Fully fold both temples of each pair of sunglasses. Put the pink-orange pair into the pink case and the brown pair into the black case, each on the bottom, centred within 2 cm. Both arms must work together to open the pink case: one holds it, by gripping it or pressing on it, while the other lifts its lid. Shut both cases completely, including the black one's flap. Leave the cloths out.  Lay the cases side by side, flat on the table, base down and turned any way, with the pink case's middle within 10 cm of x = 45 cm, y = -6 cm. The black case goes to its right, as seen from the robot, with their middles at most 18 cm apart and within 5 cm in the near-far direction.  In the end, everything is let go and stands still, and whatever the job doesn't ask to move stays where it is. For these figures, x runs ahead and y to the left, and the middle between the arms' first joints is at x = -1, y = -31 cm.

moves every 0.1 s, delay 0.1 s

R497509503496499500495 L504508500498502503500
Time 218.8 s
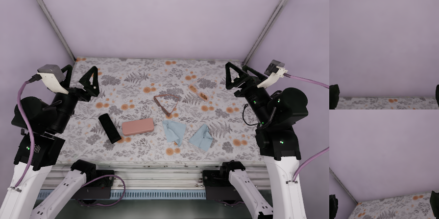C560 R558597350466492594581547534094 L438598345522485596594475475094

R493519506492498501495 L509516499496505505500
R488532511486496501486 L513527499493508510500
R483542515480494502489 L516535498491511514500
R487537514482496502493 L513528497493510512500
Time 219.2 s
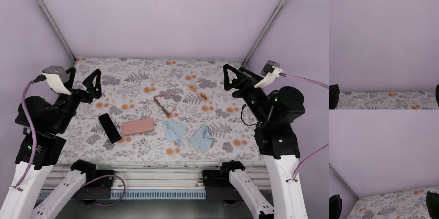C560 R555601351463498593581549533082 L440603346526491596593477472094

R486539514481496503489 L512528496493512514500
R484537512481496503489 L512529495493513515500
R486529508484497503493 L511526495494512513500
R485533510482496503489 L514530496493513514500
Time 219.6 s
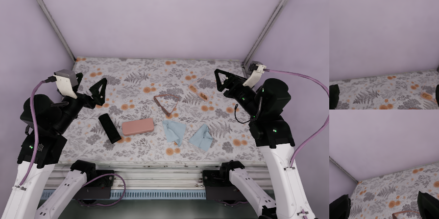C560 R550614357457518589578556527068 L443612346536504593593486465094

R485533511481496503489 L516534497492515515500
R488524509484497503493 L513529498493513514500
R485524508484496504489 L513533499492513515500
R482523508483495505489 L514535498491514516500
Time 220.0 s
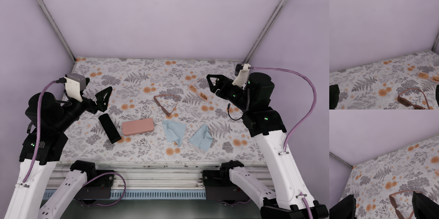C560 R547628362456536582578561515054 L446620345545516588589493456094

R483514505487495505493 L512529497493512513500
R481515507486494505489 L511531497492513514500
R480518508485494505489 L511531497492513515500
R482514507487495505493 L509525496494512513500
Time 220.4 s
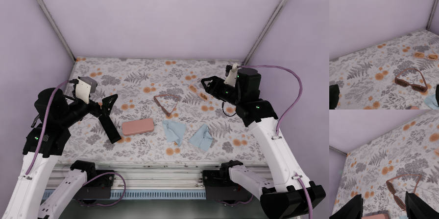C560 R543638365452549573576564507037 L449630346551530580585499447094

R480519508485494505489 L511526496494513513500
R480521508484494505489 L512525495494514514500
R482513507487494505493 L511519495496513512500
R480518508485494505489 L512521496495514513500
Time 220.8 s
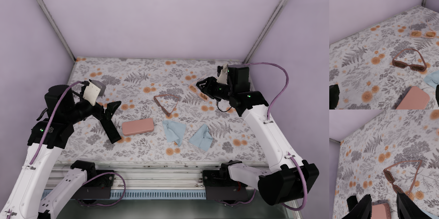C560 R539647368448559562575566500027 L451639346553543573580503440094

R479520508484494505489 L513520495495515513500
R480514507487495505493 L512513495497514511500
R479519509484494505492 L513515495496515512500
R479522508483494505492 L513519496495515513500
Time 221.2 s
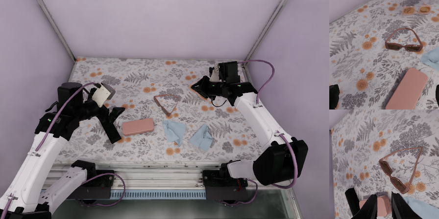C560 R535658371445568548574567490013 L454650346554559560572505430094

R482512508487495505495 L511512496497513511500
R483513506488495504494 L511516497497513512500
R484509504488495504494 L509519498496513514500
R486500504492496504500 L512525499494516516500
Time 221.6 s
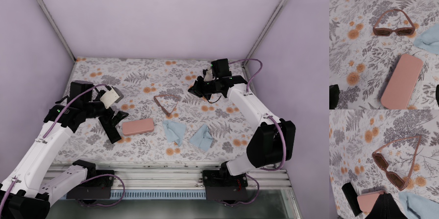C560 R532665374442573536573566484000 L458658345555568549563506422094

R489497502495497504500 L512530500492516518500
R492494496498498503500 L511532500492516519500
R493490496500498503500 L510531499493517519500
R493490497500498503500 L510530499493517518500
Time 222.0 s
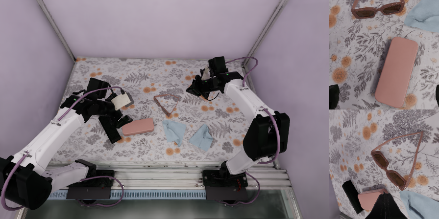C560 R530667376441574532573566481000 L463671345547583529547504412094

R493490497500498503500 L508527500493516517500
R494490497 L505518500496512513500
R496491499 L504514500497511511500
R498494499 L503510500497509509500
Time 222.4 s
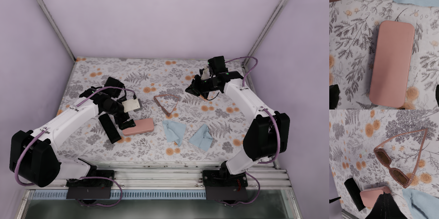C560 R528666375439573530572567482000 L465681344538591516535502406094

R500496500 L505509501497509509500
R500498500 L504508501497508508500
R501498500 L503505499498507506500
R501498500 L502502499499506505500
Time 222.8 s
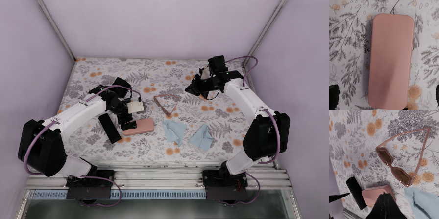C560 R528665375439573530571568482000 L467685345532594510529500404094

R501498500 L502501500499505504500
R501498500 L503501500498506505500
L503502500498506505500
L503502500498505504500
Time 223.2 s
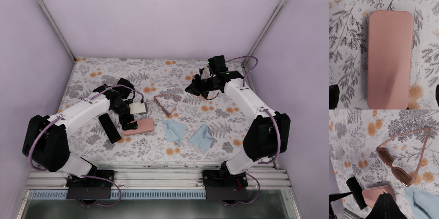C560 R528665375438573530571568482000 L468688345529595507525499403094

L502499499499504503500
L500497499499503502500
L500494499500503501500
L500494499
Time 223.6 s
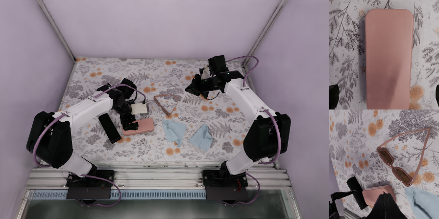C560 R528665375438573530571568483000 L468689345527596505523498403094

L500494499
L500494499
L500495499
L500497499
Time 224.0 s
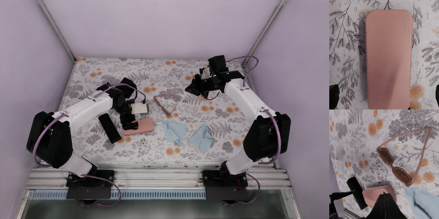C560 R528665375438573530571568483000 L468688345527596505522499403094

hold
hold
hold
hold
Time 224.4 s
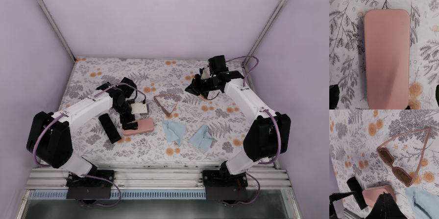C560 R528665375438573530571568483000 L468688344526596504521498402094

hold
L504508503
L507517505
L510530505
L510537505
L507534502
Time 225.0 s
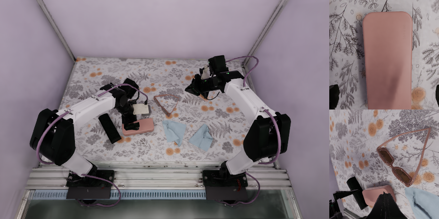C560 R528665375438573530571568483000 L470692345526597503519498402094

L504530502
L503525503502497499500
L502524502502497499500
L501522501
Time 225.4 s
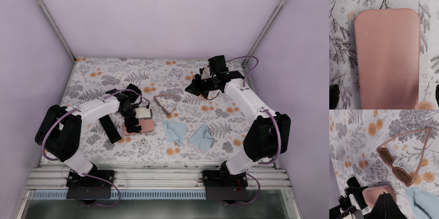C560 R528665375438573530571568483000 L471700345525597503519498402094

L500519500501498499490
L499517500501498499490
L499516499501498499493
L498517498
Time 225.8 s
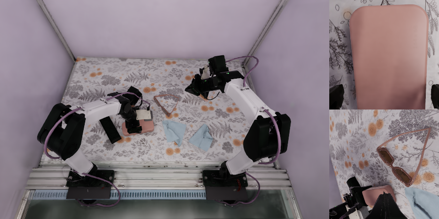C560 R528665375438573530571568483000 L471704345526597504519499402085

L498514498
L498514498
L498513497
L498512497
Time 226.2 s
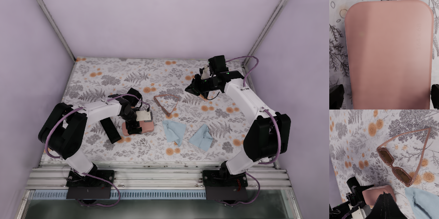C560 R528665375438573530571568483000 L471706345526596505519499402085

L497511497
L498509497
L498508497
L497508497
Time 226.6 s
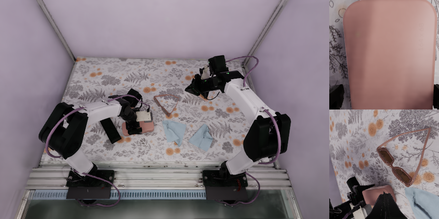C560 R528665375438573530571568483000 L471707345526596505519500402085

L497508496
L497507497
L499504499
hold
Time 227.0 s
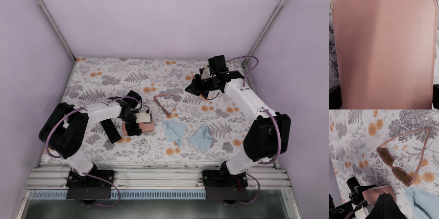C560 R528665375438573530571568482000 L471709344526596504520499402085

hold
hold
hold
hold
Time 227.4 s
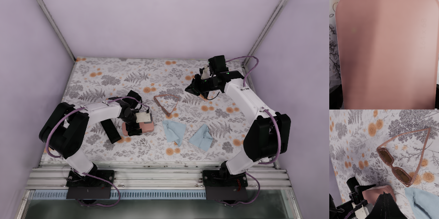C560 R528665375438573530571568482000 L471709345526596505521499402085

L499500499499500500460
L499500499499500500460
L499500499499500500460
L500500499499500500460
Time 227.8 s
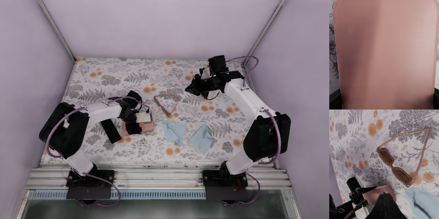C560 R528664375438573531571568483000 L471709344526596505521499402069

L500500499499500500460
L500500499499500500460
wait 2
L499491497
L498482495
L498467496499497500490
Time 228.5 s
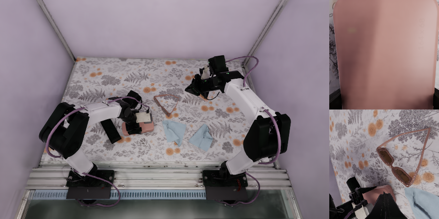C560 R528665375438573530571568482000 L471709344526596505521499402069

L499452498500495500490
L497446507502488499490
L496445517505482498490
L487459525504476499490
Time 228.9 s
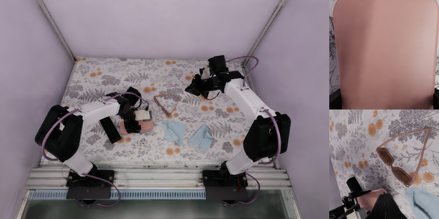C560 R528665375438573530571568482000 L470700344525597503526496404069

L479472530503473500490
L472481537503470500490
L470485541503470500490
L471488543503470500490
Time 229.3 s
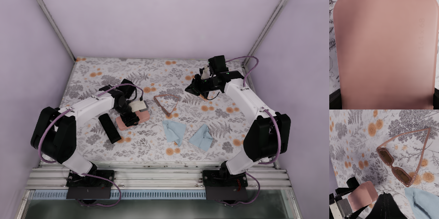C560 R528665375438573530571568482000 L463694352522597510552497415069

L472490544503471500490
L471490543503471500490
L471489543504471500490
L470489544505470500490
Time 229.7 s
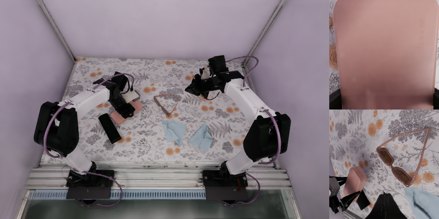C560 R528665375438573530571568482000 L455694363518597514573496432069

L470489544505470501490
L470489545505470501490
L470488547505470501490
L472493544505472501490
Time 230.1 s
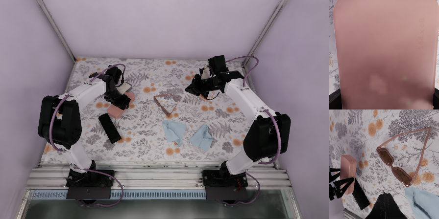C560 R528665375438573530571568482000 L446694374513597519589497455069

L473498540504474501490
L480509530504480501490
L485516525505485501490
L491519519506491501490
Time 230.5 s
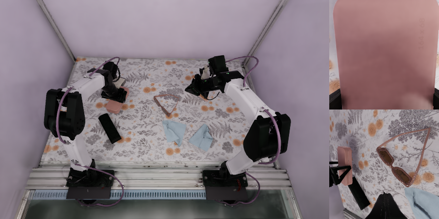C560 R528665375438573530571568482000 L441699381508598518597497474069

L494521516507494501490
R490503504 L494520512507496501490
R480507508 L494516512507497501490
R467512512 L495508513507498501490
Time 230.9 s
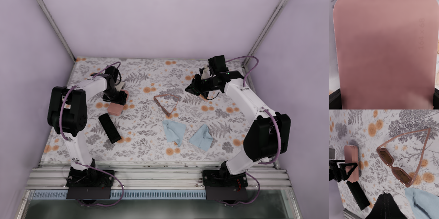C560 R527665375439573531571568483000 L440707381507598518597497477069

R458517514 L495503514507498501490
R461514515 L495504513507498501490
R461511517 L494504511506498501490
R461507520503503501500 L494505510505498501490
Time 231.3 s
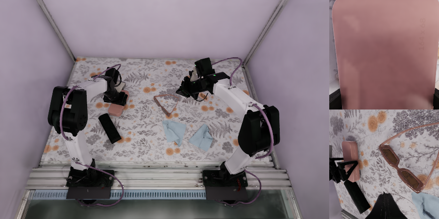C560 R516673376439575527573566482000 L440708382507598520597497477069

R459505520504503501500 L494505510505498501490
R456506521504502502500 L494504510505498501490
R456506520504503502500 L494504510505498501490
R458505521504503502500 L495504510505498501490
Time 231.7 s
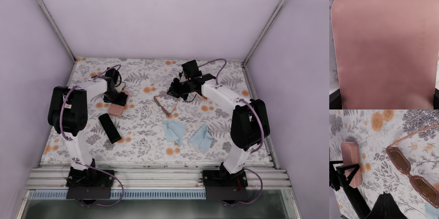C560 R504678379439575527573566482000 L440708382507598521597497477069

R456506520504503502500 L495504510505498501522
R455506520503502502500 L495504510505498501522
R456505519503502502500 L495504510505498501521
R456507519503502502500 L494501508504498501500
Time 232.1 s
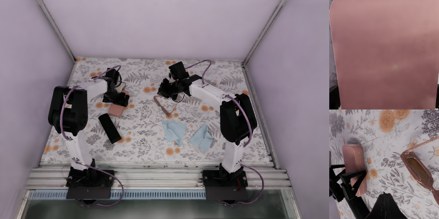C560 R492683382440575527573566482000 L440710382508597522597498477089

R455508518503502502500 L495498507504498501500
R458507517503502502500 L496498505502499501500
R457510516503502502500 L497495500
R458512515503502501500 L498492496
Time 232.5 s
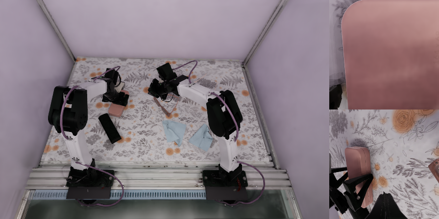C560 R480688385439575527573566482000 L439710384506597525598499479089

R466509514503502501500 L499492495
R466512513503502501500 L498488490
R469514512502502502500 L498484487
R473510512503502502500 L497483486
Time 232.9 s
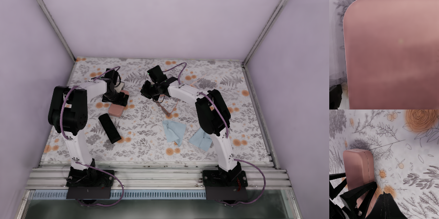C560 R472694387440575528573565482000 L439710383506597524598499479089

R475510510502502502500 L497482484
R477508508502501502500 L497482484
R477504510503501502500 L497484482
R479504509503501502500 L498485485
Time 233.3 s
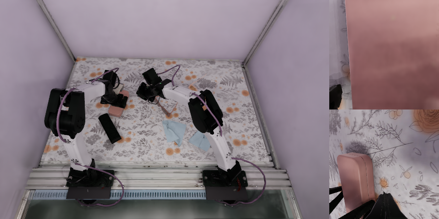C560 R466700389440575528573566481000 L438709379506597524598499479089

R483502507503501502500 L498486489
R485501506503501502500 L499487490
R485500506503501502500 L499488490
R484499507503501502500 L499488490
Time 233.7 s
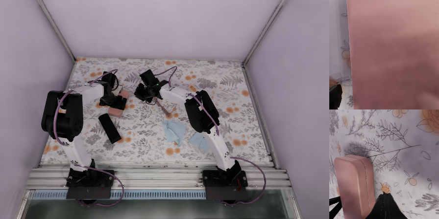C560 R463702389440575528573566481000 L437708376506597523598499479089

R483500506503501502500 L499487491
R484501505 L499487492
R486499505 L499487494
R489497505 L500487496
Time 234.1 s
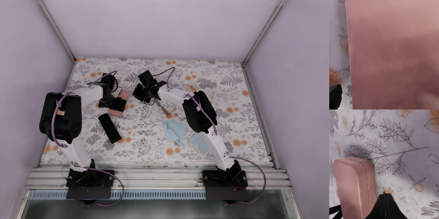C560 R461704390440575529573566481000 L437708373506597522598499480089

R490495505 L500487499
R491494505 L500488500
R491494505 L500488500
R491494505 L501488500
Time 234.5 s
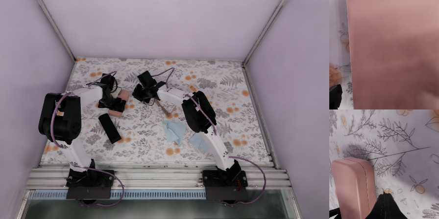C560 R460704390440574529573566481000 L436708373506597523598499480089

R493495503 L501489499
R496498501 L501493498
L501498497
L501503496
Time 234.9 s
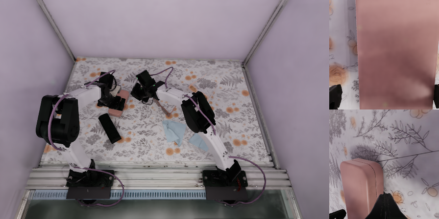C560 R458703391439573531572567483000 L436704374506596527598499479089

L501503496
L501503497
L501503498
L501502499
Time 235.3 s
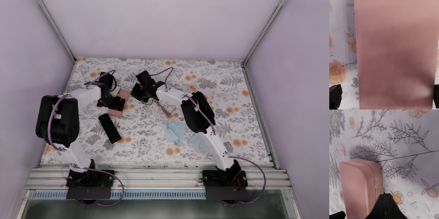C560 R458703391439573531572567482000 L436705373506597525598499479089

L501502500
L500502500
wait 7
R498502499 L501502498500500500495
R495505497 L502501496500500500495
R492509496 L502501494500500500492
R490512494 L503500494501500500495
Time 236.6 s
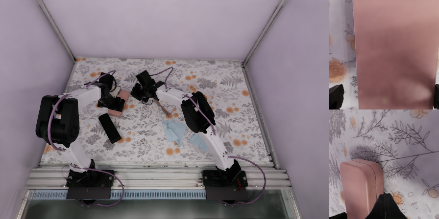C560 R458703391439573531572568483000 L436706372506597524598499479084

R489513492 L503497495
R489510493 L503495497
R489507495 L504492500504500500500
R490505498 L504489502505500499500
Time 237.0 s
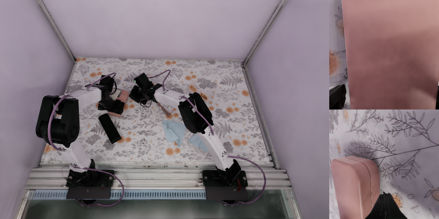C560 R455707389439573530572567483000 L436708369506598520598499478081

R492504499 L504488503505500499500
R492504498 L503487505505499499500
R491504498 L503487506506499499500
R492503498 L503488506505499499500
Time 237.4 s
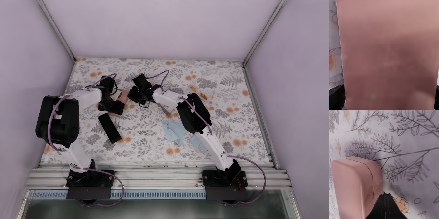C560 R453707390439572531571568483000 L436708368506598520598499478081

R495503497 L503488506505499499500
R499505495 L503489506505500499500
R500505495 L502492505504499500500
R500505495 L501497504
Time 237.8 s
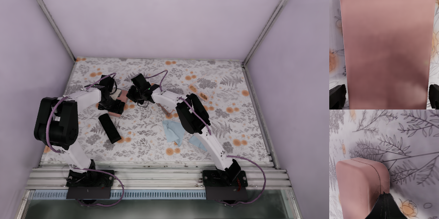C560 R452707390438572532571569483000 L437705369507597524597499478081

R500505495
R500505495 L499502500
R501505496 L498502500
R501505497 L498502499
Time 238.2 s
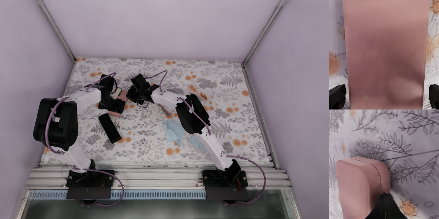C560 R452707390438572532571568483000 L438704370506597525598499478081

R502504498 L499502499
R502503499 L499502499
L499502499
L499502499
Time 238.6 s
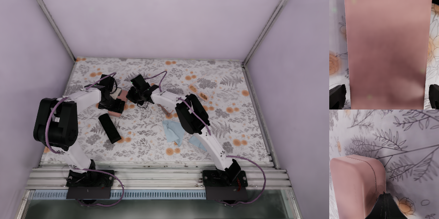C560 R452708389439573531572567482000 L437704370506597525598500479081

hold
hold
L500501499499501500473
L500501499499501500473
L500501499499501500482
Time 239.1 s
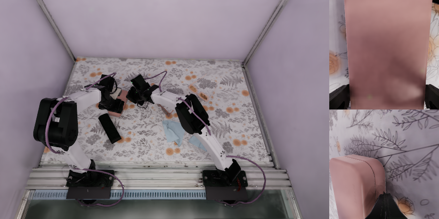C560 R452708389439573531572567482000 L437705370506597525598500479069

L501501499499501500486
L501501499499501500486
L501501500500501500486
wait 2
L504501498500502500490
L508501497499504500490
L513500495499507497490
L517500493498509495490
L518498492496510490490
L518496491494508484490
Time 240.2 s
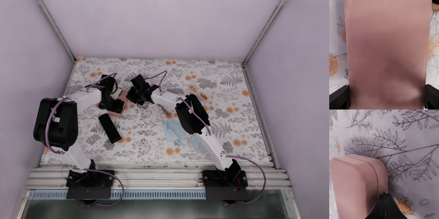C560 R452709389439573531572567482000 L438705370506597525597500476069

L517494492492507477490
R499498501 L517491492490507471490
R499498501 L518490492489507468490
R499498501 L517490492489507466490
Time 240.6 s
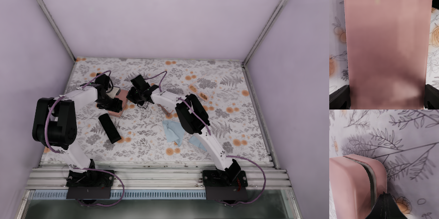C560 R452709389440574530573566482000 L437704370519596522596487475069

R499498501 L517490492489507466490
R499498501 L516489493489506466490
R499498501 L515490493489506466490
R499498501 L513490494490504466490
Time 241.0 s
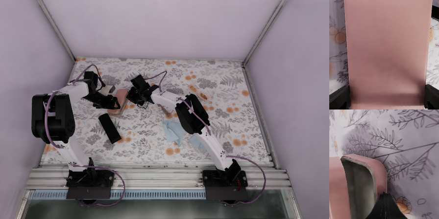C560 R452709389440574530573566482000 L436701370546588513588458477069

R499498501 L510490494490503466490
R499499501 L509490495490502466490
R499499501 L507490496491501466490
L505490496491500467490
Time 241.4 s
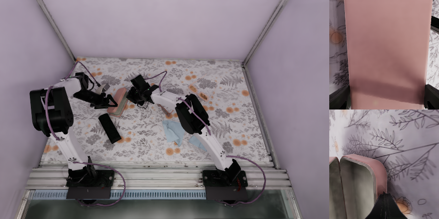C560 R452709389440574531572567482000 L434700371568573508573434481069

L503491497491499467490
L502491497492499468490
L504492497494499476490
L503493497495499479490
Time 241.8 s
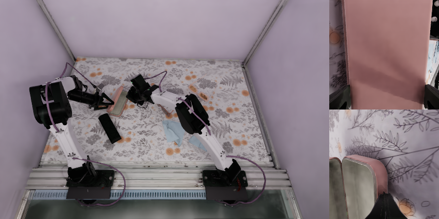C560 R452708390439572532571568483000 L432699372584553506553416488069

R502502498 L502494498496500481490
R502502498 L501494499495500480490
R502502498 L500495499496499481490
R502502498 L499497500496499483490
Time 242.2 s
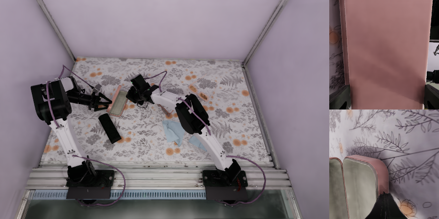C560 R452708390439572532571568483000 L431698372591541504541409492069

R502502498 L499498500497499486490
R502502498 L501499500498499490490
R502502498 L502498500499499494490
R502501499 L503499500500499496490
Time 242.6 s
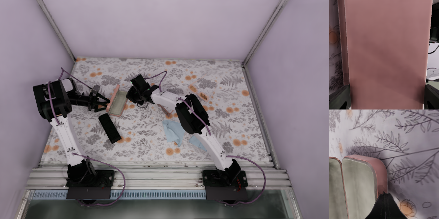C560 R452708390439572532571568483000 L430698372594533505533406494069

L503499500499500496490
L503499500499500497490
L502499500499499497490
L502499500
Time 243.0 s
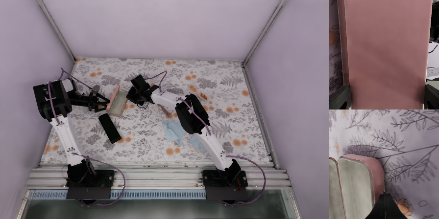C560 R452709389440573531572567482000 L430698372595531504531405493069

L502499500
R499498500 L502499500
R499498501
R499498501
R499498501
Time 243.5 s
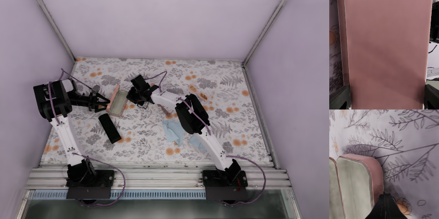C560 R452709389440574531572567482000 L430698372595530505531405493069

R499498500
R499498500
R499498501
R499498501
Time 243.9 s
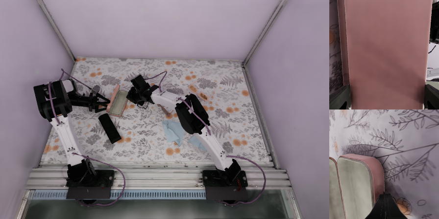C560 R452709389440574531572567482000 L430698372595530505530405494069

R499498501
R501494500500501500500
R504490499
R510483497 L500500501500500500514
R515475495 L500500501500500500510
R518465490 L500500501500500500508
R518457489501500502500
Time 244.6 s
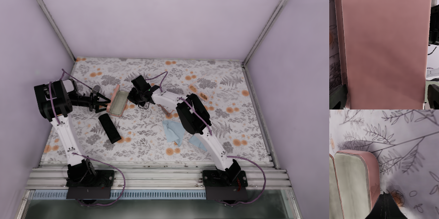C560 R454708387441575530573565481000 L431698372595529505530405494079

R517455487500499503500 L493499500500498500500
R516458484498497504500 L489498500500497500500
R516463482497497503500 L483494500501495500500
R515468479496496502500 L476492500502492500500
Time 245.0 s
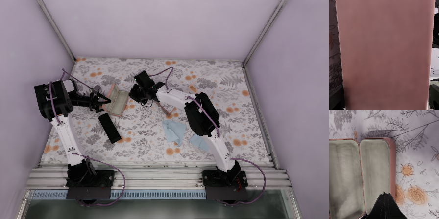C560 R458693382437572529571569483000 L430698372595529505530405494079

R514474481496496501500 L472484500502490503500
R511477484497496501500 L471477499503490505500
R509486490498497501500 L476461501503490510500
R508494494 L480448503504491516500
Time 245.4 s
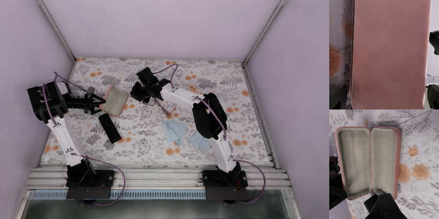C560 R460685378434571525569570483000 L423697371594530515531405498079

R507499497 L486454502503494515500
R507501498 L490459499500494518500
R506500499 L492468495496492520500
R505498500 L495480489493490524500
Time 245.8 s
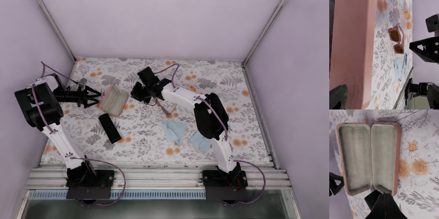C560 R462686377435572523570569482000 L421683372588541522543410498079

R503496500 L498484486493489527500
R501495500 L499493484493488528500
R500497499 L501503484492487529500
L499510484492486529500
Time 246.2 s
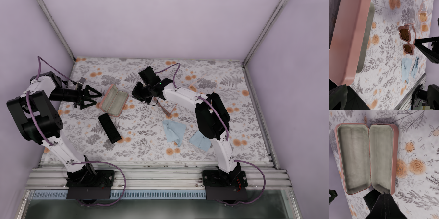C560 R462685377434572524570569483000 L423678367578558524558419507079

R499502500 L497511484493485529500
R499503500 L495509486494484530500
R499502500 L493507487495483530500
R499502500 L493506487495483531500
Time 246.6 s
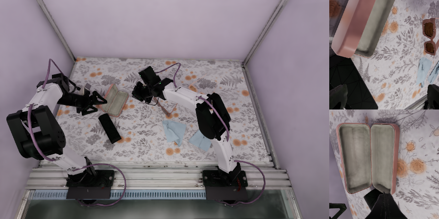C560 R463684377434572524570570483000 L427681359561576523573435520079

R499502500 L492506487496482530500
R499502500 L491507486496481530500
R499502500 L490506486496481530500
R499502500 L489505487497480531500
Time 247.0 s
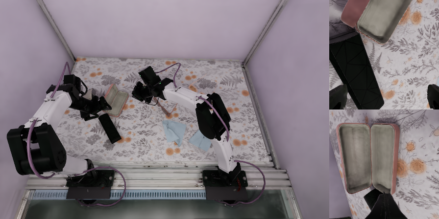C560 R463684377434572524570570483000 L431684351539590520584456531079

R499502500 L489503489498481530500
R499502500 L486502493500483524500
R499502500 L485500494500483521500
R499502500 L484499494500484519500
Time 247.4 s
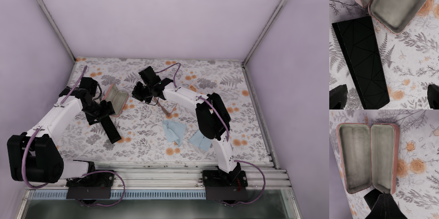C560 R463684377434572524570570483000 L434686346516597517588478541079

R499502500 L486498493500486519500
R500502501 L489498492501489517500
R500502501 L489497494501489516500
R500502501 L489497496502489515500
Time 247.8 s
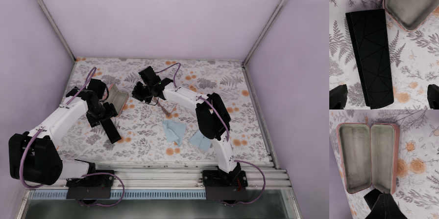C560 R463684377434572524570570483000 L435687343504599515587490548079

L490497496502490515500
L489497499502491513500
L487497501503492511500
L486496503503493509500
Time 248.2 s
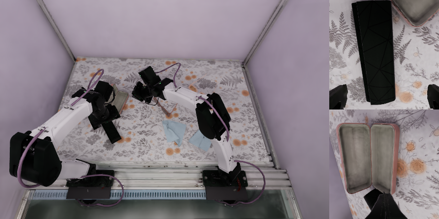C560 R463684377434572524570570483000 L436688341497599513585496552079

L486496505503495508500
L487496505503496508500
L488496505503497507500
L489495505504497507500
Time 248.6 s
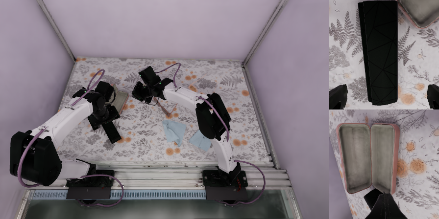C560 R462684377434572524570570483000 L435688341494599513584498554079

L492495505503498505500
L494496504503499503500
L498496503
L500497503
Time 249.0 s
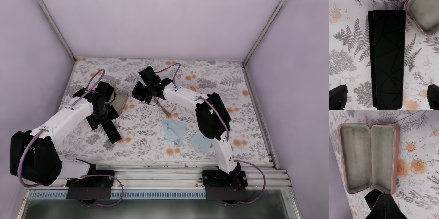C560 R462684377434572524570570483000 L433687342488598514583502556079

L501497503
L501497502
L501497502
L502497502
L502497502
L502498502
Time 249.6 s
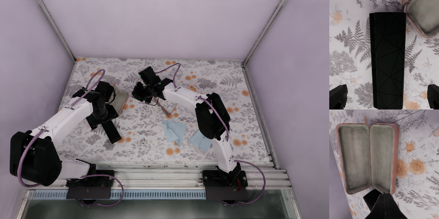C560 R462685377434572524570569483000 L432687342488598515583502556079

hold
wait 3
L502509503
L502518505
L502531505
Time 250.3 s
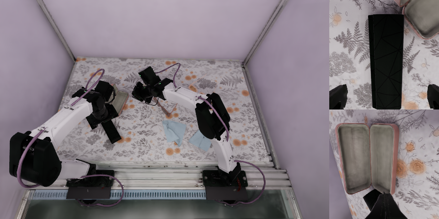C560 R462685377434572524570569483000 L433686344489598517583500556079

L501542501
L500542498496500501500
L500537499497501500500
L500531500
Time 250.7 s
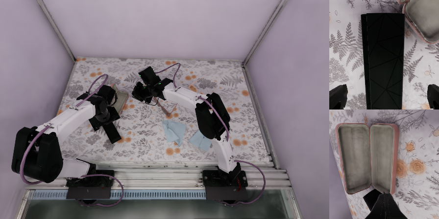C560 R462685377434572524570569483000 L433694344489598517583500556079

L500530498
L499528496
L499525495497500500491
L499523494497500500491
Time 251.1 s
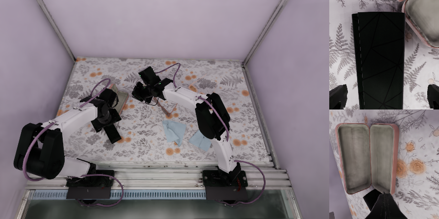C560 R462685377434572524570569483000 L433700345489598518583499555076

L499522493497500500494
L498522492496500501500
L498522491496500501500
L498521490496500501500
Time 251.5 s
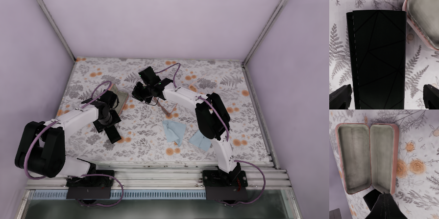C560 R462685377434572524570569483000 L433703345489598519583498555070

L498518490496500501500
L498515491496500501500
L498513492496500501500
L497513491496500501500
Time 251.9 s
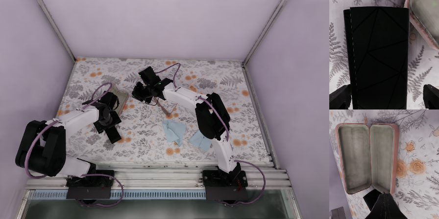C560 R462685377434572524570569483000 L433704345489598519583498555070

L497513490495500501500
L497512491496500501500
L499507495
L500503498
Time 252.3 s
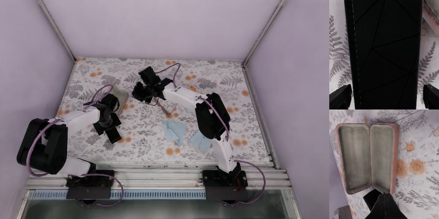C560 R462685377434572524570569483000 L433708342488598516583501555070

hold
hold
hold
hold
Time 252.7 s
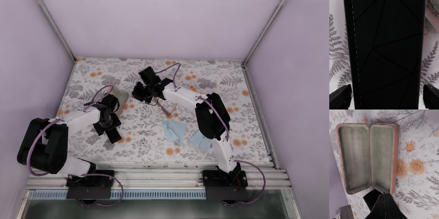C560 R462685377434572524570569483000 L433708343489598516583501555070

R509500497500501497514 L500500499499500500460
R518500493501502495507 L500500499499500500460
R532499488501503491514 L500500499499500500460
R544496482502504488505 L500499500500500500460
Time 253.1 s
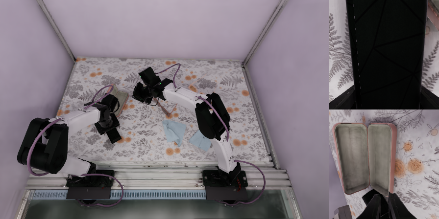C560 R465688375437575523572567481008 L433708342488598516583501555053

R537485487504503490507 L500499500500500499460
R540479488506503490511 L500491496500500500460
R543482488506503488511 L501483491
R542492487503503488507 L501482490
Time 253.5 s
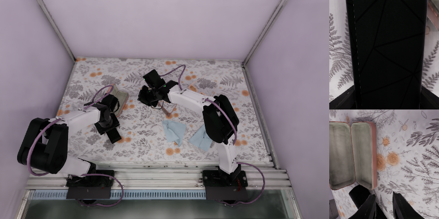C560 R474685371444578526577561481025 L432708342488598515583502555053

R545494486503504486511 L501468491501502499490
R545494486503504486511 L503457494501503499490
R544495485503504486507 L503455496501504499490
R545493484503503486511 L505450500502508499490
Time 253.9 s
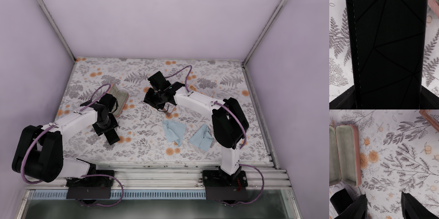C560 R483685367452583529581554480036 L433701339489598515584501554053

R546493485503503486511 L505451500500511500490
R546495484503503486507 L505452499499512501490
R550496483502504485511 L510456510499515501490
R552495482503504484511 L515462518499517500490
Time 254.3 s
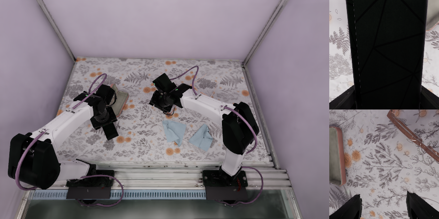C560 R494683363462587532586546478050 L435686342491598518589500546053

R547496483502504485507 L515471518499516500490
R545496484502504485511 L518483524498515501490
R543497485502504485511 L521491527498515501490
R545499484502504485507 L525493535499516500490
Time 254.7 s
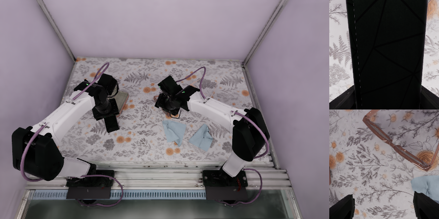C560 R503681359471589536589538476067 L440681349493598517595501532053

R538500486501503487500 L520493528501512499490
R533499488501502488505 L520492529502512499490
R529499490501502489505 L522491532503513499490
R529500489501502489500 L528491541503515499490
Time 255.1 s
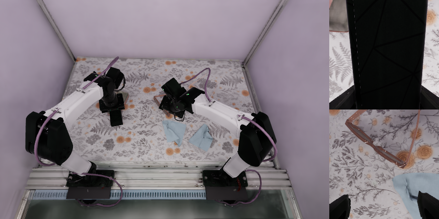C560 R509680357479590537591532475071 L445681358495599516598502521053

R526500489500501490500 L530494543503516499490
R521499491500501492500 L529494542502516499490
R517500493500500493500 L529493541502516499490
R515500494500500494500 L521491529502512499490
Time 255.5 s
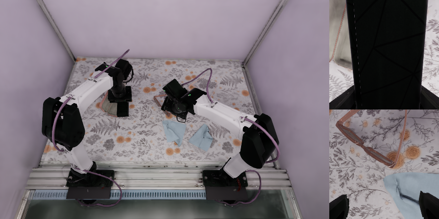C560 R512680356483591538592529474071 L454682372498598517600501507053

R514500495500500495500 L520495527502513499490
R514500495500500495500 L520498526501514499490
R512500495500500496500 L523499532501514499490
R509500497500500497500 L522512531501516499490
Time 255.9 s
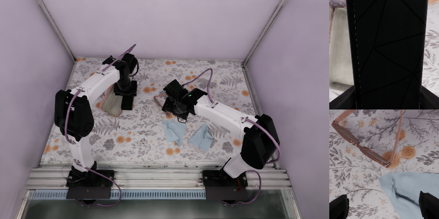C560 R514680355484591538593526474071 L458683379500598518600501497053

R505501499 L519523523500518499490
R503501500 L513521515501515499490
L511524513503513498490
L508528511505512497490
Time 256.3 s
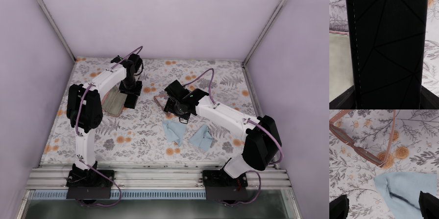C560 R516680354487592538594524474071 L462691385501599514599501483053

L506526508504509498490
L505527506504507498490
L506524509505504497490
L505522508505503497490
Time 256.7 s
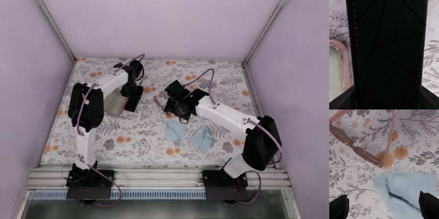C560 R516680354487592538594524474071 L463701384503599514597501475053

L504519507504502497490
L505513508504501497490
L505510508504501497490
L505506507504501498490
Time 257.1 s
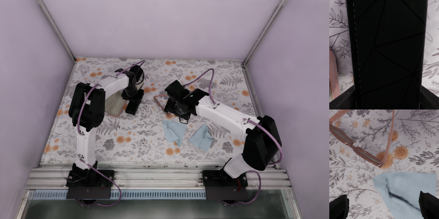C560 R516680354487592538594524474071 L463707384503599515596501474053

L504506505503501498490
L504506506503501498490
L503506506503500498490
L504506506503501498518
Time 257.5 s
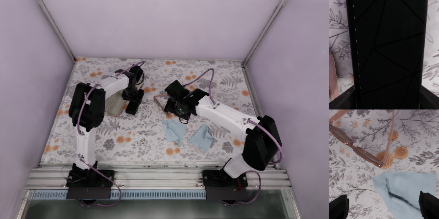C560 R516680354487592538594524474071 L463707384503599515596501474053

L504506506503501498518
R488502504501501500500 L504506506503501498517
R477505508 L504503505
R463507512502501500500 L503496502
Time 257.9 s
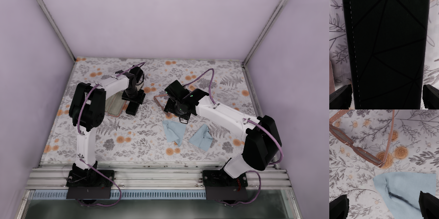C560 R516681354487592537594524474071 L463709385505598517596500473069

R452508516503501500500 L501489499
R450505516505501501500 L500486497
R450504516505502501500 L499479498
R451504517505503501500 L499471499499500498500
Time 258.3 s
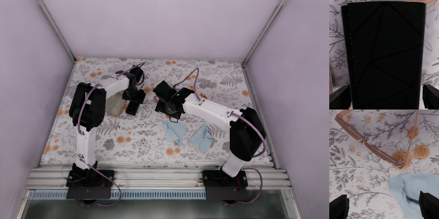C560 R504685357488592537594522475071 L464709386505598518596500473069

R450505517505503501500 L499464501
R450507515505503500500 L500461508498500494485
R451508514504503500500 L498462513497500492485
R453508513504503499500 L495467514495500491489
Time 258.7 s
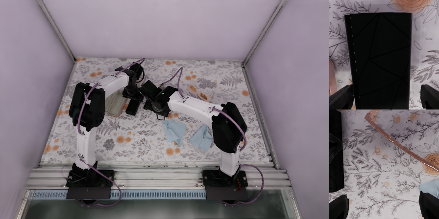C560 R489687362487590541594524475071 L465701388509598517596496472056

R455510511503503499500 L492478516491500489482
R457512509502503498500 L491489514487501487482
R465512506502502497500 L493494509487502488488
R466513506501502497500 L490497507486502487475
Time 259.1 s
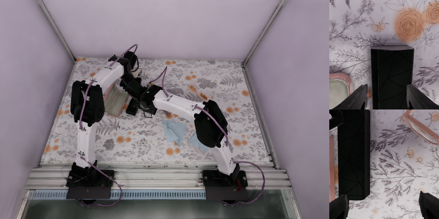C560 R475690367487589543593526475071 L463697398520597513595484474038

R471514504501502497500 L491496504487503487476
R473512504500502497500 L493495503489503487484
R477513501500502497500 L492498499490502489485
R481511499500501497500 L492499493490502491485
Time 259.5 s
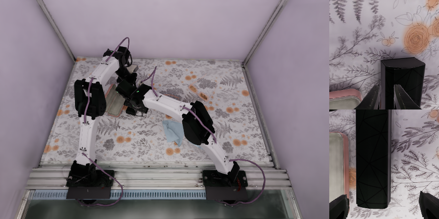C560 R466693370487589544593526475071 L459699402531595505592472474006

R484510498500501497500 L495497494492502492494
R486509498500501497500 L496496495493502493500
R489508497500501497500 L497495495494501494500
R491509497500501497500 L498493494496500495500
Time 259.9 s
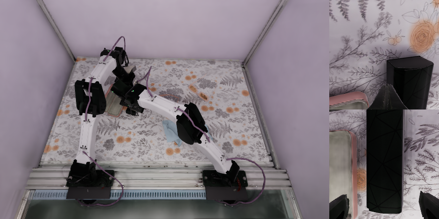C560 R462694371487589544593526475071 L458700403535594501591466475000

R492509496500501497500 L498492493496500497500
R490508497 L499491493497500497500
R489508497 L499491493497500498500
R490508496 L499491494498500498500
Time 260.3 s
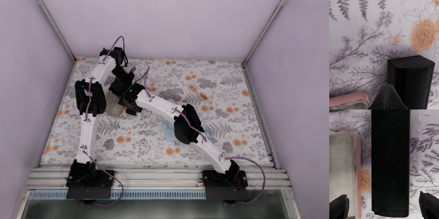C560 R460695372487589544593526474071 L458701403537593500590464475000

R494507494500501497500 L499491494498500498500
R497507493500501496500 L499492495
R499506493500501497500 L499492497
R498505494 L499492499
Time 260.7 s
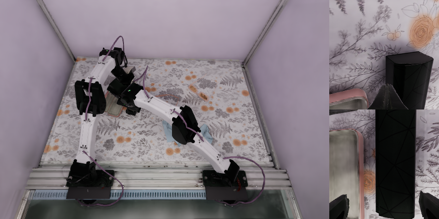C560 R459695372488589544593526474071 L457700401538592497589463476000

R498506494 L500493501
R498507494 L501493502
R498507494 L501494502
R499506495 L501495502
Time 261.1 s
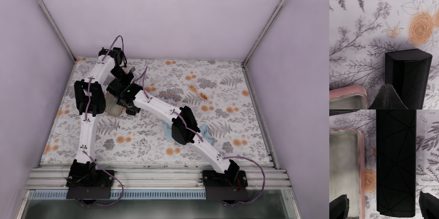C560 R458695371488589544593525474071 L457700401538592497589462476000

R501506498 L501496501
R502504501 L501496501
R502502502 L501496501
R501501502 L500496501
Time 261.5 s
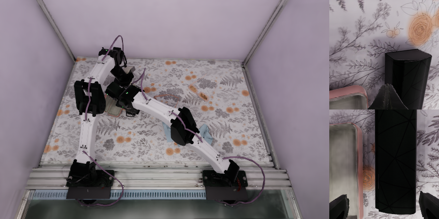C560 R458697370490589544593524474071 L457700401538592497589462476000

L501496501
R500498502 L501497501
R500496502
R499496502
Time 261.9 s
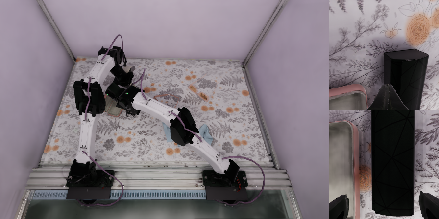C560 R458698370491589544594523474071 L457698401539592498589462475000

R499496502 L500503500
R499495501 L500503500
R499496501 L500504499
R498496501 L500503499
R499500498498500501500 L504504497
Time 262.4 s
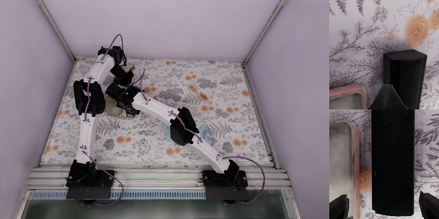C560 R458698370491589544594523474071 L457698401539592498589462475000

R498503496496500502500 L507504496499501500500
R500510494495500502494 L509505494
R501517492493499502494 L509504495500501500500
R502520492493499501500 L510503495
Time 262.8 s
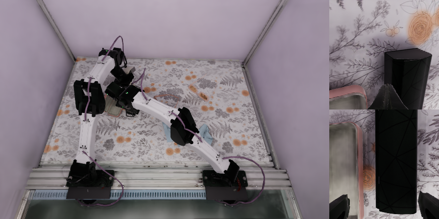C560 R458698370490590543593524473068 L458700400538592496589462476000

R500511494495500503500 L508500499
R498501499498500505500 L505500501
R499501500498500504500 L503502501
R500499499499500504500 L502504500
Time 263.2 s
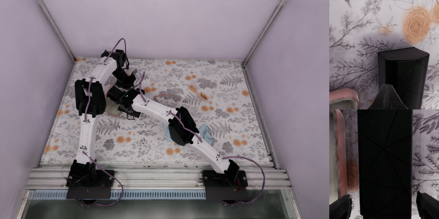C560 R459705368492592539594520473066 L460702399538592496589462474000

R498492501499500505500 L502505500
R498491500499500505500 L502504500
R498488501500500505500 L502502501
R498488501500500505500 L502499501
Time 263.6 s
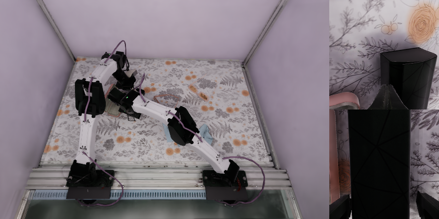C560 R459707368492592539594520473066 L460704398538592496589462474000

R499488501499500504500 L503496502
R499486501499500504500 L503496501
R499486501500500504500 L502496500
R499488501500500503500 L502497500
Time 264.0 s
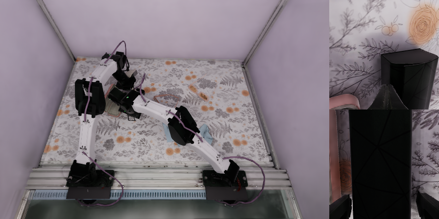C560 R459706368490592538594522472066 L460704398539592496589462474000

R499494499 L502497500
R499502499
R500507498
R500507499
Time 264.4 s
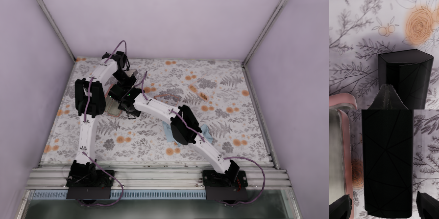C560 R458702368487591539593525473066 L460704398539592497589462475000

R500507499
R500507499
R500507499
R500506499
R500506499
R500506499
R501507499500500499485
R501507500500500499485
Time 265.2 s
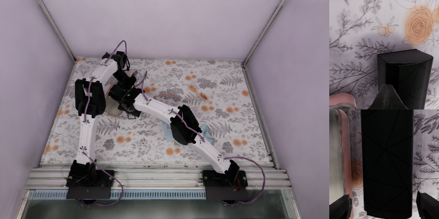C560 R459703368488592538593524473061 L461704398539592497589462475000

R501509500500500500489 L501501500
R501513500 L503502500
R501514499 L504504500
R501510499 L505506499
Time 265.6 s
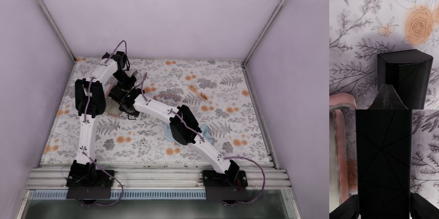C560 R459705368488591538593524472050 L461704398539592497589462475000

R502509499 L504509499
R502509499 L503511499
R502507499500500499487 L502512499
R502506499500500499487 L502513499
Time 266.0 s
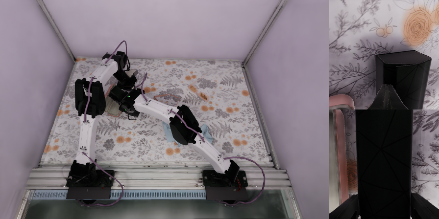C560 R458705368487591539593525473050 L461704398539592498589462475000

R501504499500500499488 L502513498
R499502500500500499490 L503513498
R498499502501500503490 L503513498
R496497503502500507490 L503513498
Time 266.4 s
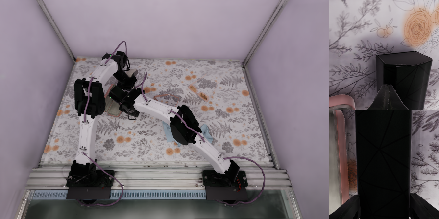C560 R458704368487591539593525472048 L461704399539592498589462475000

R497494502504500513490 L503513498
R498491502506500520490 L503513498
R499489501508500525490 L502512498
R499487501508499528490 L502512498
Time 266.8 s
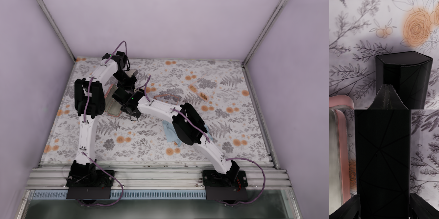C560 R459704368479588542590535473047 L461704399539592499589462475000

R499487501509499529490 L502512498
R500486501509499529490 L502512498
R502488500508499528490 L502512498
R503489499508499528490 L502512498
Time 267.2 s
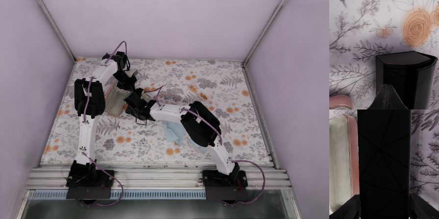C560 R461703367458577549578558477047 L461704399539592499589462475000

R504493498507499525490 L502512498
R506497497506499522490 L502512498
R504497498504499515490 L503506496497501497500
R503498498502499509490 L503499494496501493500
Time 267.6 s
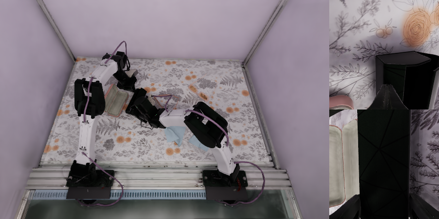C560 R463703367442561554562576482047 L461704399539592499589462475000

R502498499500499505490 L504491494494501487500
R502498499500499503490 L505483493492502481500
R502498499 L507482493491502480500
R502498499 L506485495491501480500
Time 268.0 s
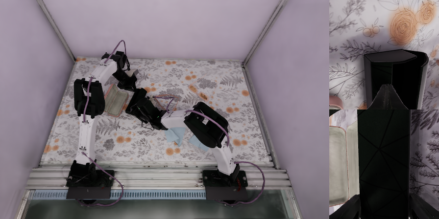C560 R463703367441559554561577482047 L464699398550587496583451474000

R502498499 L507496493491501483500
R502498499 L511504490490501484500
R501498499 L512508490492501487500
R501498499 L511509491493501489500
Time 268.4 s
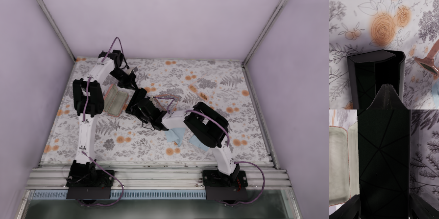C560 R463703367439558554559579483047 L466697398559580493577441477000

R501499499 L507510493494501492500
L506510496496501493500
L504512497496501495500
L504516496496501495500
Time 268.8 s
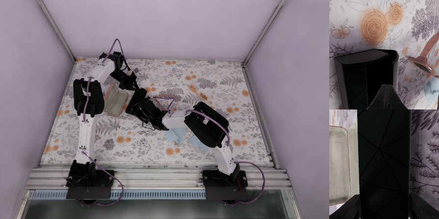C560 R463703367439558554559579482047 L468698397564576491574436478000

L504517495496500496500
L503518495496500497500
L502514496497500497500
L502507499498500497500
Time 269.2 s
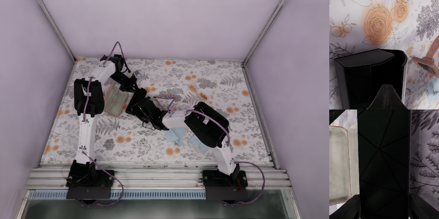C560 R463703367439558553559579482047 L468701396564576490573435479000

L502505499498500497500
L502503498497500497500
L502503498497500497500
L502503497497500497500
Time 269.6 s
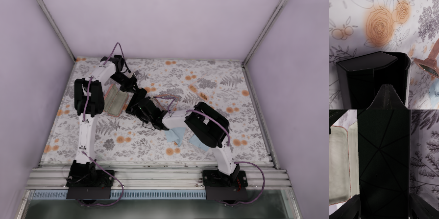C560 R463702367439558553559579482047 L468702396565576491573435478000

L501504497497500498500
L500504498497500498500
L499505498
L499503498
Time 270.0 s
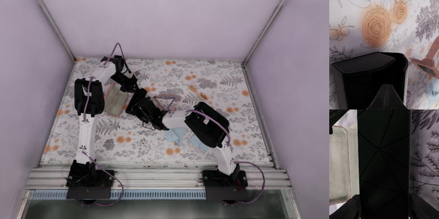C560 R463702367439558553559579482047 L469703395567574489571433480000

hold
L500495501
L500495501
L500495501
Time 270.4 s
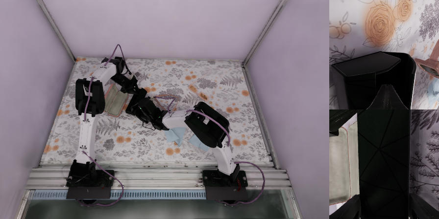C560 R463703367439558553559579482047 L469704395567574488571432481000

L500497501
L500497501
L500497501
R501500501500501500514 L500497501
R501500501500501500512 L500497501
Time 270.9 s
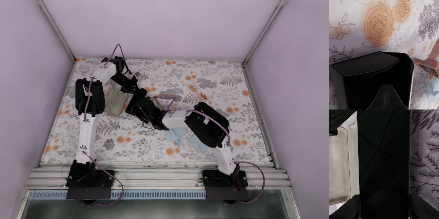C560 R464703367439559553559578482048 L469704395567574488571432480000

R504497497500501500510 L500498501
R506491495 L500498501
R514484488502499500500 L499498501
R519479483502497498500 L499498501
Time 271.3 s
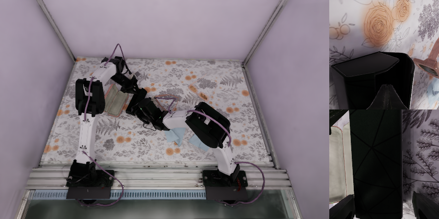C560 R466703365440561553561577480058 L469704395567574488571432480000

R522472479502493493500 L500498501
R522467478502490489500
R515474483502490491500
R516477481501488487500
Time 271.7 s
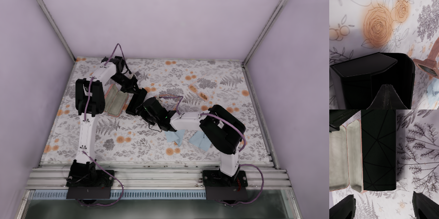C560 R474692360442564551566573483058 L469703395567574489571432480000

R518482479499486483500
R516488481499487484500
R516476486500485484500 L499501500501500504514
R516469491501483484500 L499503501502500508506
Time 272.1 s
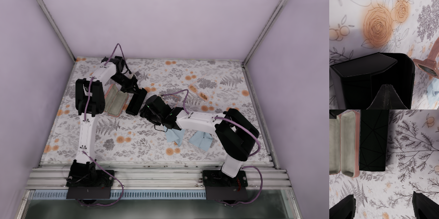C560 R480690354448573545577563487058 L469703395567574489571432480000

R523473502500481481500 L499504501504500514508
R530478512500480479500 L499505501506499520500
R536490521499480478495 L501503500507499522511
R538500523498480477495 L500504500508499524508
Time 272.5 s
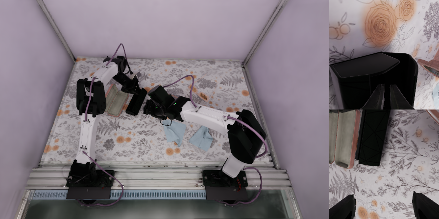C560 R488680357456582538588547499057 L471704394558581489578442477010

R526507516497482482500 L497504502507498519506
R525513516497482481500 L495505502507497519511
R526515518496481481500 L494506503507496519511
R521510518497484485500 L494505503506497516507
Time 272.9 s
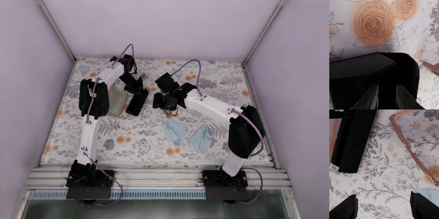C560 R497680362466589532594533509054 L472705394546589492585454473022

R524507524498484484495 L497503503506497516512
R527507524498483483495 L498503502506497516511
R521507521498484485500 L497501503506497514507
R526509524498484484500 L496502504506497514513
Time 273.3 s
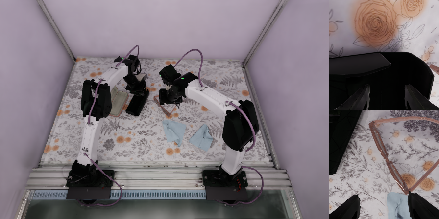C560 R506680370477594526596518521049 L474706393533594495590467471035

R530510525498484482500 L496500504506496513513
R525509523499486484500 L496499505506496511509
R529509526499485483494 L496499505506496511514
R532509526498484481494 L497498505506497510513
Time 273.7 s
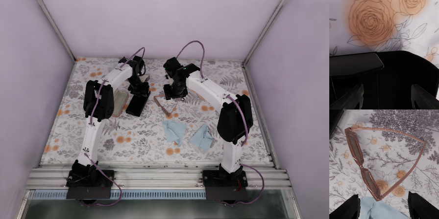C560 R513680375486596523595506530048 L475706392526596497592474470050

R526508524498486484500 L497497505506497509509
R530509527498486483500 L497498505505497508508
R533510526497485481500 L497497505505497507508
R527509523498486484500 L497497506505497506506
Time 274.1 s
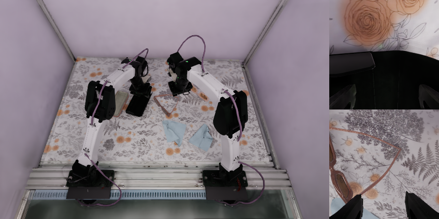C560 R522681383499598521591492542044 L476706392521598499593480470066

R531509526498486482495 L496497505504497506500
R535510526497485480495 L496496505504497505500
R528508525498487483500 L496496505504497504500
R532510528497486482500 L496490501503497503500
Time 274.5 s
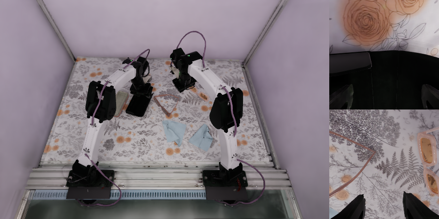C560 R530681391511597522583479551039 L476707392519598500594482470067

R535511527496485480500 L494484498503497501500
R532510529497485481500 L491472491502497499489
R529511525497487482500 L489464486501497498489
R521510516496490486500 L491468486501498498492
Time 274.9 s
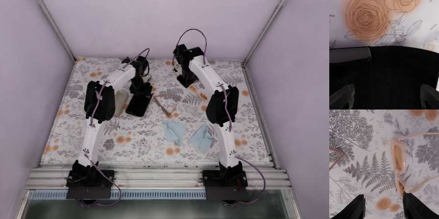C560 R537682398522595523574469559039 L476703390520598501594481470061

R512508510497493491500 L492474486499498497491
R507508506498495494500 L490483486498498498491
R505508503498497496500 L488489486496498498494
R504509504498498497500 L488489488497498499500
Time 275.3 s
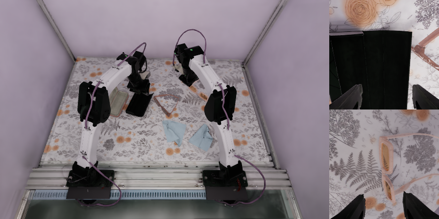C560 R541682400527593523568464564039 L475693387524597502593477470050

R504509503498498497500 L490489491
R504509504499498498500 L491490492499499499500
R503508504 L492492492
R502508503 L491493493
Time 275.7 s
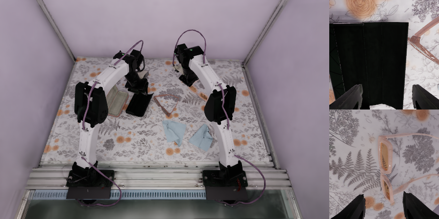C560 R541682400528593523567464565039 L474689385526597501592475471050

R502508502 L491493494498498500500
R500507502 L491492494
R499504501 L491494495
L493494498
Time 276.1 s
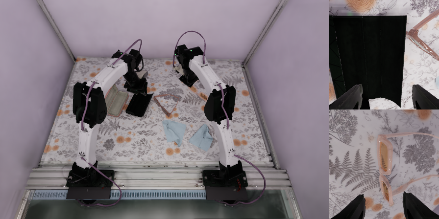C560 R542684401529593522566464566039 L473688383527596499592474472049

L494495499
L494496500
L494496500
R500498500 L494496500
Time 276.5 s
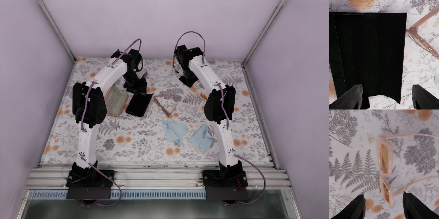C560 R542684401529593522566464566039 L473687383527596499592474472049

R500498500 L495497500
R500498500 L496500500
R500498500 L497503499
R500498500 L498505499
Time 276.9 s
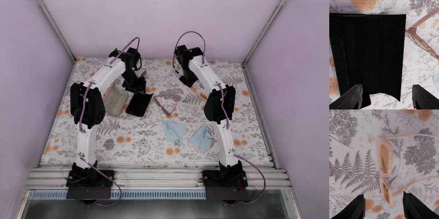C560 R542684401529593522566464566039 L472685383527596500592474472049

R500498500 L499505500
R500498500 L499503501
L499502502
L499502502
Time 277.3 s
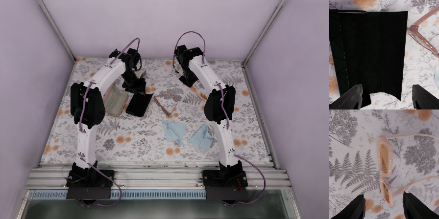C560 R542684401529593522566464566039 L472686383527596500593474472049

L499502502
L500502502
L500502502
L500502502
L500501501
L501501501
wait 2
R502505501498501502500
R504513503495501504500
R510524505492502507495
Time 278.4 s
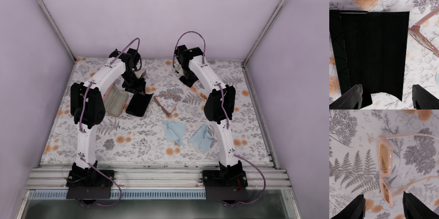C560 R542684401529593522567464566039 L472686383526596500593475472049

R513534507489502510495
R510534503489501508500
R505534504489499508500
R499528504491498508500
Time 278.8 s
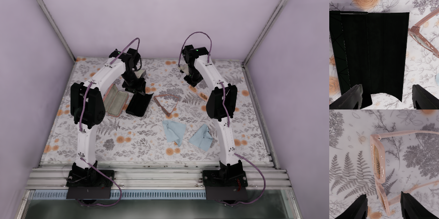C560 R549692404523596514572473565035 L472686383527596500593475472049

R497525506493498508500
R497522501493498506500
R500521498493499504494
R500519498495499503494
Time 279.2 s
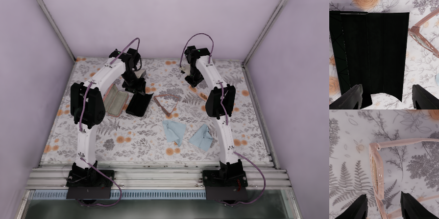C560 R549696406518598512572479566034 L472686383527596500593475472049

R498518499496499502500
R498519499496499502500
R498519498496499502500
R498522498496499502500
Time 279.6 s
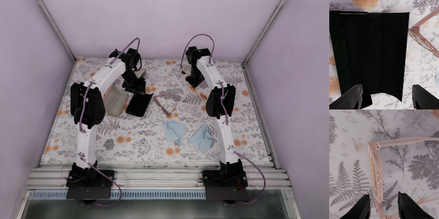C560 R549697406517598510572480567029 L472686383527596500593475472049

R499524497496499502500
R499522497496499502500
R498516498498500502500
R497508501
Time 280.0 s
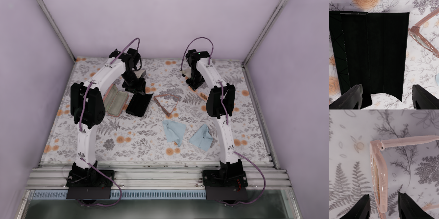C560 R550702405518598507572482567029 L472686383527596500593475472049

R496506500
R496502501
R496502500
R496502500
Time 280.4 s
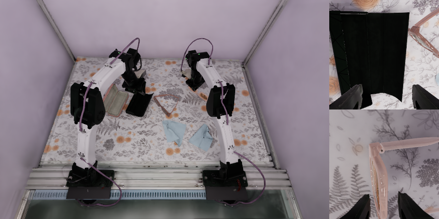C560 R550703406517598507572482567029 L472686383527596500593475472049

R497502500
R497502499
R498502499
R499502499
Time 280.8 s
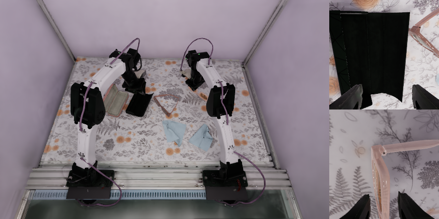C560 R549703406516598507572484567029 L472686383526596500593475472049

hold
hold
hold
R500500499499499500495 L500494500500500495500
R500500500500499500495 L499489499499500491500
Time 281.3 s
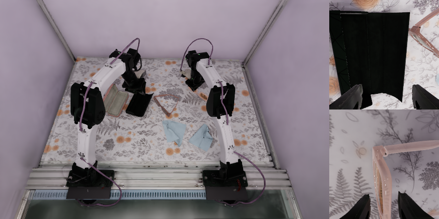C560 R549704405516599507572484567028 L472686383526596500593475472049

R500500500500500500494 L497480498498499484500
R500500500500500500494 L494471498497498479500
R500499500500500500494 L493464496497499474500
R500500500500500499494 L494458493497499471500
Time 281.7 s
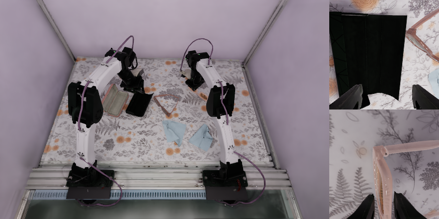C560 R549704405515599507572484567019 L469684385539592498590461478049

R500499500500500500494 L498455485497501470495
R500499500500500500494 L500454478497501469495
R500499500500500500495 L503457468497501468494
R500499500500500500495 L504460463497501467494
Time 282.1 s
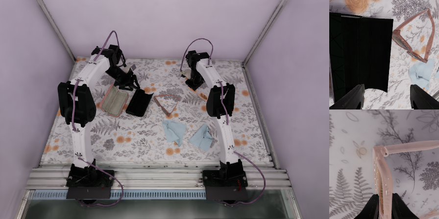C560 R549704405515599507572484567011 L466678383560580496578440484044

R500493500500500500495 L504462462498501467494
R500487499500500500495 L505461467501500466494
R499476498501498500495 L504463469502499467494
R499470496501497500495 L504464470503499467494
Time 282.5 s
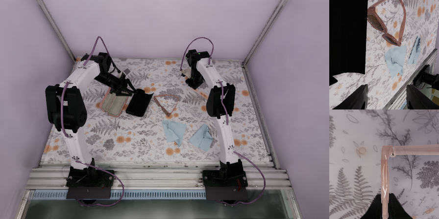C560 R549701406515599508572483567006 L465674373577564493563423490037

R500465491503492500500 L503467474504499470494
R500457490506488501507 L503469478505499473494
R501450484510482502500 L503473486505500480494
R500441486516479504500 L503476491506500485494
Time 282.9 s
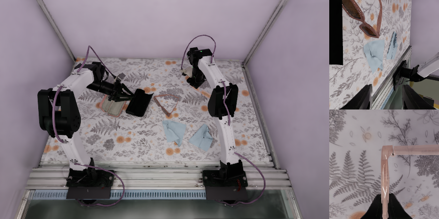C560 R550695402515599508568484572005 L465671366589546494545411494030

R495446489519476505500 L503477495506501490494
R488454494521475505500 L502480495505500492494
R478470498520474505500 L501481495504500493494
R472483498519474505500 L501482495504500493494
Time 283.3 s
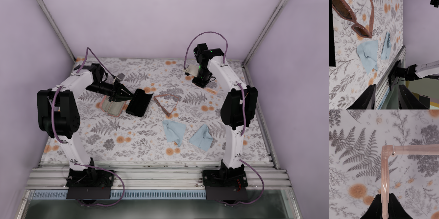C560 R551680395509597523553476581006 L465669366591541495540409492022

R464488498519473505500 L501484495503500494494
R459487498519473505500 L501489495502500496494
R459483499521473506500 L501495497500500498494
R459480500521474507500 L500500498498500499495
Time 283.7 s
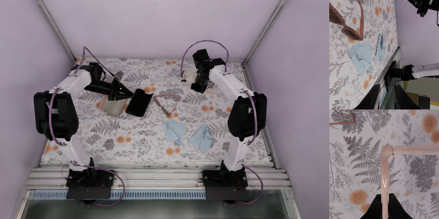C560 R543678389497593536531466589006 L466664365593536497535407488013

R460481498521474507500 L500502499498500500495
R459481498521474507500 L500503500498500501495
R458482496521474507500 L499504500498500501495
R458482495521474507500 L499503500499500501495
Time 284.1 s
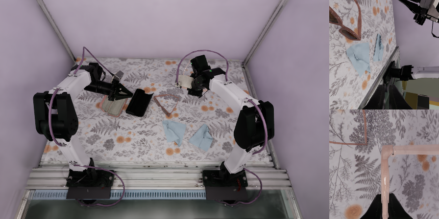C560 R535677386485588546514456589006 L466664365594535496535407488004

R458481495521474507500 L499503500
R458481494521473507500 L500503501
R458483493521473507500 L500503501
R459485491521473507500 L500503501
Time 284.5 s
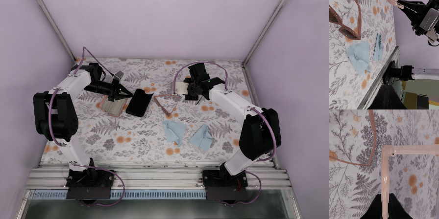C560 R526675381471580552496445583006 L466664365594535496535407488000

R459487488520473508500 L500503501499500501507
R459487487521473508500 L500503501
R459487486521473509500 L500503501
R459486485521473509500 L500503501
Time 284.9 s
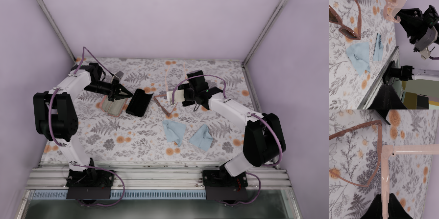C560 R517677375454571553478433571006 L466664365594535496535407488000

R459486485521472509500 L500503501
R459485484522472509500 L500503501
R460485483522472509500 L500503501
R462485483520474509500
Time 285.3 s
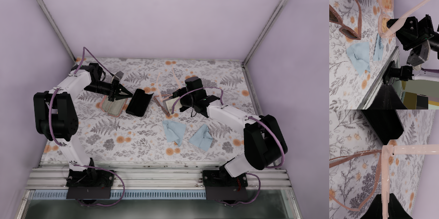C560 R509678371440563549467425557006 L466664365594535496535407489000

R468483487517479508500
R472484488516481508500
R476488489514484507500
R478493488512485506500
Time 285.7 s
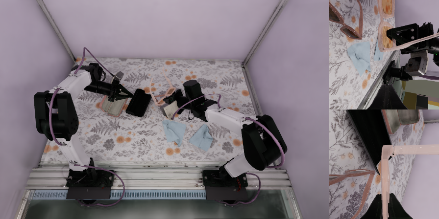C560 R502677367428554544462416539006 L466665365593536496535407489000

R480494489510486505500
R482495491508488505500
R484499491507489504500
R484503490506489504500
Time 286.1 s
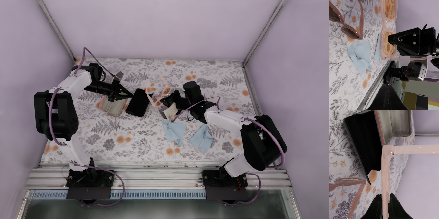C560 R499675365423549542461413529006 L466665365593536496535407490000

R484505489506489503500
R486504490505490503500
R488502492504492503500
R490500494503494503500
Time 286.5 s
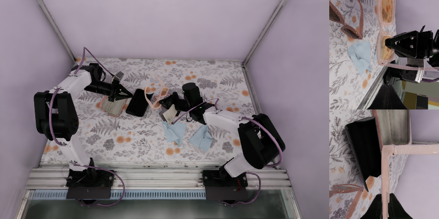C560 R497676363421547538459412524006 L466665365593536496535407490000

R491501495502495503500
R492502495502496503500
R492502495501496503500
R493502496501497502500
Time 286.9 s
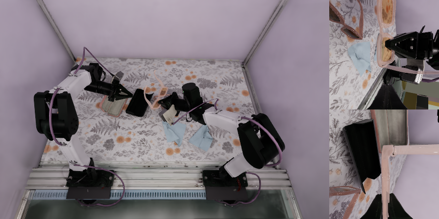C560 R496676363419546537460411522006 L466665365593536496535407489000

R495500498501498502500
R498498499
hold
hold
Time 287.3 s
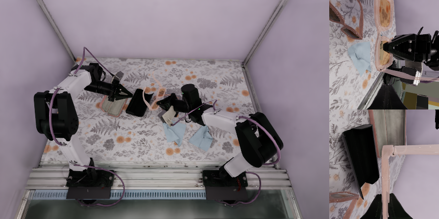C560 R495676362417544536461410520006 L466665365593536496535407489000

hold
hold
L506500492
L511501484
L520500472
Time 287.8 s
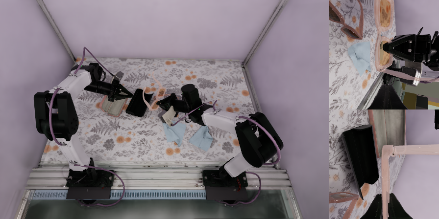C560 R495676362417544536461410520006 L466666364593536496536407491000

L527496464
L524491471505500499500
L527487479506499499500
L529488485505498499500
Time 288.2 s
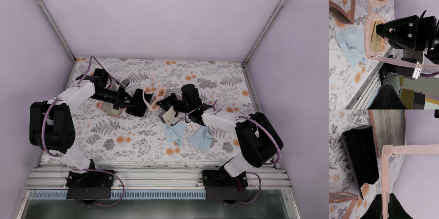C560 R495676362417544536461410520006 L475664353593536493535407491000

L531492493503497500500
L531491501503497500500
L525494519503497500500
L519500530503496500500
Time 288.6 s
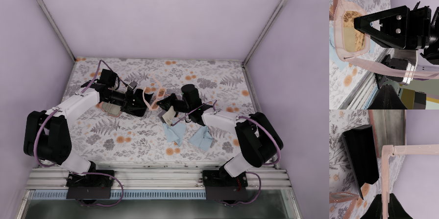C560 R495676362417544536461410520006 L483662350593536492536407491000

L515508537503497500500
L514514540503497500500
L512520534504498499500
L512522528504499499500
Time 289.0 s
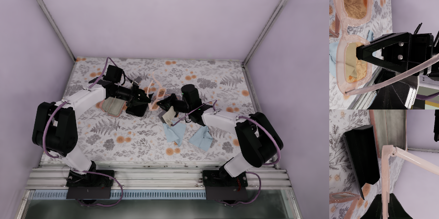C560 R495677362418544536461410520006 L488667360593537494536407494000

L510519520505499499500
L510515515506500499500
L506507510507500499500
L502503507506500499500
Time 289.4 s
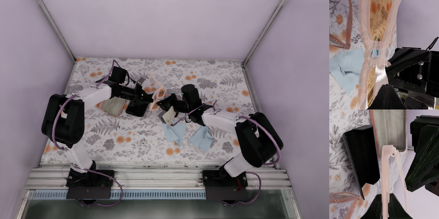C560 R495677362418544536461410521006 L490673364593537494536407494000

L493500507505499499500
L485498509504499499500
L480495520504500500500
L477492531504500499500
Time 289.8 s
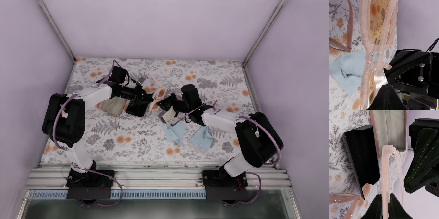C560 R495677362418544536461410521006 L489673365593537495536407492000

L486490539503501499500
L495492537501503498500
L503493530499504498500
L507491530499503497500
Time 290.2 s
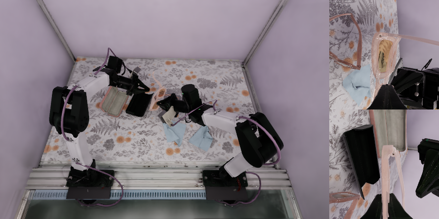C560 R495676362418544536461410521006 L485670381592538498538408489000

L509489531498502497500
L511487535499502497500
L508490524498502497500
L513490519497502497500
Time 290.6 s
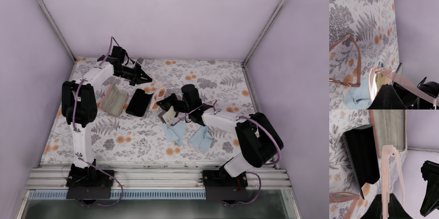C560 R495676362418544536461410521006 L487667392592538499538408487000

L518488517495502498500
L518487516497502497500
L524487505497502498500
L528490491495501498500
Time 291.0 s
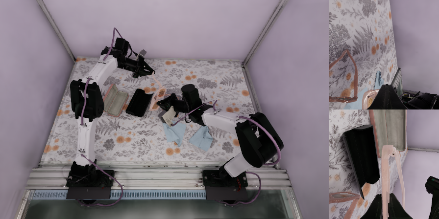C560 R495676362418544536461410521006 L491664400593538499537408486000

L525490481496501499500
L520490476
L506490469
L495482467506499498500
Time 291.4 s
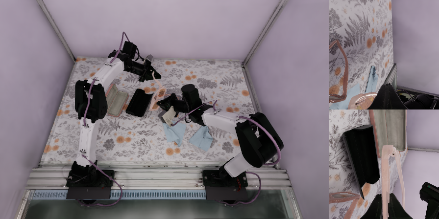C560 R495676362418544536461410521006 L499668392592538492538408497000

L490479468509499497500
L489483470511499497500
L491496473510499497500
L493507476509499497500
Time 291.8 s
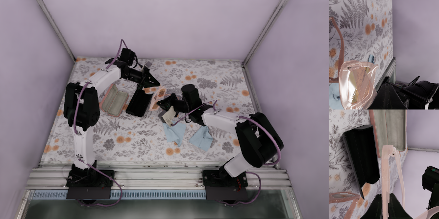C560 R495676362418544536461410521006 L496667381592538492538407496000

L497512482508499498500
L500512486509499498500
L502506492509499498500
L503501495510499497500
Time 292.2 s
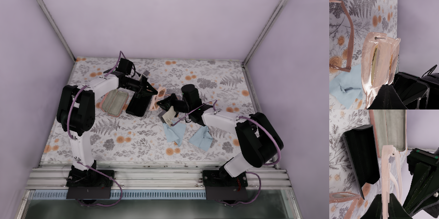C560 R495677362418544536461410521006 L494674375592538493538407497000

R499498501 L502495497509499498500
R499497502 L499493497508500498500
R498496502 L488491498507500499500
R498496502 L478490499506500499500
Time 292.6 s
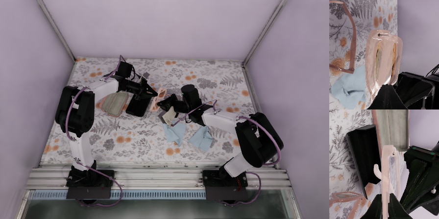C560 R495677362418546535460411522006 L495676375593537495536407494000

R498496502 L465491500506500502500
R498496502 L454491501506500503500
R499498501 L458488501506501503500
R493502501500499499500 L459489499508502506500
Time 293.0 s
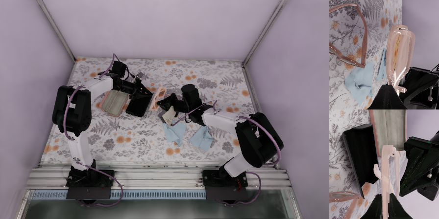C560 R495676362418544536461410520006 L483676377592540498540408493000

R487506502499499497500 L459494496507503509500
R481509503498499496500 L455499494506503511500
R472514504497499494500 L450502496506502514500
R468521505495500491500 L448506496505501515500
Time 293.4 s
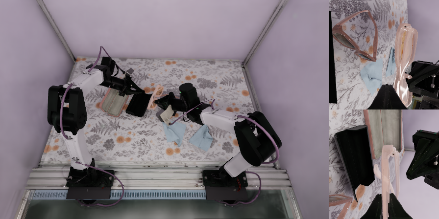C560 R490675363417543535461410518006 L471673378588547500547412487000

R466524505494500490500 L449509496504502517500
R477522503494501491500 L464510494502502513500
R477524503494502490500 L464511496502503513500
R475526503493502489500 L462513497502502514500
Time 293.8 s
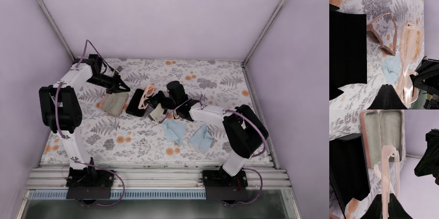C560 R480677364418547533456412518006 L458674378582558503557420485000

R466526505493502488500 L454513502503502515500
R462528503493501487500 L450516507504501517500
R463530503493502486500 L450520509504501517500
R467530502493502486500 L457522507503502517500
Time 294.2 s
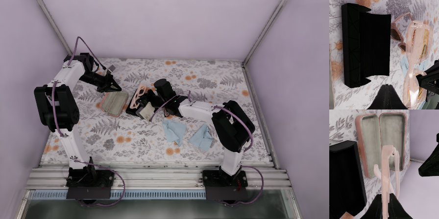C560 R469679366420552532451414518006 L447676381574567506567428482000

R468533503492502485500 L464522507503502515500
R468536503492502484500 L468521509503502514500
R478533502492502486500 L476516507502501511500
R481536501492502485500 L484512504501501508500
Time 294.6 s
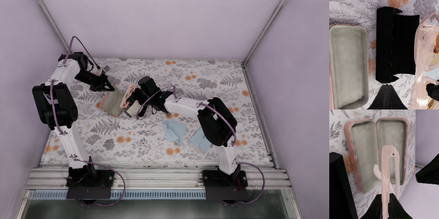C560 R454682369425559530444419519006 L436681384564577508576439480000

R485538499492502484500 L490507500501501505500
R488533500493502486500 L494504500501501503500
R489533498493501486500 L495503500
R493533496493501486500 L495503500
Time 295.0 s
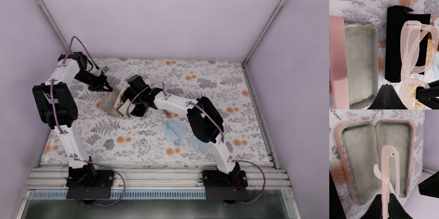C560 R448687371430565528438424522006 L435683384561579508578441480000

R492530498494501487500 L496502500
R494529497494501488500 L497502500
R496529495494500488500 L498502500
R498526495494500489500
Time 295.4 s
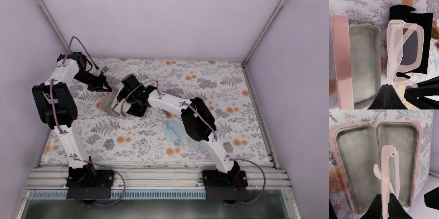C560 R443689372433569527435427523006 L434683384560579508579442479000

R498524495495500489500
R499523495495500490500
R498523495496500490500
R500524494496500490500
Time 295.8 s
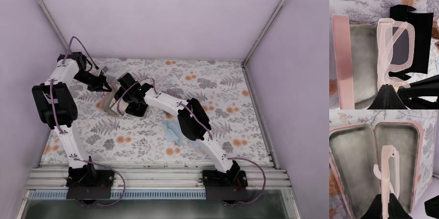C560 R440690374435571526433430524006 L434683384560579508579442479000

R503524493496500491500
R505523491496500491500
R506521492496500492500
R505520493497500493500
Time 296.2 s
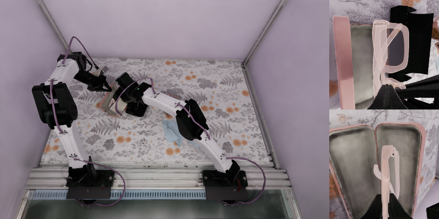C560 R440691374437573525431432525006 L434683385560579508579442478000

R504519493497500494500
R504518493498500494500
R503514495498500496500
R502507497
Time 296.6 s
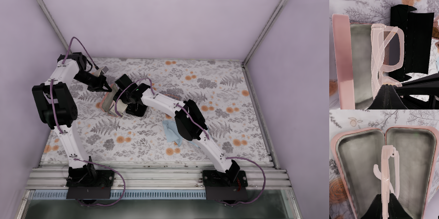C560 R441695372440577523428436527006 L434683384560579508579442479000

R502501500
R501499502
R501499502
R501499502
R501498501
R501499501
hold
R501499501
hold
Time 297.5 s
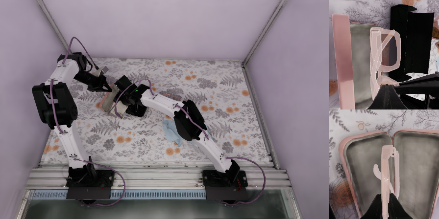C560 R441696371441577523427437527006 L434683384560579508579442479000

R500498501
R499496501
R498495501
R499495501
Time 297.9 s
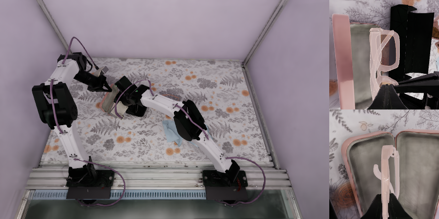C560 R441697371441578523427437527006 L434683384560579508579442479000

R499496500
R499496500
R497499501
R496503502
R493508504
R490514505
R489519506501501501500
R491523505
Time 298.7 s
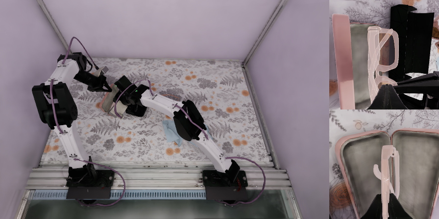C560 R439697373440576524428435526006 L434683384560579508579442479000

R494522503
R494520503
R494519502
R494518502
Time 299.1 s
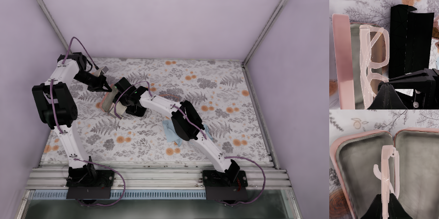C560 R438700373440576524428435526006 L434683384560579508579442479000

R493515502
R491510502
R490506503
R491505502
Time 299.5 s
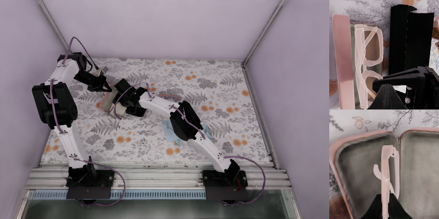C560 R437702374439575525429434526006 L434683384560579508579442479000

R494508499
R497512496498501497500
R500515494497501496500
R500515494497501496500
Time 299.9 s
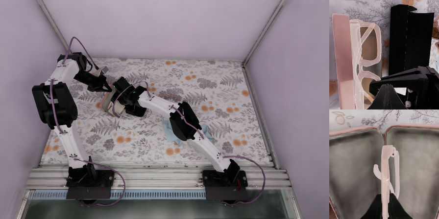C560 R436700376438574525430433525006 L434683384560579508579442479000

R499515495497501496500
R498514495498501497500
R499513495498501497500
R501510495498500498500
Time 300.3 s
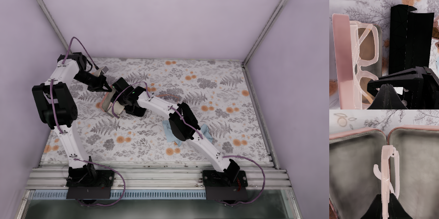C560 R435702375440576525429435526006 L434683384560579508579442479000

R502505498
R502504499
R501504499
R501504499
R501504499
R501503499
R501504499
R501504499
R501503499
R501503499
R501503499
R501503499
R502503498
R502502497
R503502496
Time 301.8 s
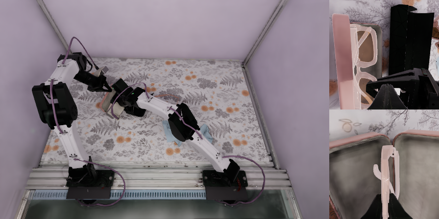C560 R435703374440576525429435526006 L434683384560579508579442479000

R504502495
R504499497
R503497498
R503497498
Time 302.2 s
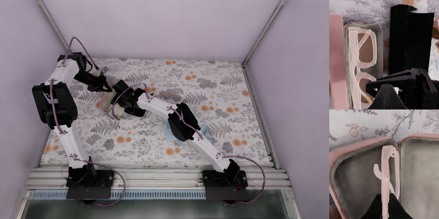C560 R435704373440576523429435527006 L434683384560579508579442479000

R503497498
R503497498
R503497498
R503497498
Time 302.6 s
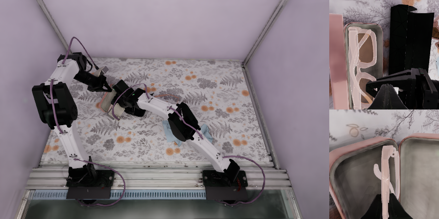C560 R435704373439576524429435527006 L434683384560579508579442479000

R503497498
R502497499
R502497499
R502496499
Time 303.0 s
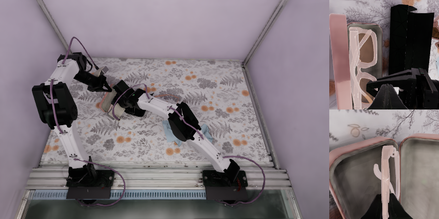C560 R436704373439576524429435527006 L434683384560579508579442479000

R501496500
R500495500
R500495500
R500496500
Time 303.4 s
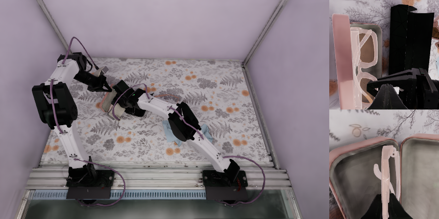C560 R436705373440576524429435527006 L434683384560579508579442479000

R499494501501500499514
R497493501501500500508
R494490503502500501508
R485482509504500505500
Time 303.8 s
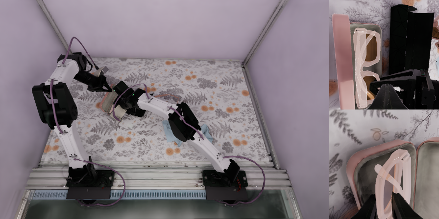C560 R439707371445581521424442530015 L434683384560579508579442479000

R485480511505500507500
R487484510505500507500
R493492507503500505500
R496490506503500505500
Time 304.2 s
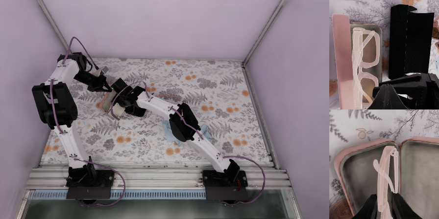C560 R438702371444580522425440529016 L434683384560579508579442479000

R498484506503500505500
R499477507504500506500
R498465509504504508500
R498457510504507510500
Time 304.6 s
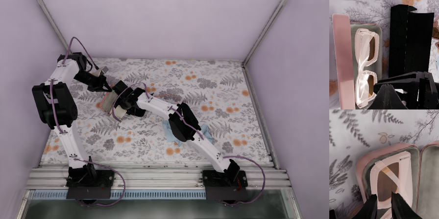C560 R440705369447583519423444530016 L434683384560579508579442479000

R499456511502513510500
R501459511499518510500
R501462510497523510500
R502465508494526510500
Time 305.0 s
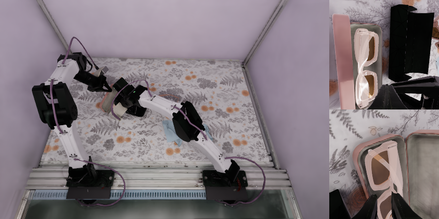C560 R443698369448582523427443539016 L434683384560579508579442479000

R502466506493528510500
R502466506493529510500
R504464506493529510500
R505462506493529510500
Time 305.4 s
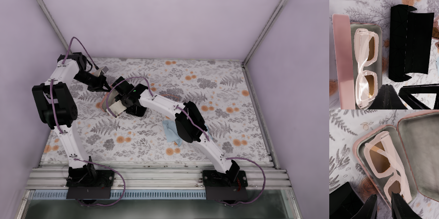C560 R447694368455585528441448562016 L434683384560579508579442479000

R506458506494530510500
R506454506495530511500
R506450507495530512500
R507450508495530512500
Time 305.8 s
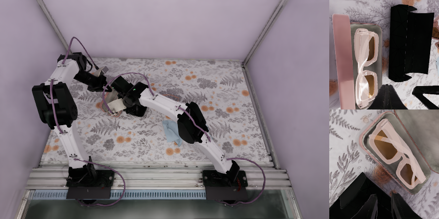C560 R452690366464588530459456580016 L434683384560579508579442479000

R510455511495530512500
R513462513495530511500
R518472515495530510506
R521476519495530510506
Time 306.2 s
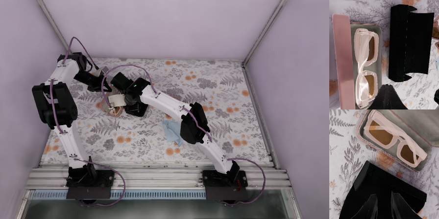C560 R457685365469590530478462590017 L434683384560579508579442479000

R522478521496531511505
R526480524495531511500
R528485524495532510500
R526488523495531509500
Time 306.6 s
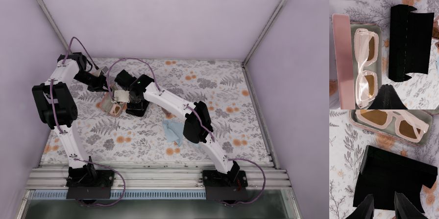C560 R464682366476592530502470595023 L434683384560579508579442479000

R525490521494531509500
R525491520494530509500
R526490520494530509506
R526490520494530509506
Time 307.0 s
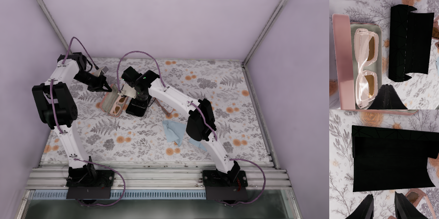C560 R475684369484595526530479593025 L434683384560579508579442479000

R525489520495530509506
R524491518494530509500
R524492517494530509500
R522492517494528509500
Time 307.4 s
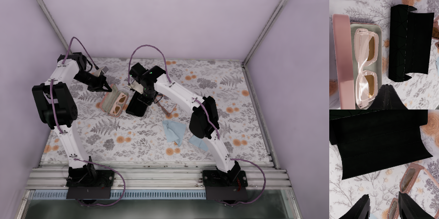C560 R484684372490597522554487583030 L434683384560579508579442479000

R516491515497522508500
R512491515498519508500
R508490514499517508500
R507490515499516508500
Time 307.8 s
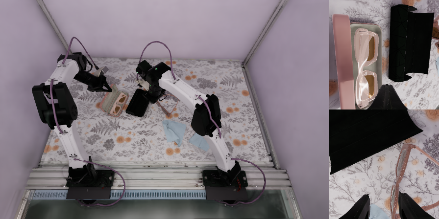C560 R490684372493598517568493573030 L434683384560579508579442479000

R507490516500515508500
R504489517502512508500
R502489518503511508505
R501489518503510508505
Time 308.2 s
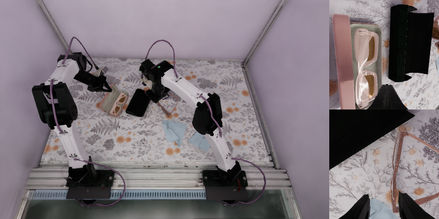C560 R494685373494599513575496566032 L434683384560579508579442479000

R502489518502511507500
R501489518503510507500
R499488519504508507500
R496491518505506507500
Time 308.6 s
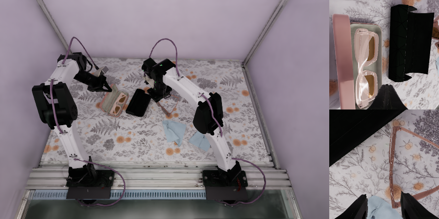C560 R496684373495599511579497561035 L434683384560579508579442479000

R494492517505504507500
R493492518505504507500
R493492518505504507500
R493492518506503507500
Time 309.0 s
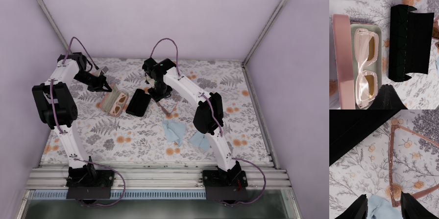C560 R496683373494599511580498559035 L434683384560579508579442479000

R494495514505502505500
R495499508503501503500
R496500503
R498501501
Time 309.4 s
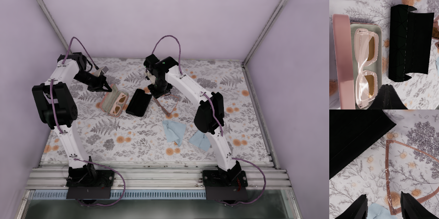C560 R495682377489598516582500557035 L434683384560579508579442479000

R499501499
hold
hold
R500501498
R500501498
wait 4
R500508502 L494500499499500498500
R499516504 L489501498499500496500
R499529505 L478503499498501493500
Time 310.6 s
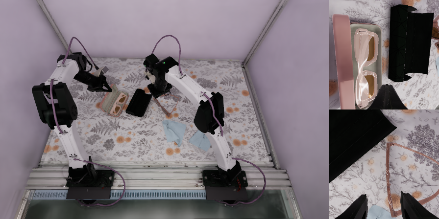C560 R494682378489598516582500557035 L433683384561579508578442479000

R499542505 L470506502497501490500
R500549504 L471510504497502489500
R499541506500500500500 L477511503497503489500
R497528509 L487508500498504490500
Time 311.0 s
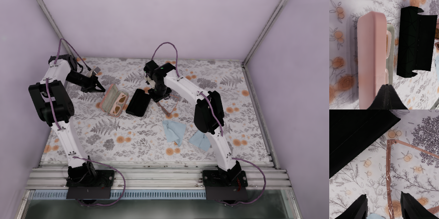C560 R495694377491599514582500557035 L422687386568573507573434483000

R497522509502500501493 L496507500499504491500
R499522507501500501493 L499507499499503492500
R501524504500500499495 L499508500499502492500
R502525503 L498508501500502493500
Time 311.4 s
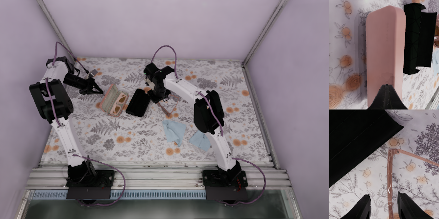C560 R494696379489598516582500557028 L421691385573568504567428483000

R502521503 L498506502500501495500
R503521502 L499504501500501496500
R504522500 L499503502500501496500
R504523500 L499505502500501496500
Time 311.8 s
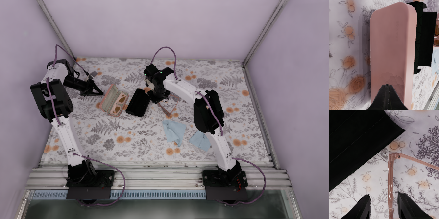C560 R493697380488598517582500557028 L420693385576565504565426483000

R504523500 L498508502500501496500
R504520500 L498506500499501497500
R504520500 L499502501
R504518500
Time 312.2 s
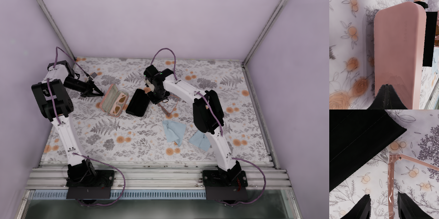C560 R493699380488598517582500557028 L420695386578563503563424484000

R504517500 L500497501
R505517499498500498500 L500498500
R504516500
R504515499
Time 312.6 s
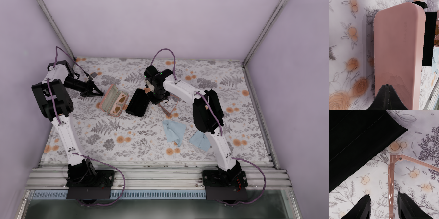C560 R493701379489598517582500557028 L420695386578563503562423483000

R503510500
R502504500
hold
R500498501
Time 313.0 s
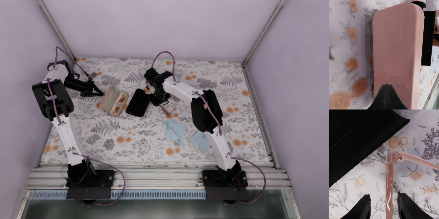C560 R494704379490598515583500556028 L420695386578562502562423483000

R500498500
R500498500
R500498500
R500498500
R501498500
R500498500
R500498500
R500498500
R500498500500500500495 L505500500
R500498500500500500495 L509500500
R501498500500500500494 L516499498
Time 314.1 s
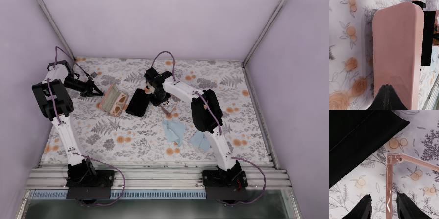C560 R494704379490598515582500557024 L420695386578562502561423483000

R500498500500500500494 L523497495
R500498500500500500494 L528493494
R500498500500500500494 L531485496504500501500
R500498500500500500494 L531481499507500502500
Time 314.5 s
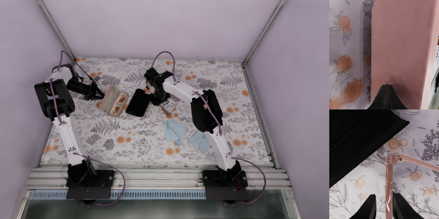C560 R494704379490598515582500557016 L426698383579561499560421487000

R500498500500500500494 L530483499507499501500
R500498500500500500495 L530490498505499501500
R500498501500500500495 L530496498504499500500
R500492500500500501495 L527502498504499501500
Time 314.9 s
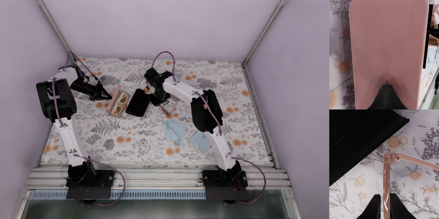C560 R494704379490598515582500557008 L433697381579561500561422486000

R501486499500500501495 L525505498505499501500
R501475498502499501495 L521501498506498501500
R502465498503497501496 L517496500507498501500
R503453496508493503500 L516479500507499500500
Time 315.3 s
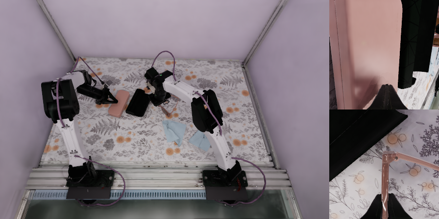C560 R495703378492599513582499557005 L440702378579561499561421488000

R503443495512488504507 L515466499506499498500
R506439492516484505500 L523450493504500494500
R508444489519481504500 L530441486502500491500
R505459491518480503500 L535441479499501489500
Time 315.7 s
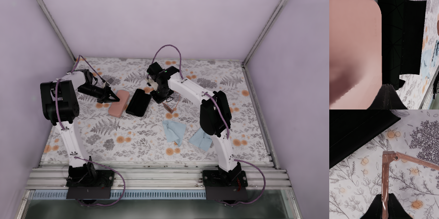C560 R498687375485596522575496566006 L444693378581559502558420484000

R501471494517481503500 L537445476497501488500
R497478499517482503500 L536451474496501487500
R494485500517483503500 L534455474495500487500
R491485501517483503500 L534455474495500487500
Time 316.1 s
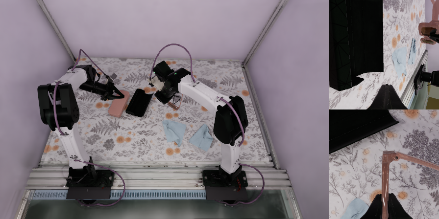C560 R501680372480593530563489577006 L454680373587550499549414485000

R488484503517484504500 L531456477496500488500
R485483503519481505500 L529459478497500488500
R484484501521479506500 L527462479497500489500
R483484498522477506500 L519473483497500492500
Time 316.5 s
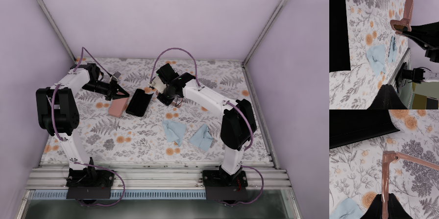C560 R501679372475589537553481583006 L461670368591541497541410487000

R480482499523475507500 L512481489499500494500
R477480500524474508500 L506488493500500497500
R476480499524474508500 L504492494
R477481498523474508500 L504493494
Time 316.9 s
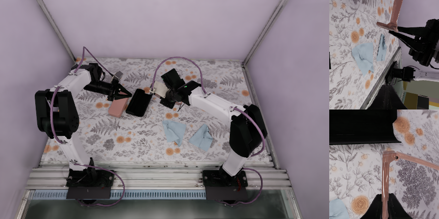C560 R501677371463581545533466588006 L464666366593537496536407490000

R477479498523474509500 L504493494
R478478498524473509500 L503494495
R479479498524473509500 L503494496
R481481497524473509500 L502497499
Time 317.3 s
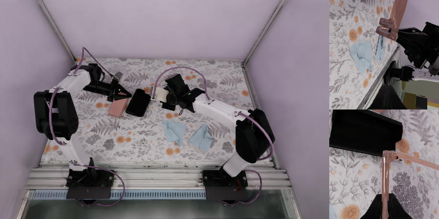C560 R497676368450572547514453587006 L465665365593536496536407490000

R484482498524474509500
R487484497524474510500 L500502501
R488485496524474510500 L500502501
R489485494524473510500 L500502501
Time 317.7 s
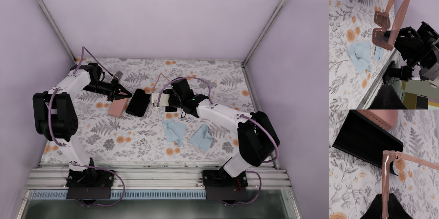C560 R496677367437563545497440580006 L465664365593536497536407489000

R489485493525473510500 L500502501
R489485491525473510500
R489485490525473510500
R490485489525472510500
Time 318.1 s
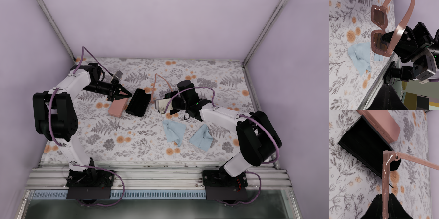C560 R496678366425553540484427567006 L465664365593536497536407489000

R491487489525472509500
R492492488524472508500
R492498486522472507500
R493502487516478506500
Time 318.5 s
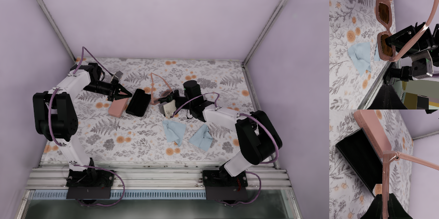C560 R496675365414541531476414546006 L465664365593536497536407489000

R494504486515478505500
R495504486516478506500
R496505488515479505500
R497506489514480505500
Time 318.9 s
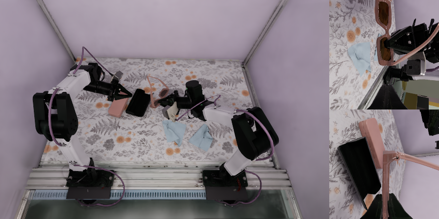C560 R496676363410536523472409532006 L465664365593536497536407489000

R497503490510485504500
R496499491507489504500
R495496493505492504500
R495497495503494504500
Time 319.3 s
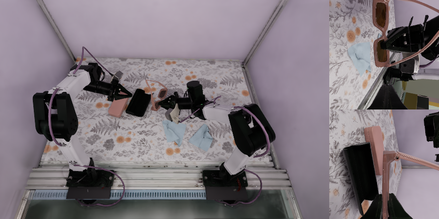C560 R496678362407534515470407521006 L465664365593536497536407489000

R496497496502495504500
R496498497502496504500
R497499497501497503500
R498499498
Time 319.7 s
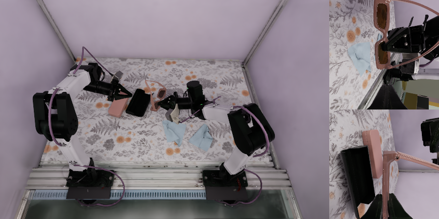C560 R495677361406531513471406518006 L465664365593536497536407489000

R499500498
R500502498
R501503499
R501504499
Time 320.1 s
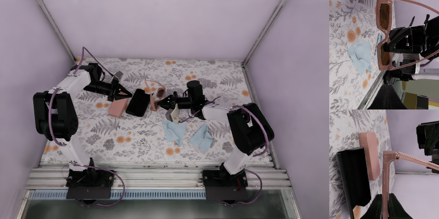C560 R495676361405529512473405516006 L465664365593536497536407489000

R501504499
R501504499
R501503499
R501503499
R501502499
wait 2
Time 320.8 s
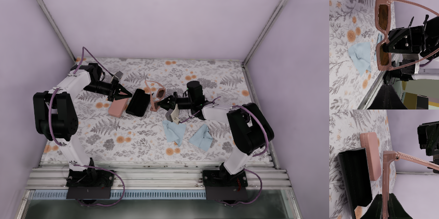C560 R495677361405530512473405517006 L465664365593536497536407489000

hold
hold
L509497496
L519493491
L530488484
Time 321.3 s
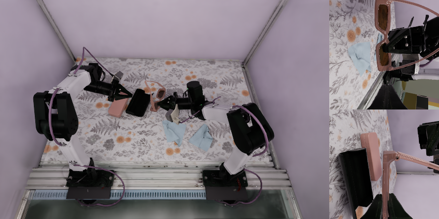C560 R495677361405530512473406518006 L466665364593536496536407491000

L536478480503499500500
L532472484506498499500
L532472488506497499500
L532476492505496500500
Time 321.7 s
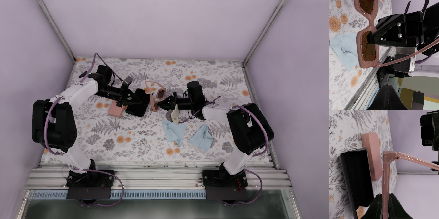C560 R495677361405530512472406518006 L479661355593535492534406491000

L526483496504496501500
L526486502504495501500
L525487510505495501500
L523496520505495501500
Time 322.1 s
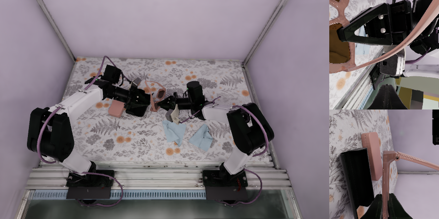C560 R495677361405530512472406518006 L488659352593535491535406492000

L521501528505495501500
L517511534505495500500
L515518540505495501500
L513519535507496500500
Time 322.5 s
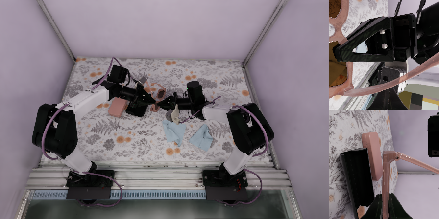C560 R495677361405530512472406519006 L493665357593536491536407495000

L512516531508497500500
L510511524509497499500
L508507519509497499500
L504501515509497499500
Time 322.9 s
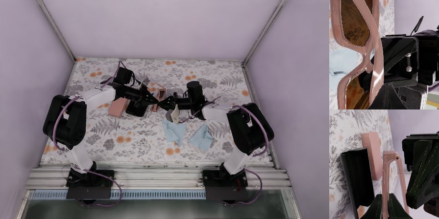C560 R495677361405530512472406519006 L496671361593536492536407495000

L500500511507497500500
L490498512505497500500
L481497514504498501500
L476493525504498501500
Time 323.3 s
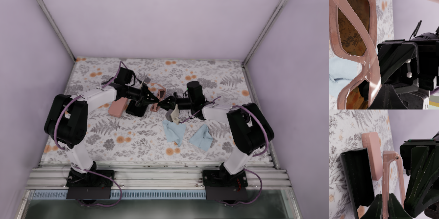C560 R495677361405530512472406519006 L496672363593536493535407492000

L473488535504498501500
L483481544504500499500
L493478543504501499500
L501479539502502499500
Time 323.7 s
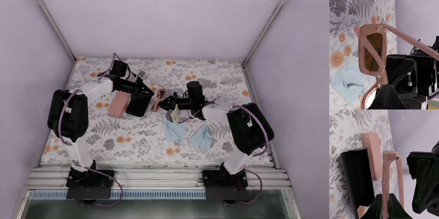C560 R495677361405530512472406519006 L490669376593537497537407491000

L507478535
L511476535
L510478528
L517478516
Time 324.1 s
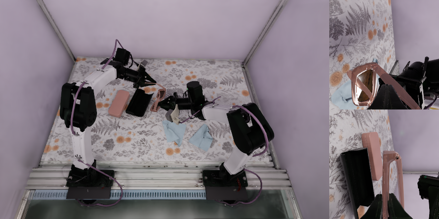C560 R495677361405530512472406519006 L493664388593537497536408488000

L522479505
L525482491
L524486483
L512494477
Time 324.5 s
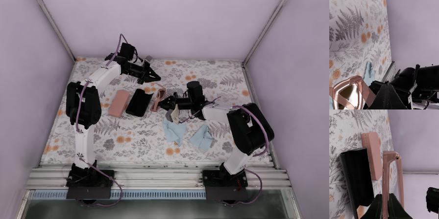C560 R495677361405530512472406518006 L499662387593536494536407491000

L499494474504497500500
L493491476509496499500
L493490480512497498500
L496496486513497497500
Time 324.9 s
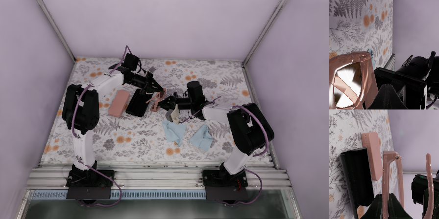C560 R495677361405530512472406518006 L500669375592537490537407498000

L498502492512497498500
L501503497511497498500
L503499500511497499500
R499498501 L501492503510497499500
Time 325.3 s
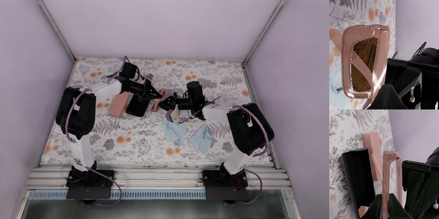C560 R495678360406531512472406520006 L499674371593536491536407496000

R499498501 L498491503508497500500
R499498501 L487491504507497501500
R499498501 L477490505506497501500
R499498501 L465491510506498504500
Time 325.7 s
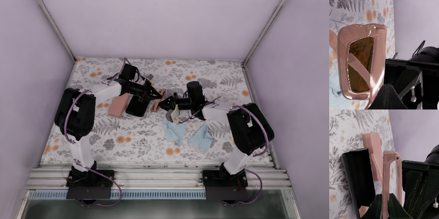C560 R495677360406531512472406519006 L499674370593535493535407492000

R499498501 L454493514505498507500
L460492513505499507500
L462494515507501510500
R500503499 L462504514505503515500
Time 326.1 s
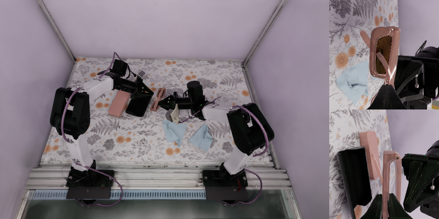C560 R495676361405529513473405517006 L488672374592539496538408491000

R500503499 L464509514504503516500
R500503499 L458511516504503520500
R500503499 L454512514504503522500
R501503499 L459509513504504521500
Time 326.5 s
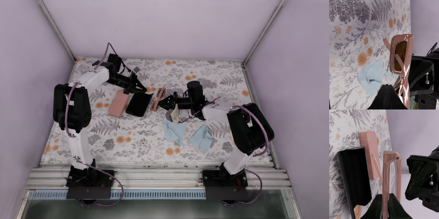C560 R495676361405529513473405517006 L478673381585552496551415486000

R497506501498500498500 L456510514504504522500
R493510503498500496500 L454511514503504524500
R492511504498500496500 L458510514502503522500
R485516509498500493500 L457515516502503525500
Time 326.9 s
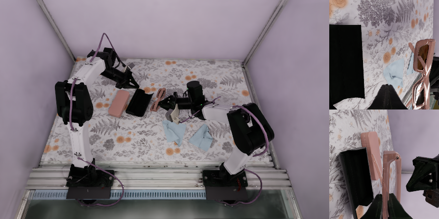C560 R495677361405530512472406518006 L469675386576565496563425481000

R480523510497500491500 L457519517502504526500
R481523509497500491500 L465517513502503523500
R480525510496501489500 L470526512502503524500
R479527511496501488500 L473533511502503526500
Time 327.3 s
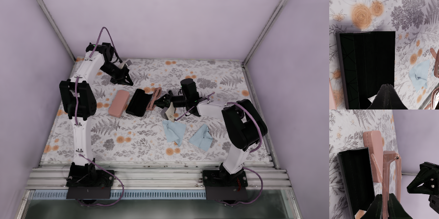C560 R489680364407536510466408520006 L460681392561579496577440477000

R483523510497501490500 L479525511503503521500
R480526510497501489500 L484525510504502519500
R480530509496501487500 L490522506504503518500
R474531513496501485500 L493514506504502514500
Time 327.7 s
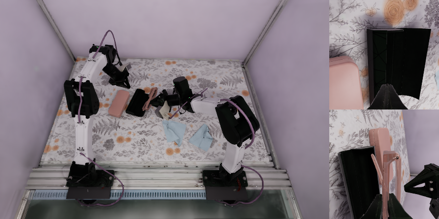C560 R483684367411544509459412522006 L456690394547588494585453475000

R473531512496500485500 L493509506504501510500
R482528508496500487500 L492506505503500507500
R487527506496501488500 L491505505502499505500
R490525505496501489500 L491504504502499505500
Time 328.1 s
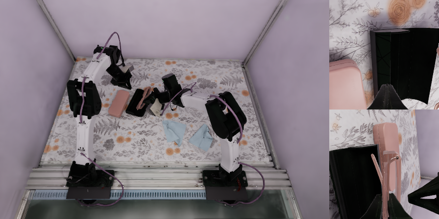C560 R475689371415553507450417524006 L457691394542591495586458472000

R489522505497501490500 L492503504502499504500
R488520503497500492500 L493503503501499504500
R492518501498500493500 L495501503
R493517501498500494500 L497499502
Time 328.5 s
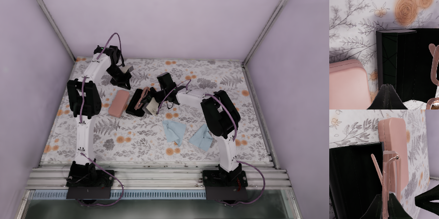C560 R472692372418557506446420526006 L456692395539592496588461472000

R493516502499500494500 L498498502
R491514503499500494500 L499498501
R490514503499499494500 L500498501
R491514502499499494500 L500498501
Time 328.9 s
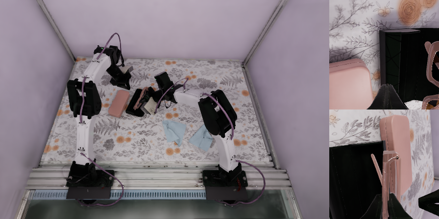C560 R470693374420560506443422527006 L455693395538592496588462472000

R495514500499500495500 L500498501
R498514498499500496500 L500498501
R499513497499500496500
R498512498499500497500
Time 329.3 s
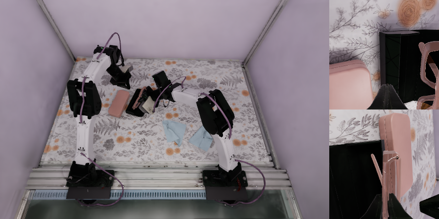C560 R469693374421561506442423527006 L455692396538592497588463472000

R498512498499500497500
R498510498 L500500498
R499507499 L500500498
hold
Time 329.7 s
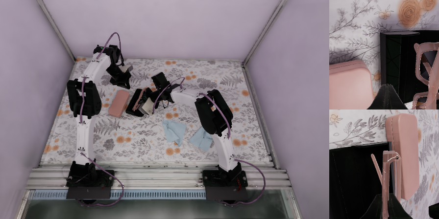C560 R469697373423564504440425528006 L455692396538592496588463472000

R499498502
R499497502
R499498501
hold
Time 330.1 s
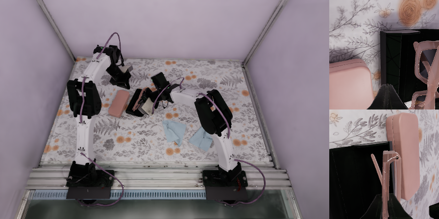C560 R469696374423564505440425528006 L455692395538592496589462472000

hold
hold
R499503501500500500490
R497506501
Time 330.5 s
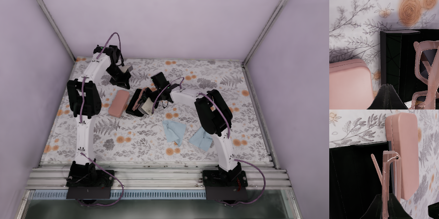C560 R469696374423563505440425528006 L455692395538592496589462472000

R494510502
R491513503
R489512505
R487511506
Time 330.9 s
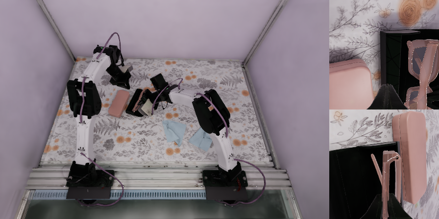C560 R468701374424565504439426529005 L455692395538592496589463472000

R487508506502500502496
R488505507503501503496
R489503506502501503496
R489502506502501502496
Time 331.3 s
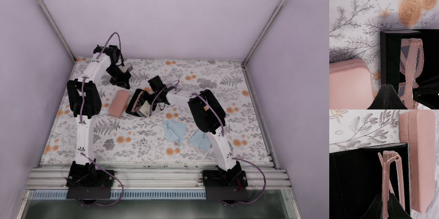C560 R465705374424565504439426527005 L455692395538592496588462472000

R491501505
R492502504
R495501502
R496501502
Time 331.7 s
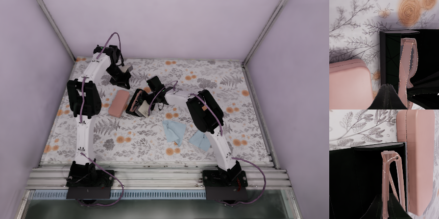C560 R463705375423564504439425526005 L455692395538592496588462472000

R497501501499502501514
R497501501499502501510
R497500501499502501511
R498499501
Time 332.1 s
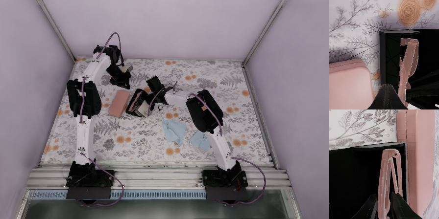C560 R463706375423564504439425526016 L455692395538592496588462472000

R500497501
R502496501
R507494500
R510491500
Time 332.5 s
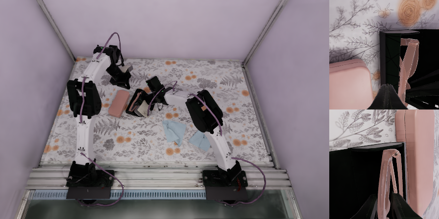C560 R463705376423564505439425527017 L455692395538592496588462472000

R515488499
R520484499
R525477498501501500500
R529470500503502501500
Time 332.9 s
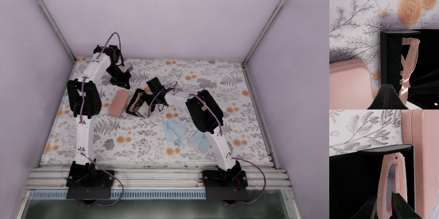C560 R465707374424565504438426528017 L455692395538592496588462472000

R535466498504505499500
R539467496506507497500
R540472494507510494494
R541476494508512493494
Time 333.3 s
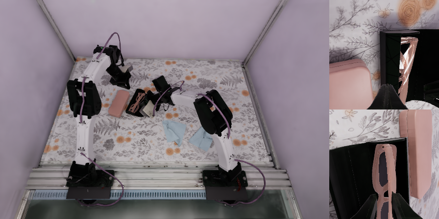C560 R473699372426566510438427529015 L455692395538592496588462472000

R538487497508514492492
R535495499509515492500
R527504501508515494492
R520508502507513495500
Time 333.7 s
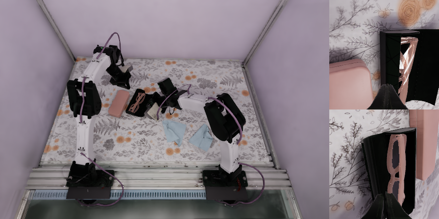C560 R483699370434572522435431532000 L455692395538592496588462472000

R513505503506510497500
R506500503506507499500
R504499502505505501500
R504501500503504501500
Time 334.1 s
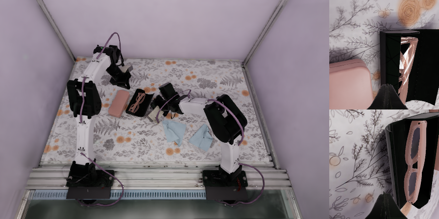C560 R485703371438573529435432534000 L455692395538592496588462472000

R504502499502503501500
R503503498
R504506497
R504508496
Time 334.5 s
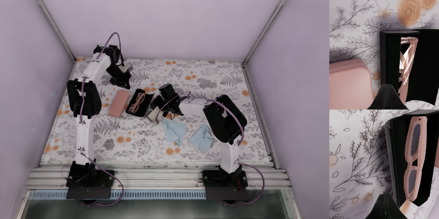C560 R485703371438572532436430533000 L455692395538592496588462472000

R505508496
R504507497
R504507496
R505507496
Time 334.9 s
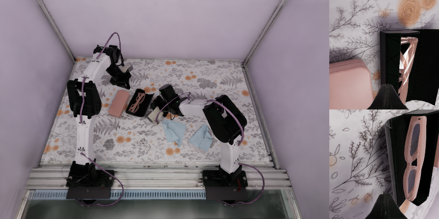C560 R485703372438571533437430533000 L455692395538592496588462472000

R505508495
R505508495
R505507496
R503503498
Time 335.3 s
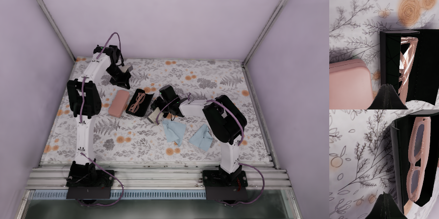C560 R486705370438572532437431534000 L455692395538592496588462472000

hold
hold
hold
L503506500
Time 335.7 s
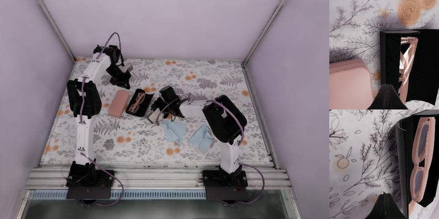C560 R486705370439572532437431534000 L455692395538592496588462472000

L507511501
L510519499
L514527498500501500500
R497499501 L514530496
R494499502 L516525498
R488499504 L514521501503500499500
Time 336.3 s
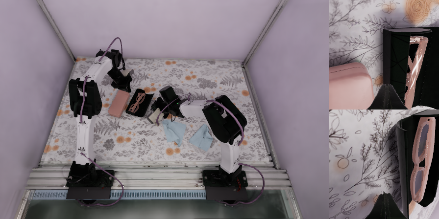C560 R486705370439572532437431534000 L456700394538592493588462473000

R482499506 L511517502504499499500
R477497509 L508512503504499499500
R476493511 L507509502503499499500
R477490511 L507502503504499499500
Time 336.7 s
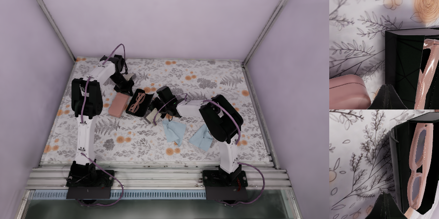C560 R481706371438572532437430533000 L458706393538592493588462472000

R479489510 L507500502503499499500
R479488510 L506499500
R478486509 L506497500
R478487509 L506497499
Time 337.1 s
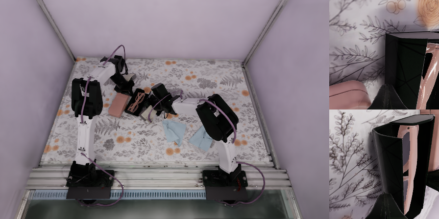C560 R475703374438572533437430533000 L458707394538592495588462472000

R478488508 L506497499
R478492508 L506496499
R478496508 L506493499
R479501508 L505493499
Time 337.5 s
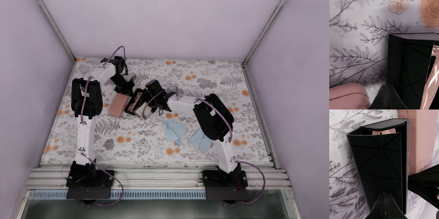C560 R469699376437571533437429533000 L458708394538592495588462473000

R480505508 L505493499
R481509507498501497500 L504494500
R483512506498501497500 L501496500
R487512505498501497500 L498498500
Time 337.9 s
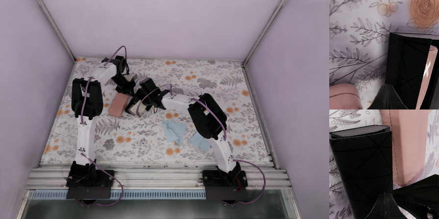C560 R462700379437570533438429532000 L460707393539592496588462472000

R490511503498500497500 L497498501
R494508501498500498500 L497499501
R496507500498500498500 L497499501
R498507499498500498500 L498499500
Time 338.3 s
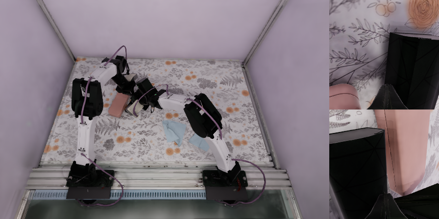C560 R459701380437570534438429532000 L460707393539592496588462472000

R498507499498500498500 L499499500
R498507499498500498500
R498507499498500498500
R499506498498500498500 L497491499
R501506498498500497500 L494484498
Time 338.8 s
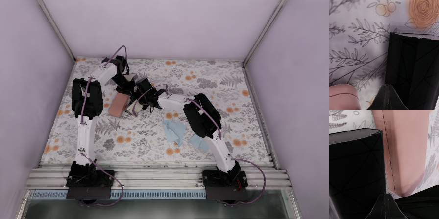C560 R458702380437570534438429533000 L460707393539592496588462472000

R505500496 L490472501501500501500
R507494495 L486461504
R512483492 L483455510505498505521
R518472490 L479457512507496509521
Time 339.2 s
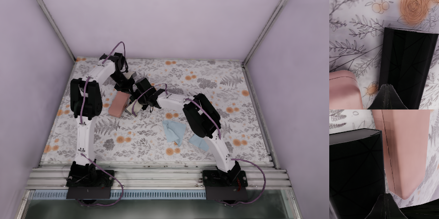C560 R458702380438571533437430533000 L459700394539592496588462472003

R529461485498500497519 L478463510509493515540
R538453481499500497519 L476468511510490521530
R542448482500500498538 L477473511511488523540
R541447484502499500523 L479475513512488523534
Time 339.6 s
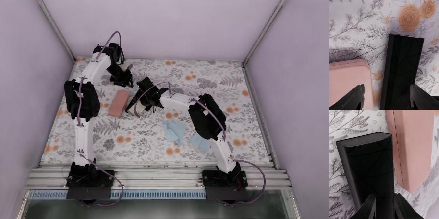C560 R466696373443577529433436537027 L454686397529595508593474476055

R538454489502499500514 L483480511510490521524
R540460489502499500522 L485484511510491518522
R540463486501498499522 L486486512509491516515
R538465485501498499514 L486489510508492515510
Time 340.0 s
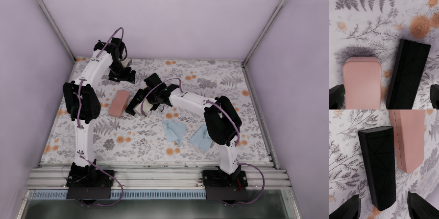C560 R476687369445579529432438539062 L452681398515598516597488481092

R535463486502497500522 L488491510507494512500
R531464488502497501522 L490494509505496509500
R529470488501497501514 L490495508505497507500
R525474490 L491495508504497506500
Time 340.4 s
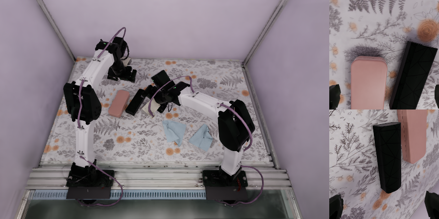C560 R484680366447580529430440539083 L452680398510598518598493484092

R521479492 L491497508504498506500
R517480493502498501510 L492497507504498506500
R515481494502498501510 L493498507503498505500
R514480495502498502507 L495499506503499504500
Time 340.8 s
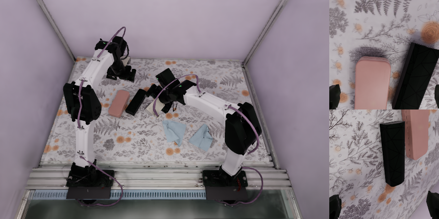C560 R488677364448581527429442540090 L450679399506598520599497485092

R514478497503498502500 L498499505
R514476499504498503500 L500502503
R513476499504498503500 L501502502
R510477499504498504500 L502502502
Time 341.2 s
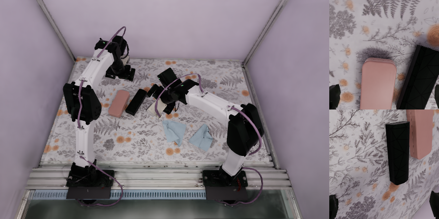C560 R491675363450583526428444541093 L449678400503598522599500486092

R508479500504498504500 L502502501
R506480501504498504500 L501502501
R505481501504498504500 L501502500
R504481502505498505500 L501502499
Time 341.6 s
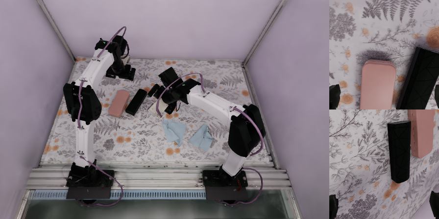C560 R492675362451583525427445541093 L449678401503597523599500486092

R504480502505498505500 L501503499
R503482502505498505500 L501503499
R501489501503498503500 L501503499
L501503498
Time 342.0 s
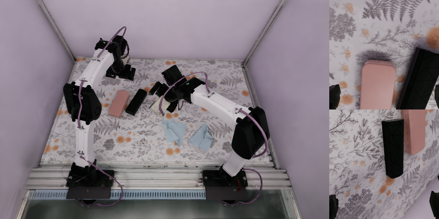C560 R494669363447580528429440538093 L449678401503597523599500486092

R498505501 L500502498
R499506501 L500502498
R499506501 L500502499
R499506501
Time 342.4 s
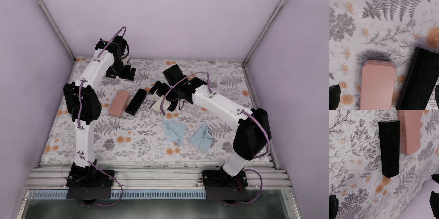C560 R493669362446579528429439536093 L449678401503597523599500486092

R500506501
R499505501
R500505501
R500503501
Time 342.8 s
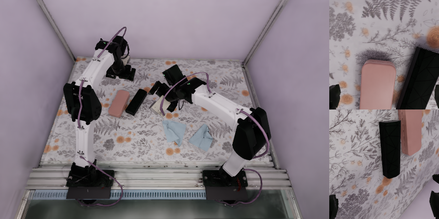C560 R493670363447580527429440537093 L449678401503597522599500486092

hold
hold
hold
hold
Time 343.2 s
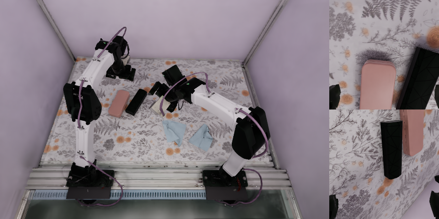C560 R493670363447580527429440537093 L449678401503597522599500486092

hold
hold
hold
hold
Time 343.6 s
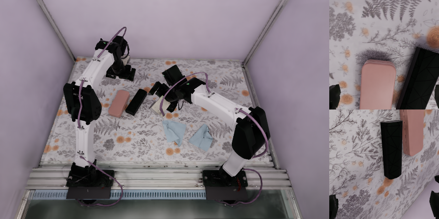C560 R493670363447580527429440537093 L449678401503597522599500486092

hold
hold
hold
hold
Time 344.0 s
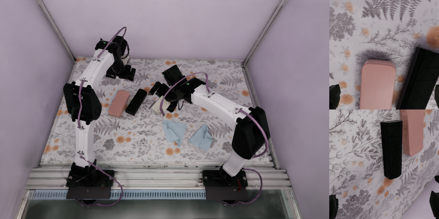C560 R493670363447580527429440537093 L449678401503597522599500486092

hold
hold
hold
hold
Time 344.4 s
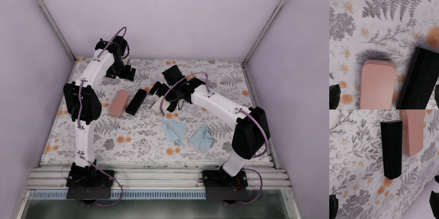C560 R493670363447580527429440537093 L449678401503597522599500486092

done
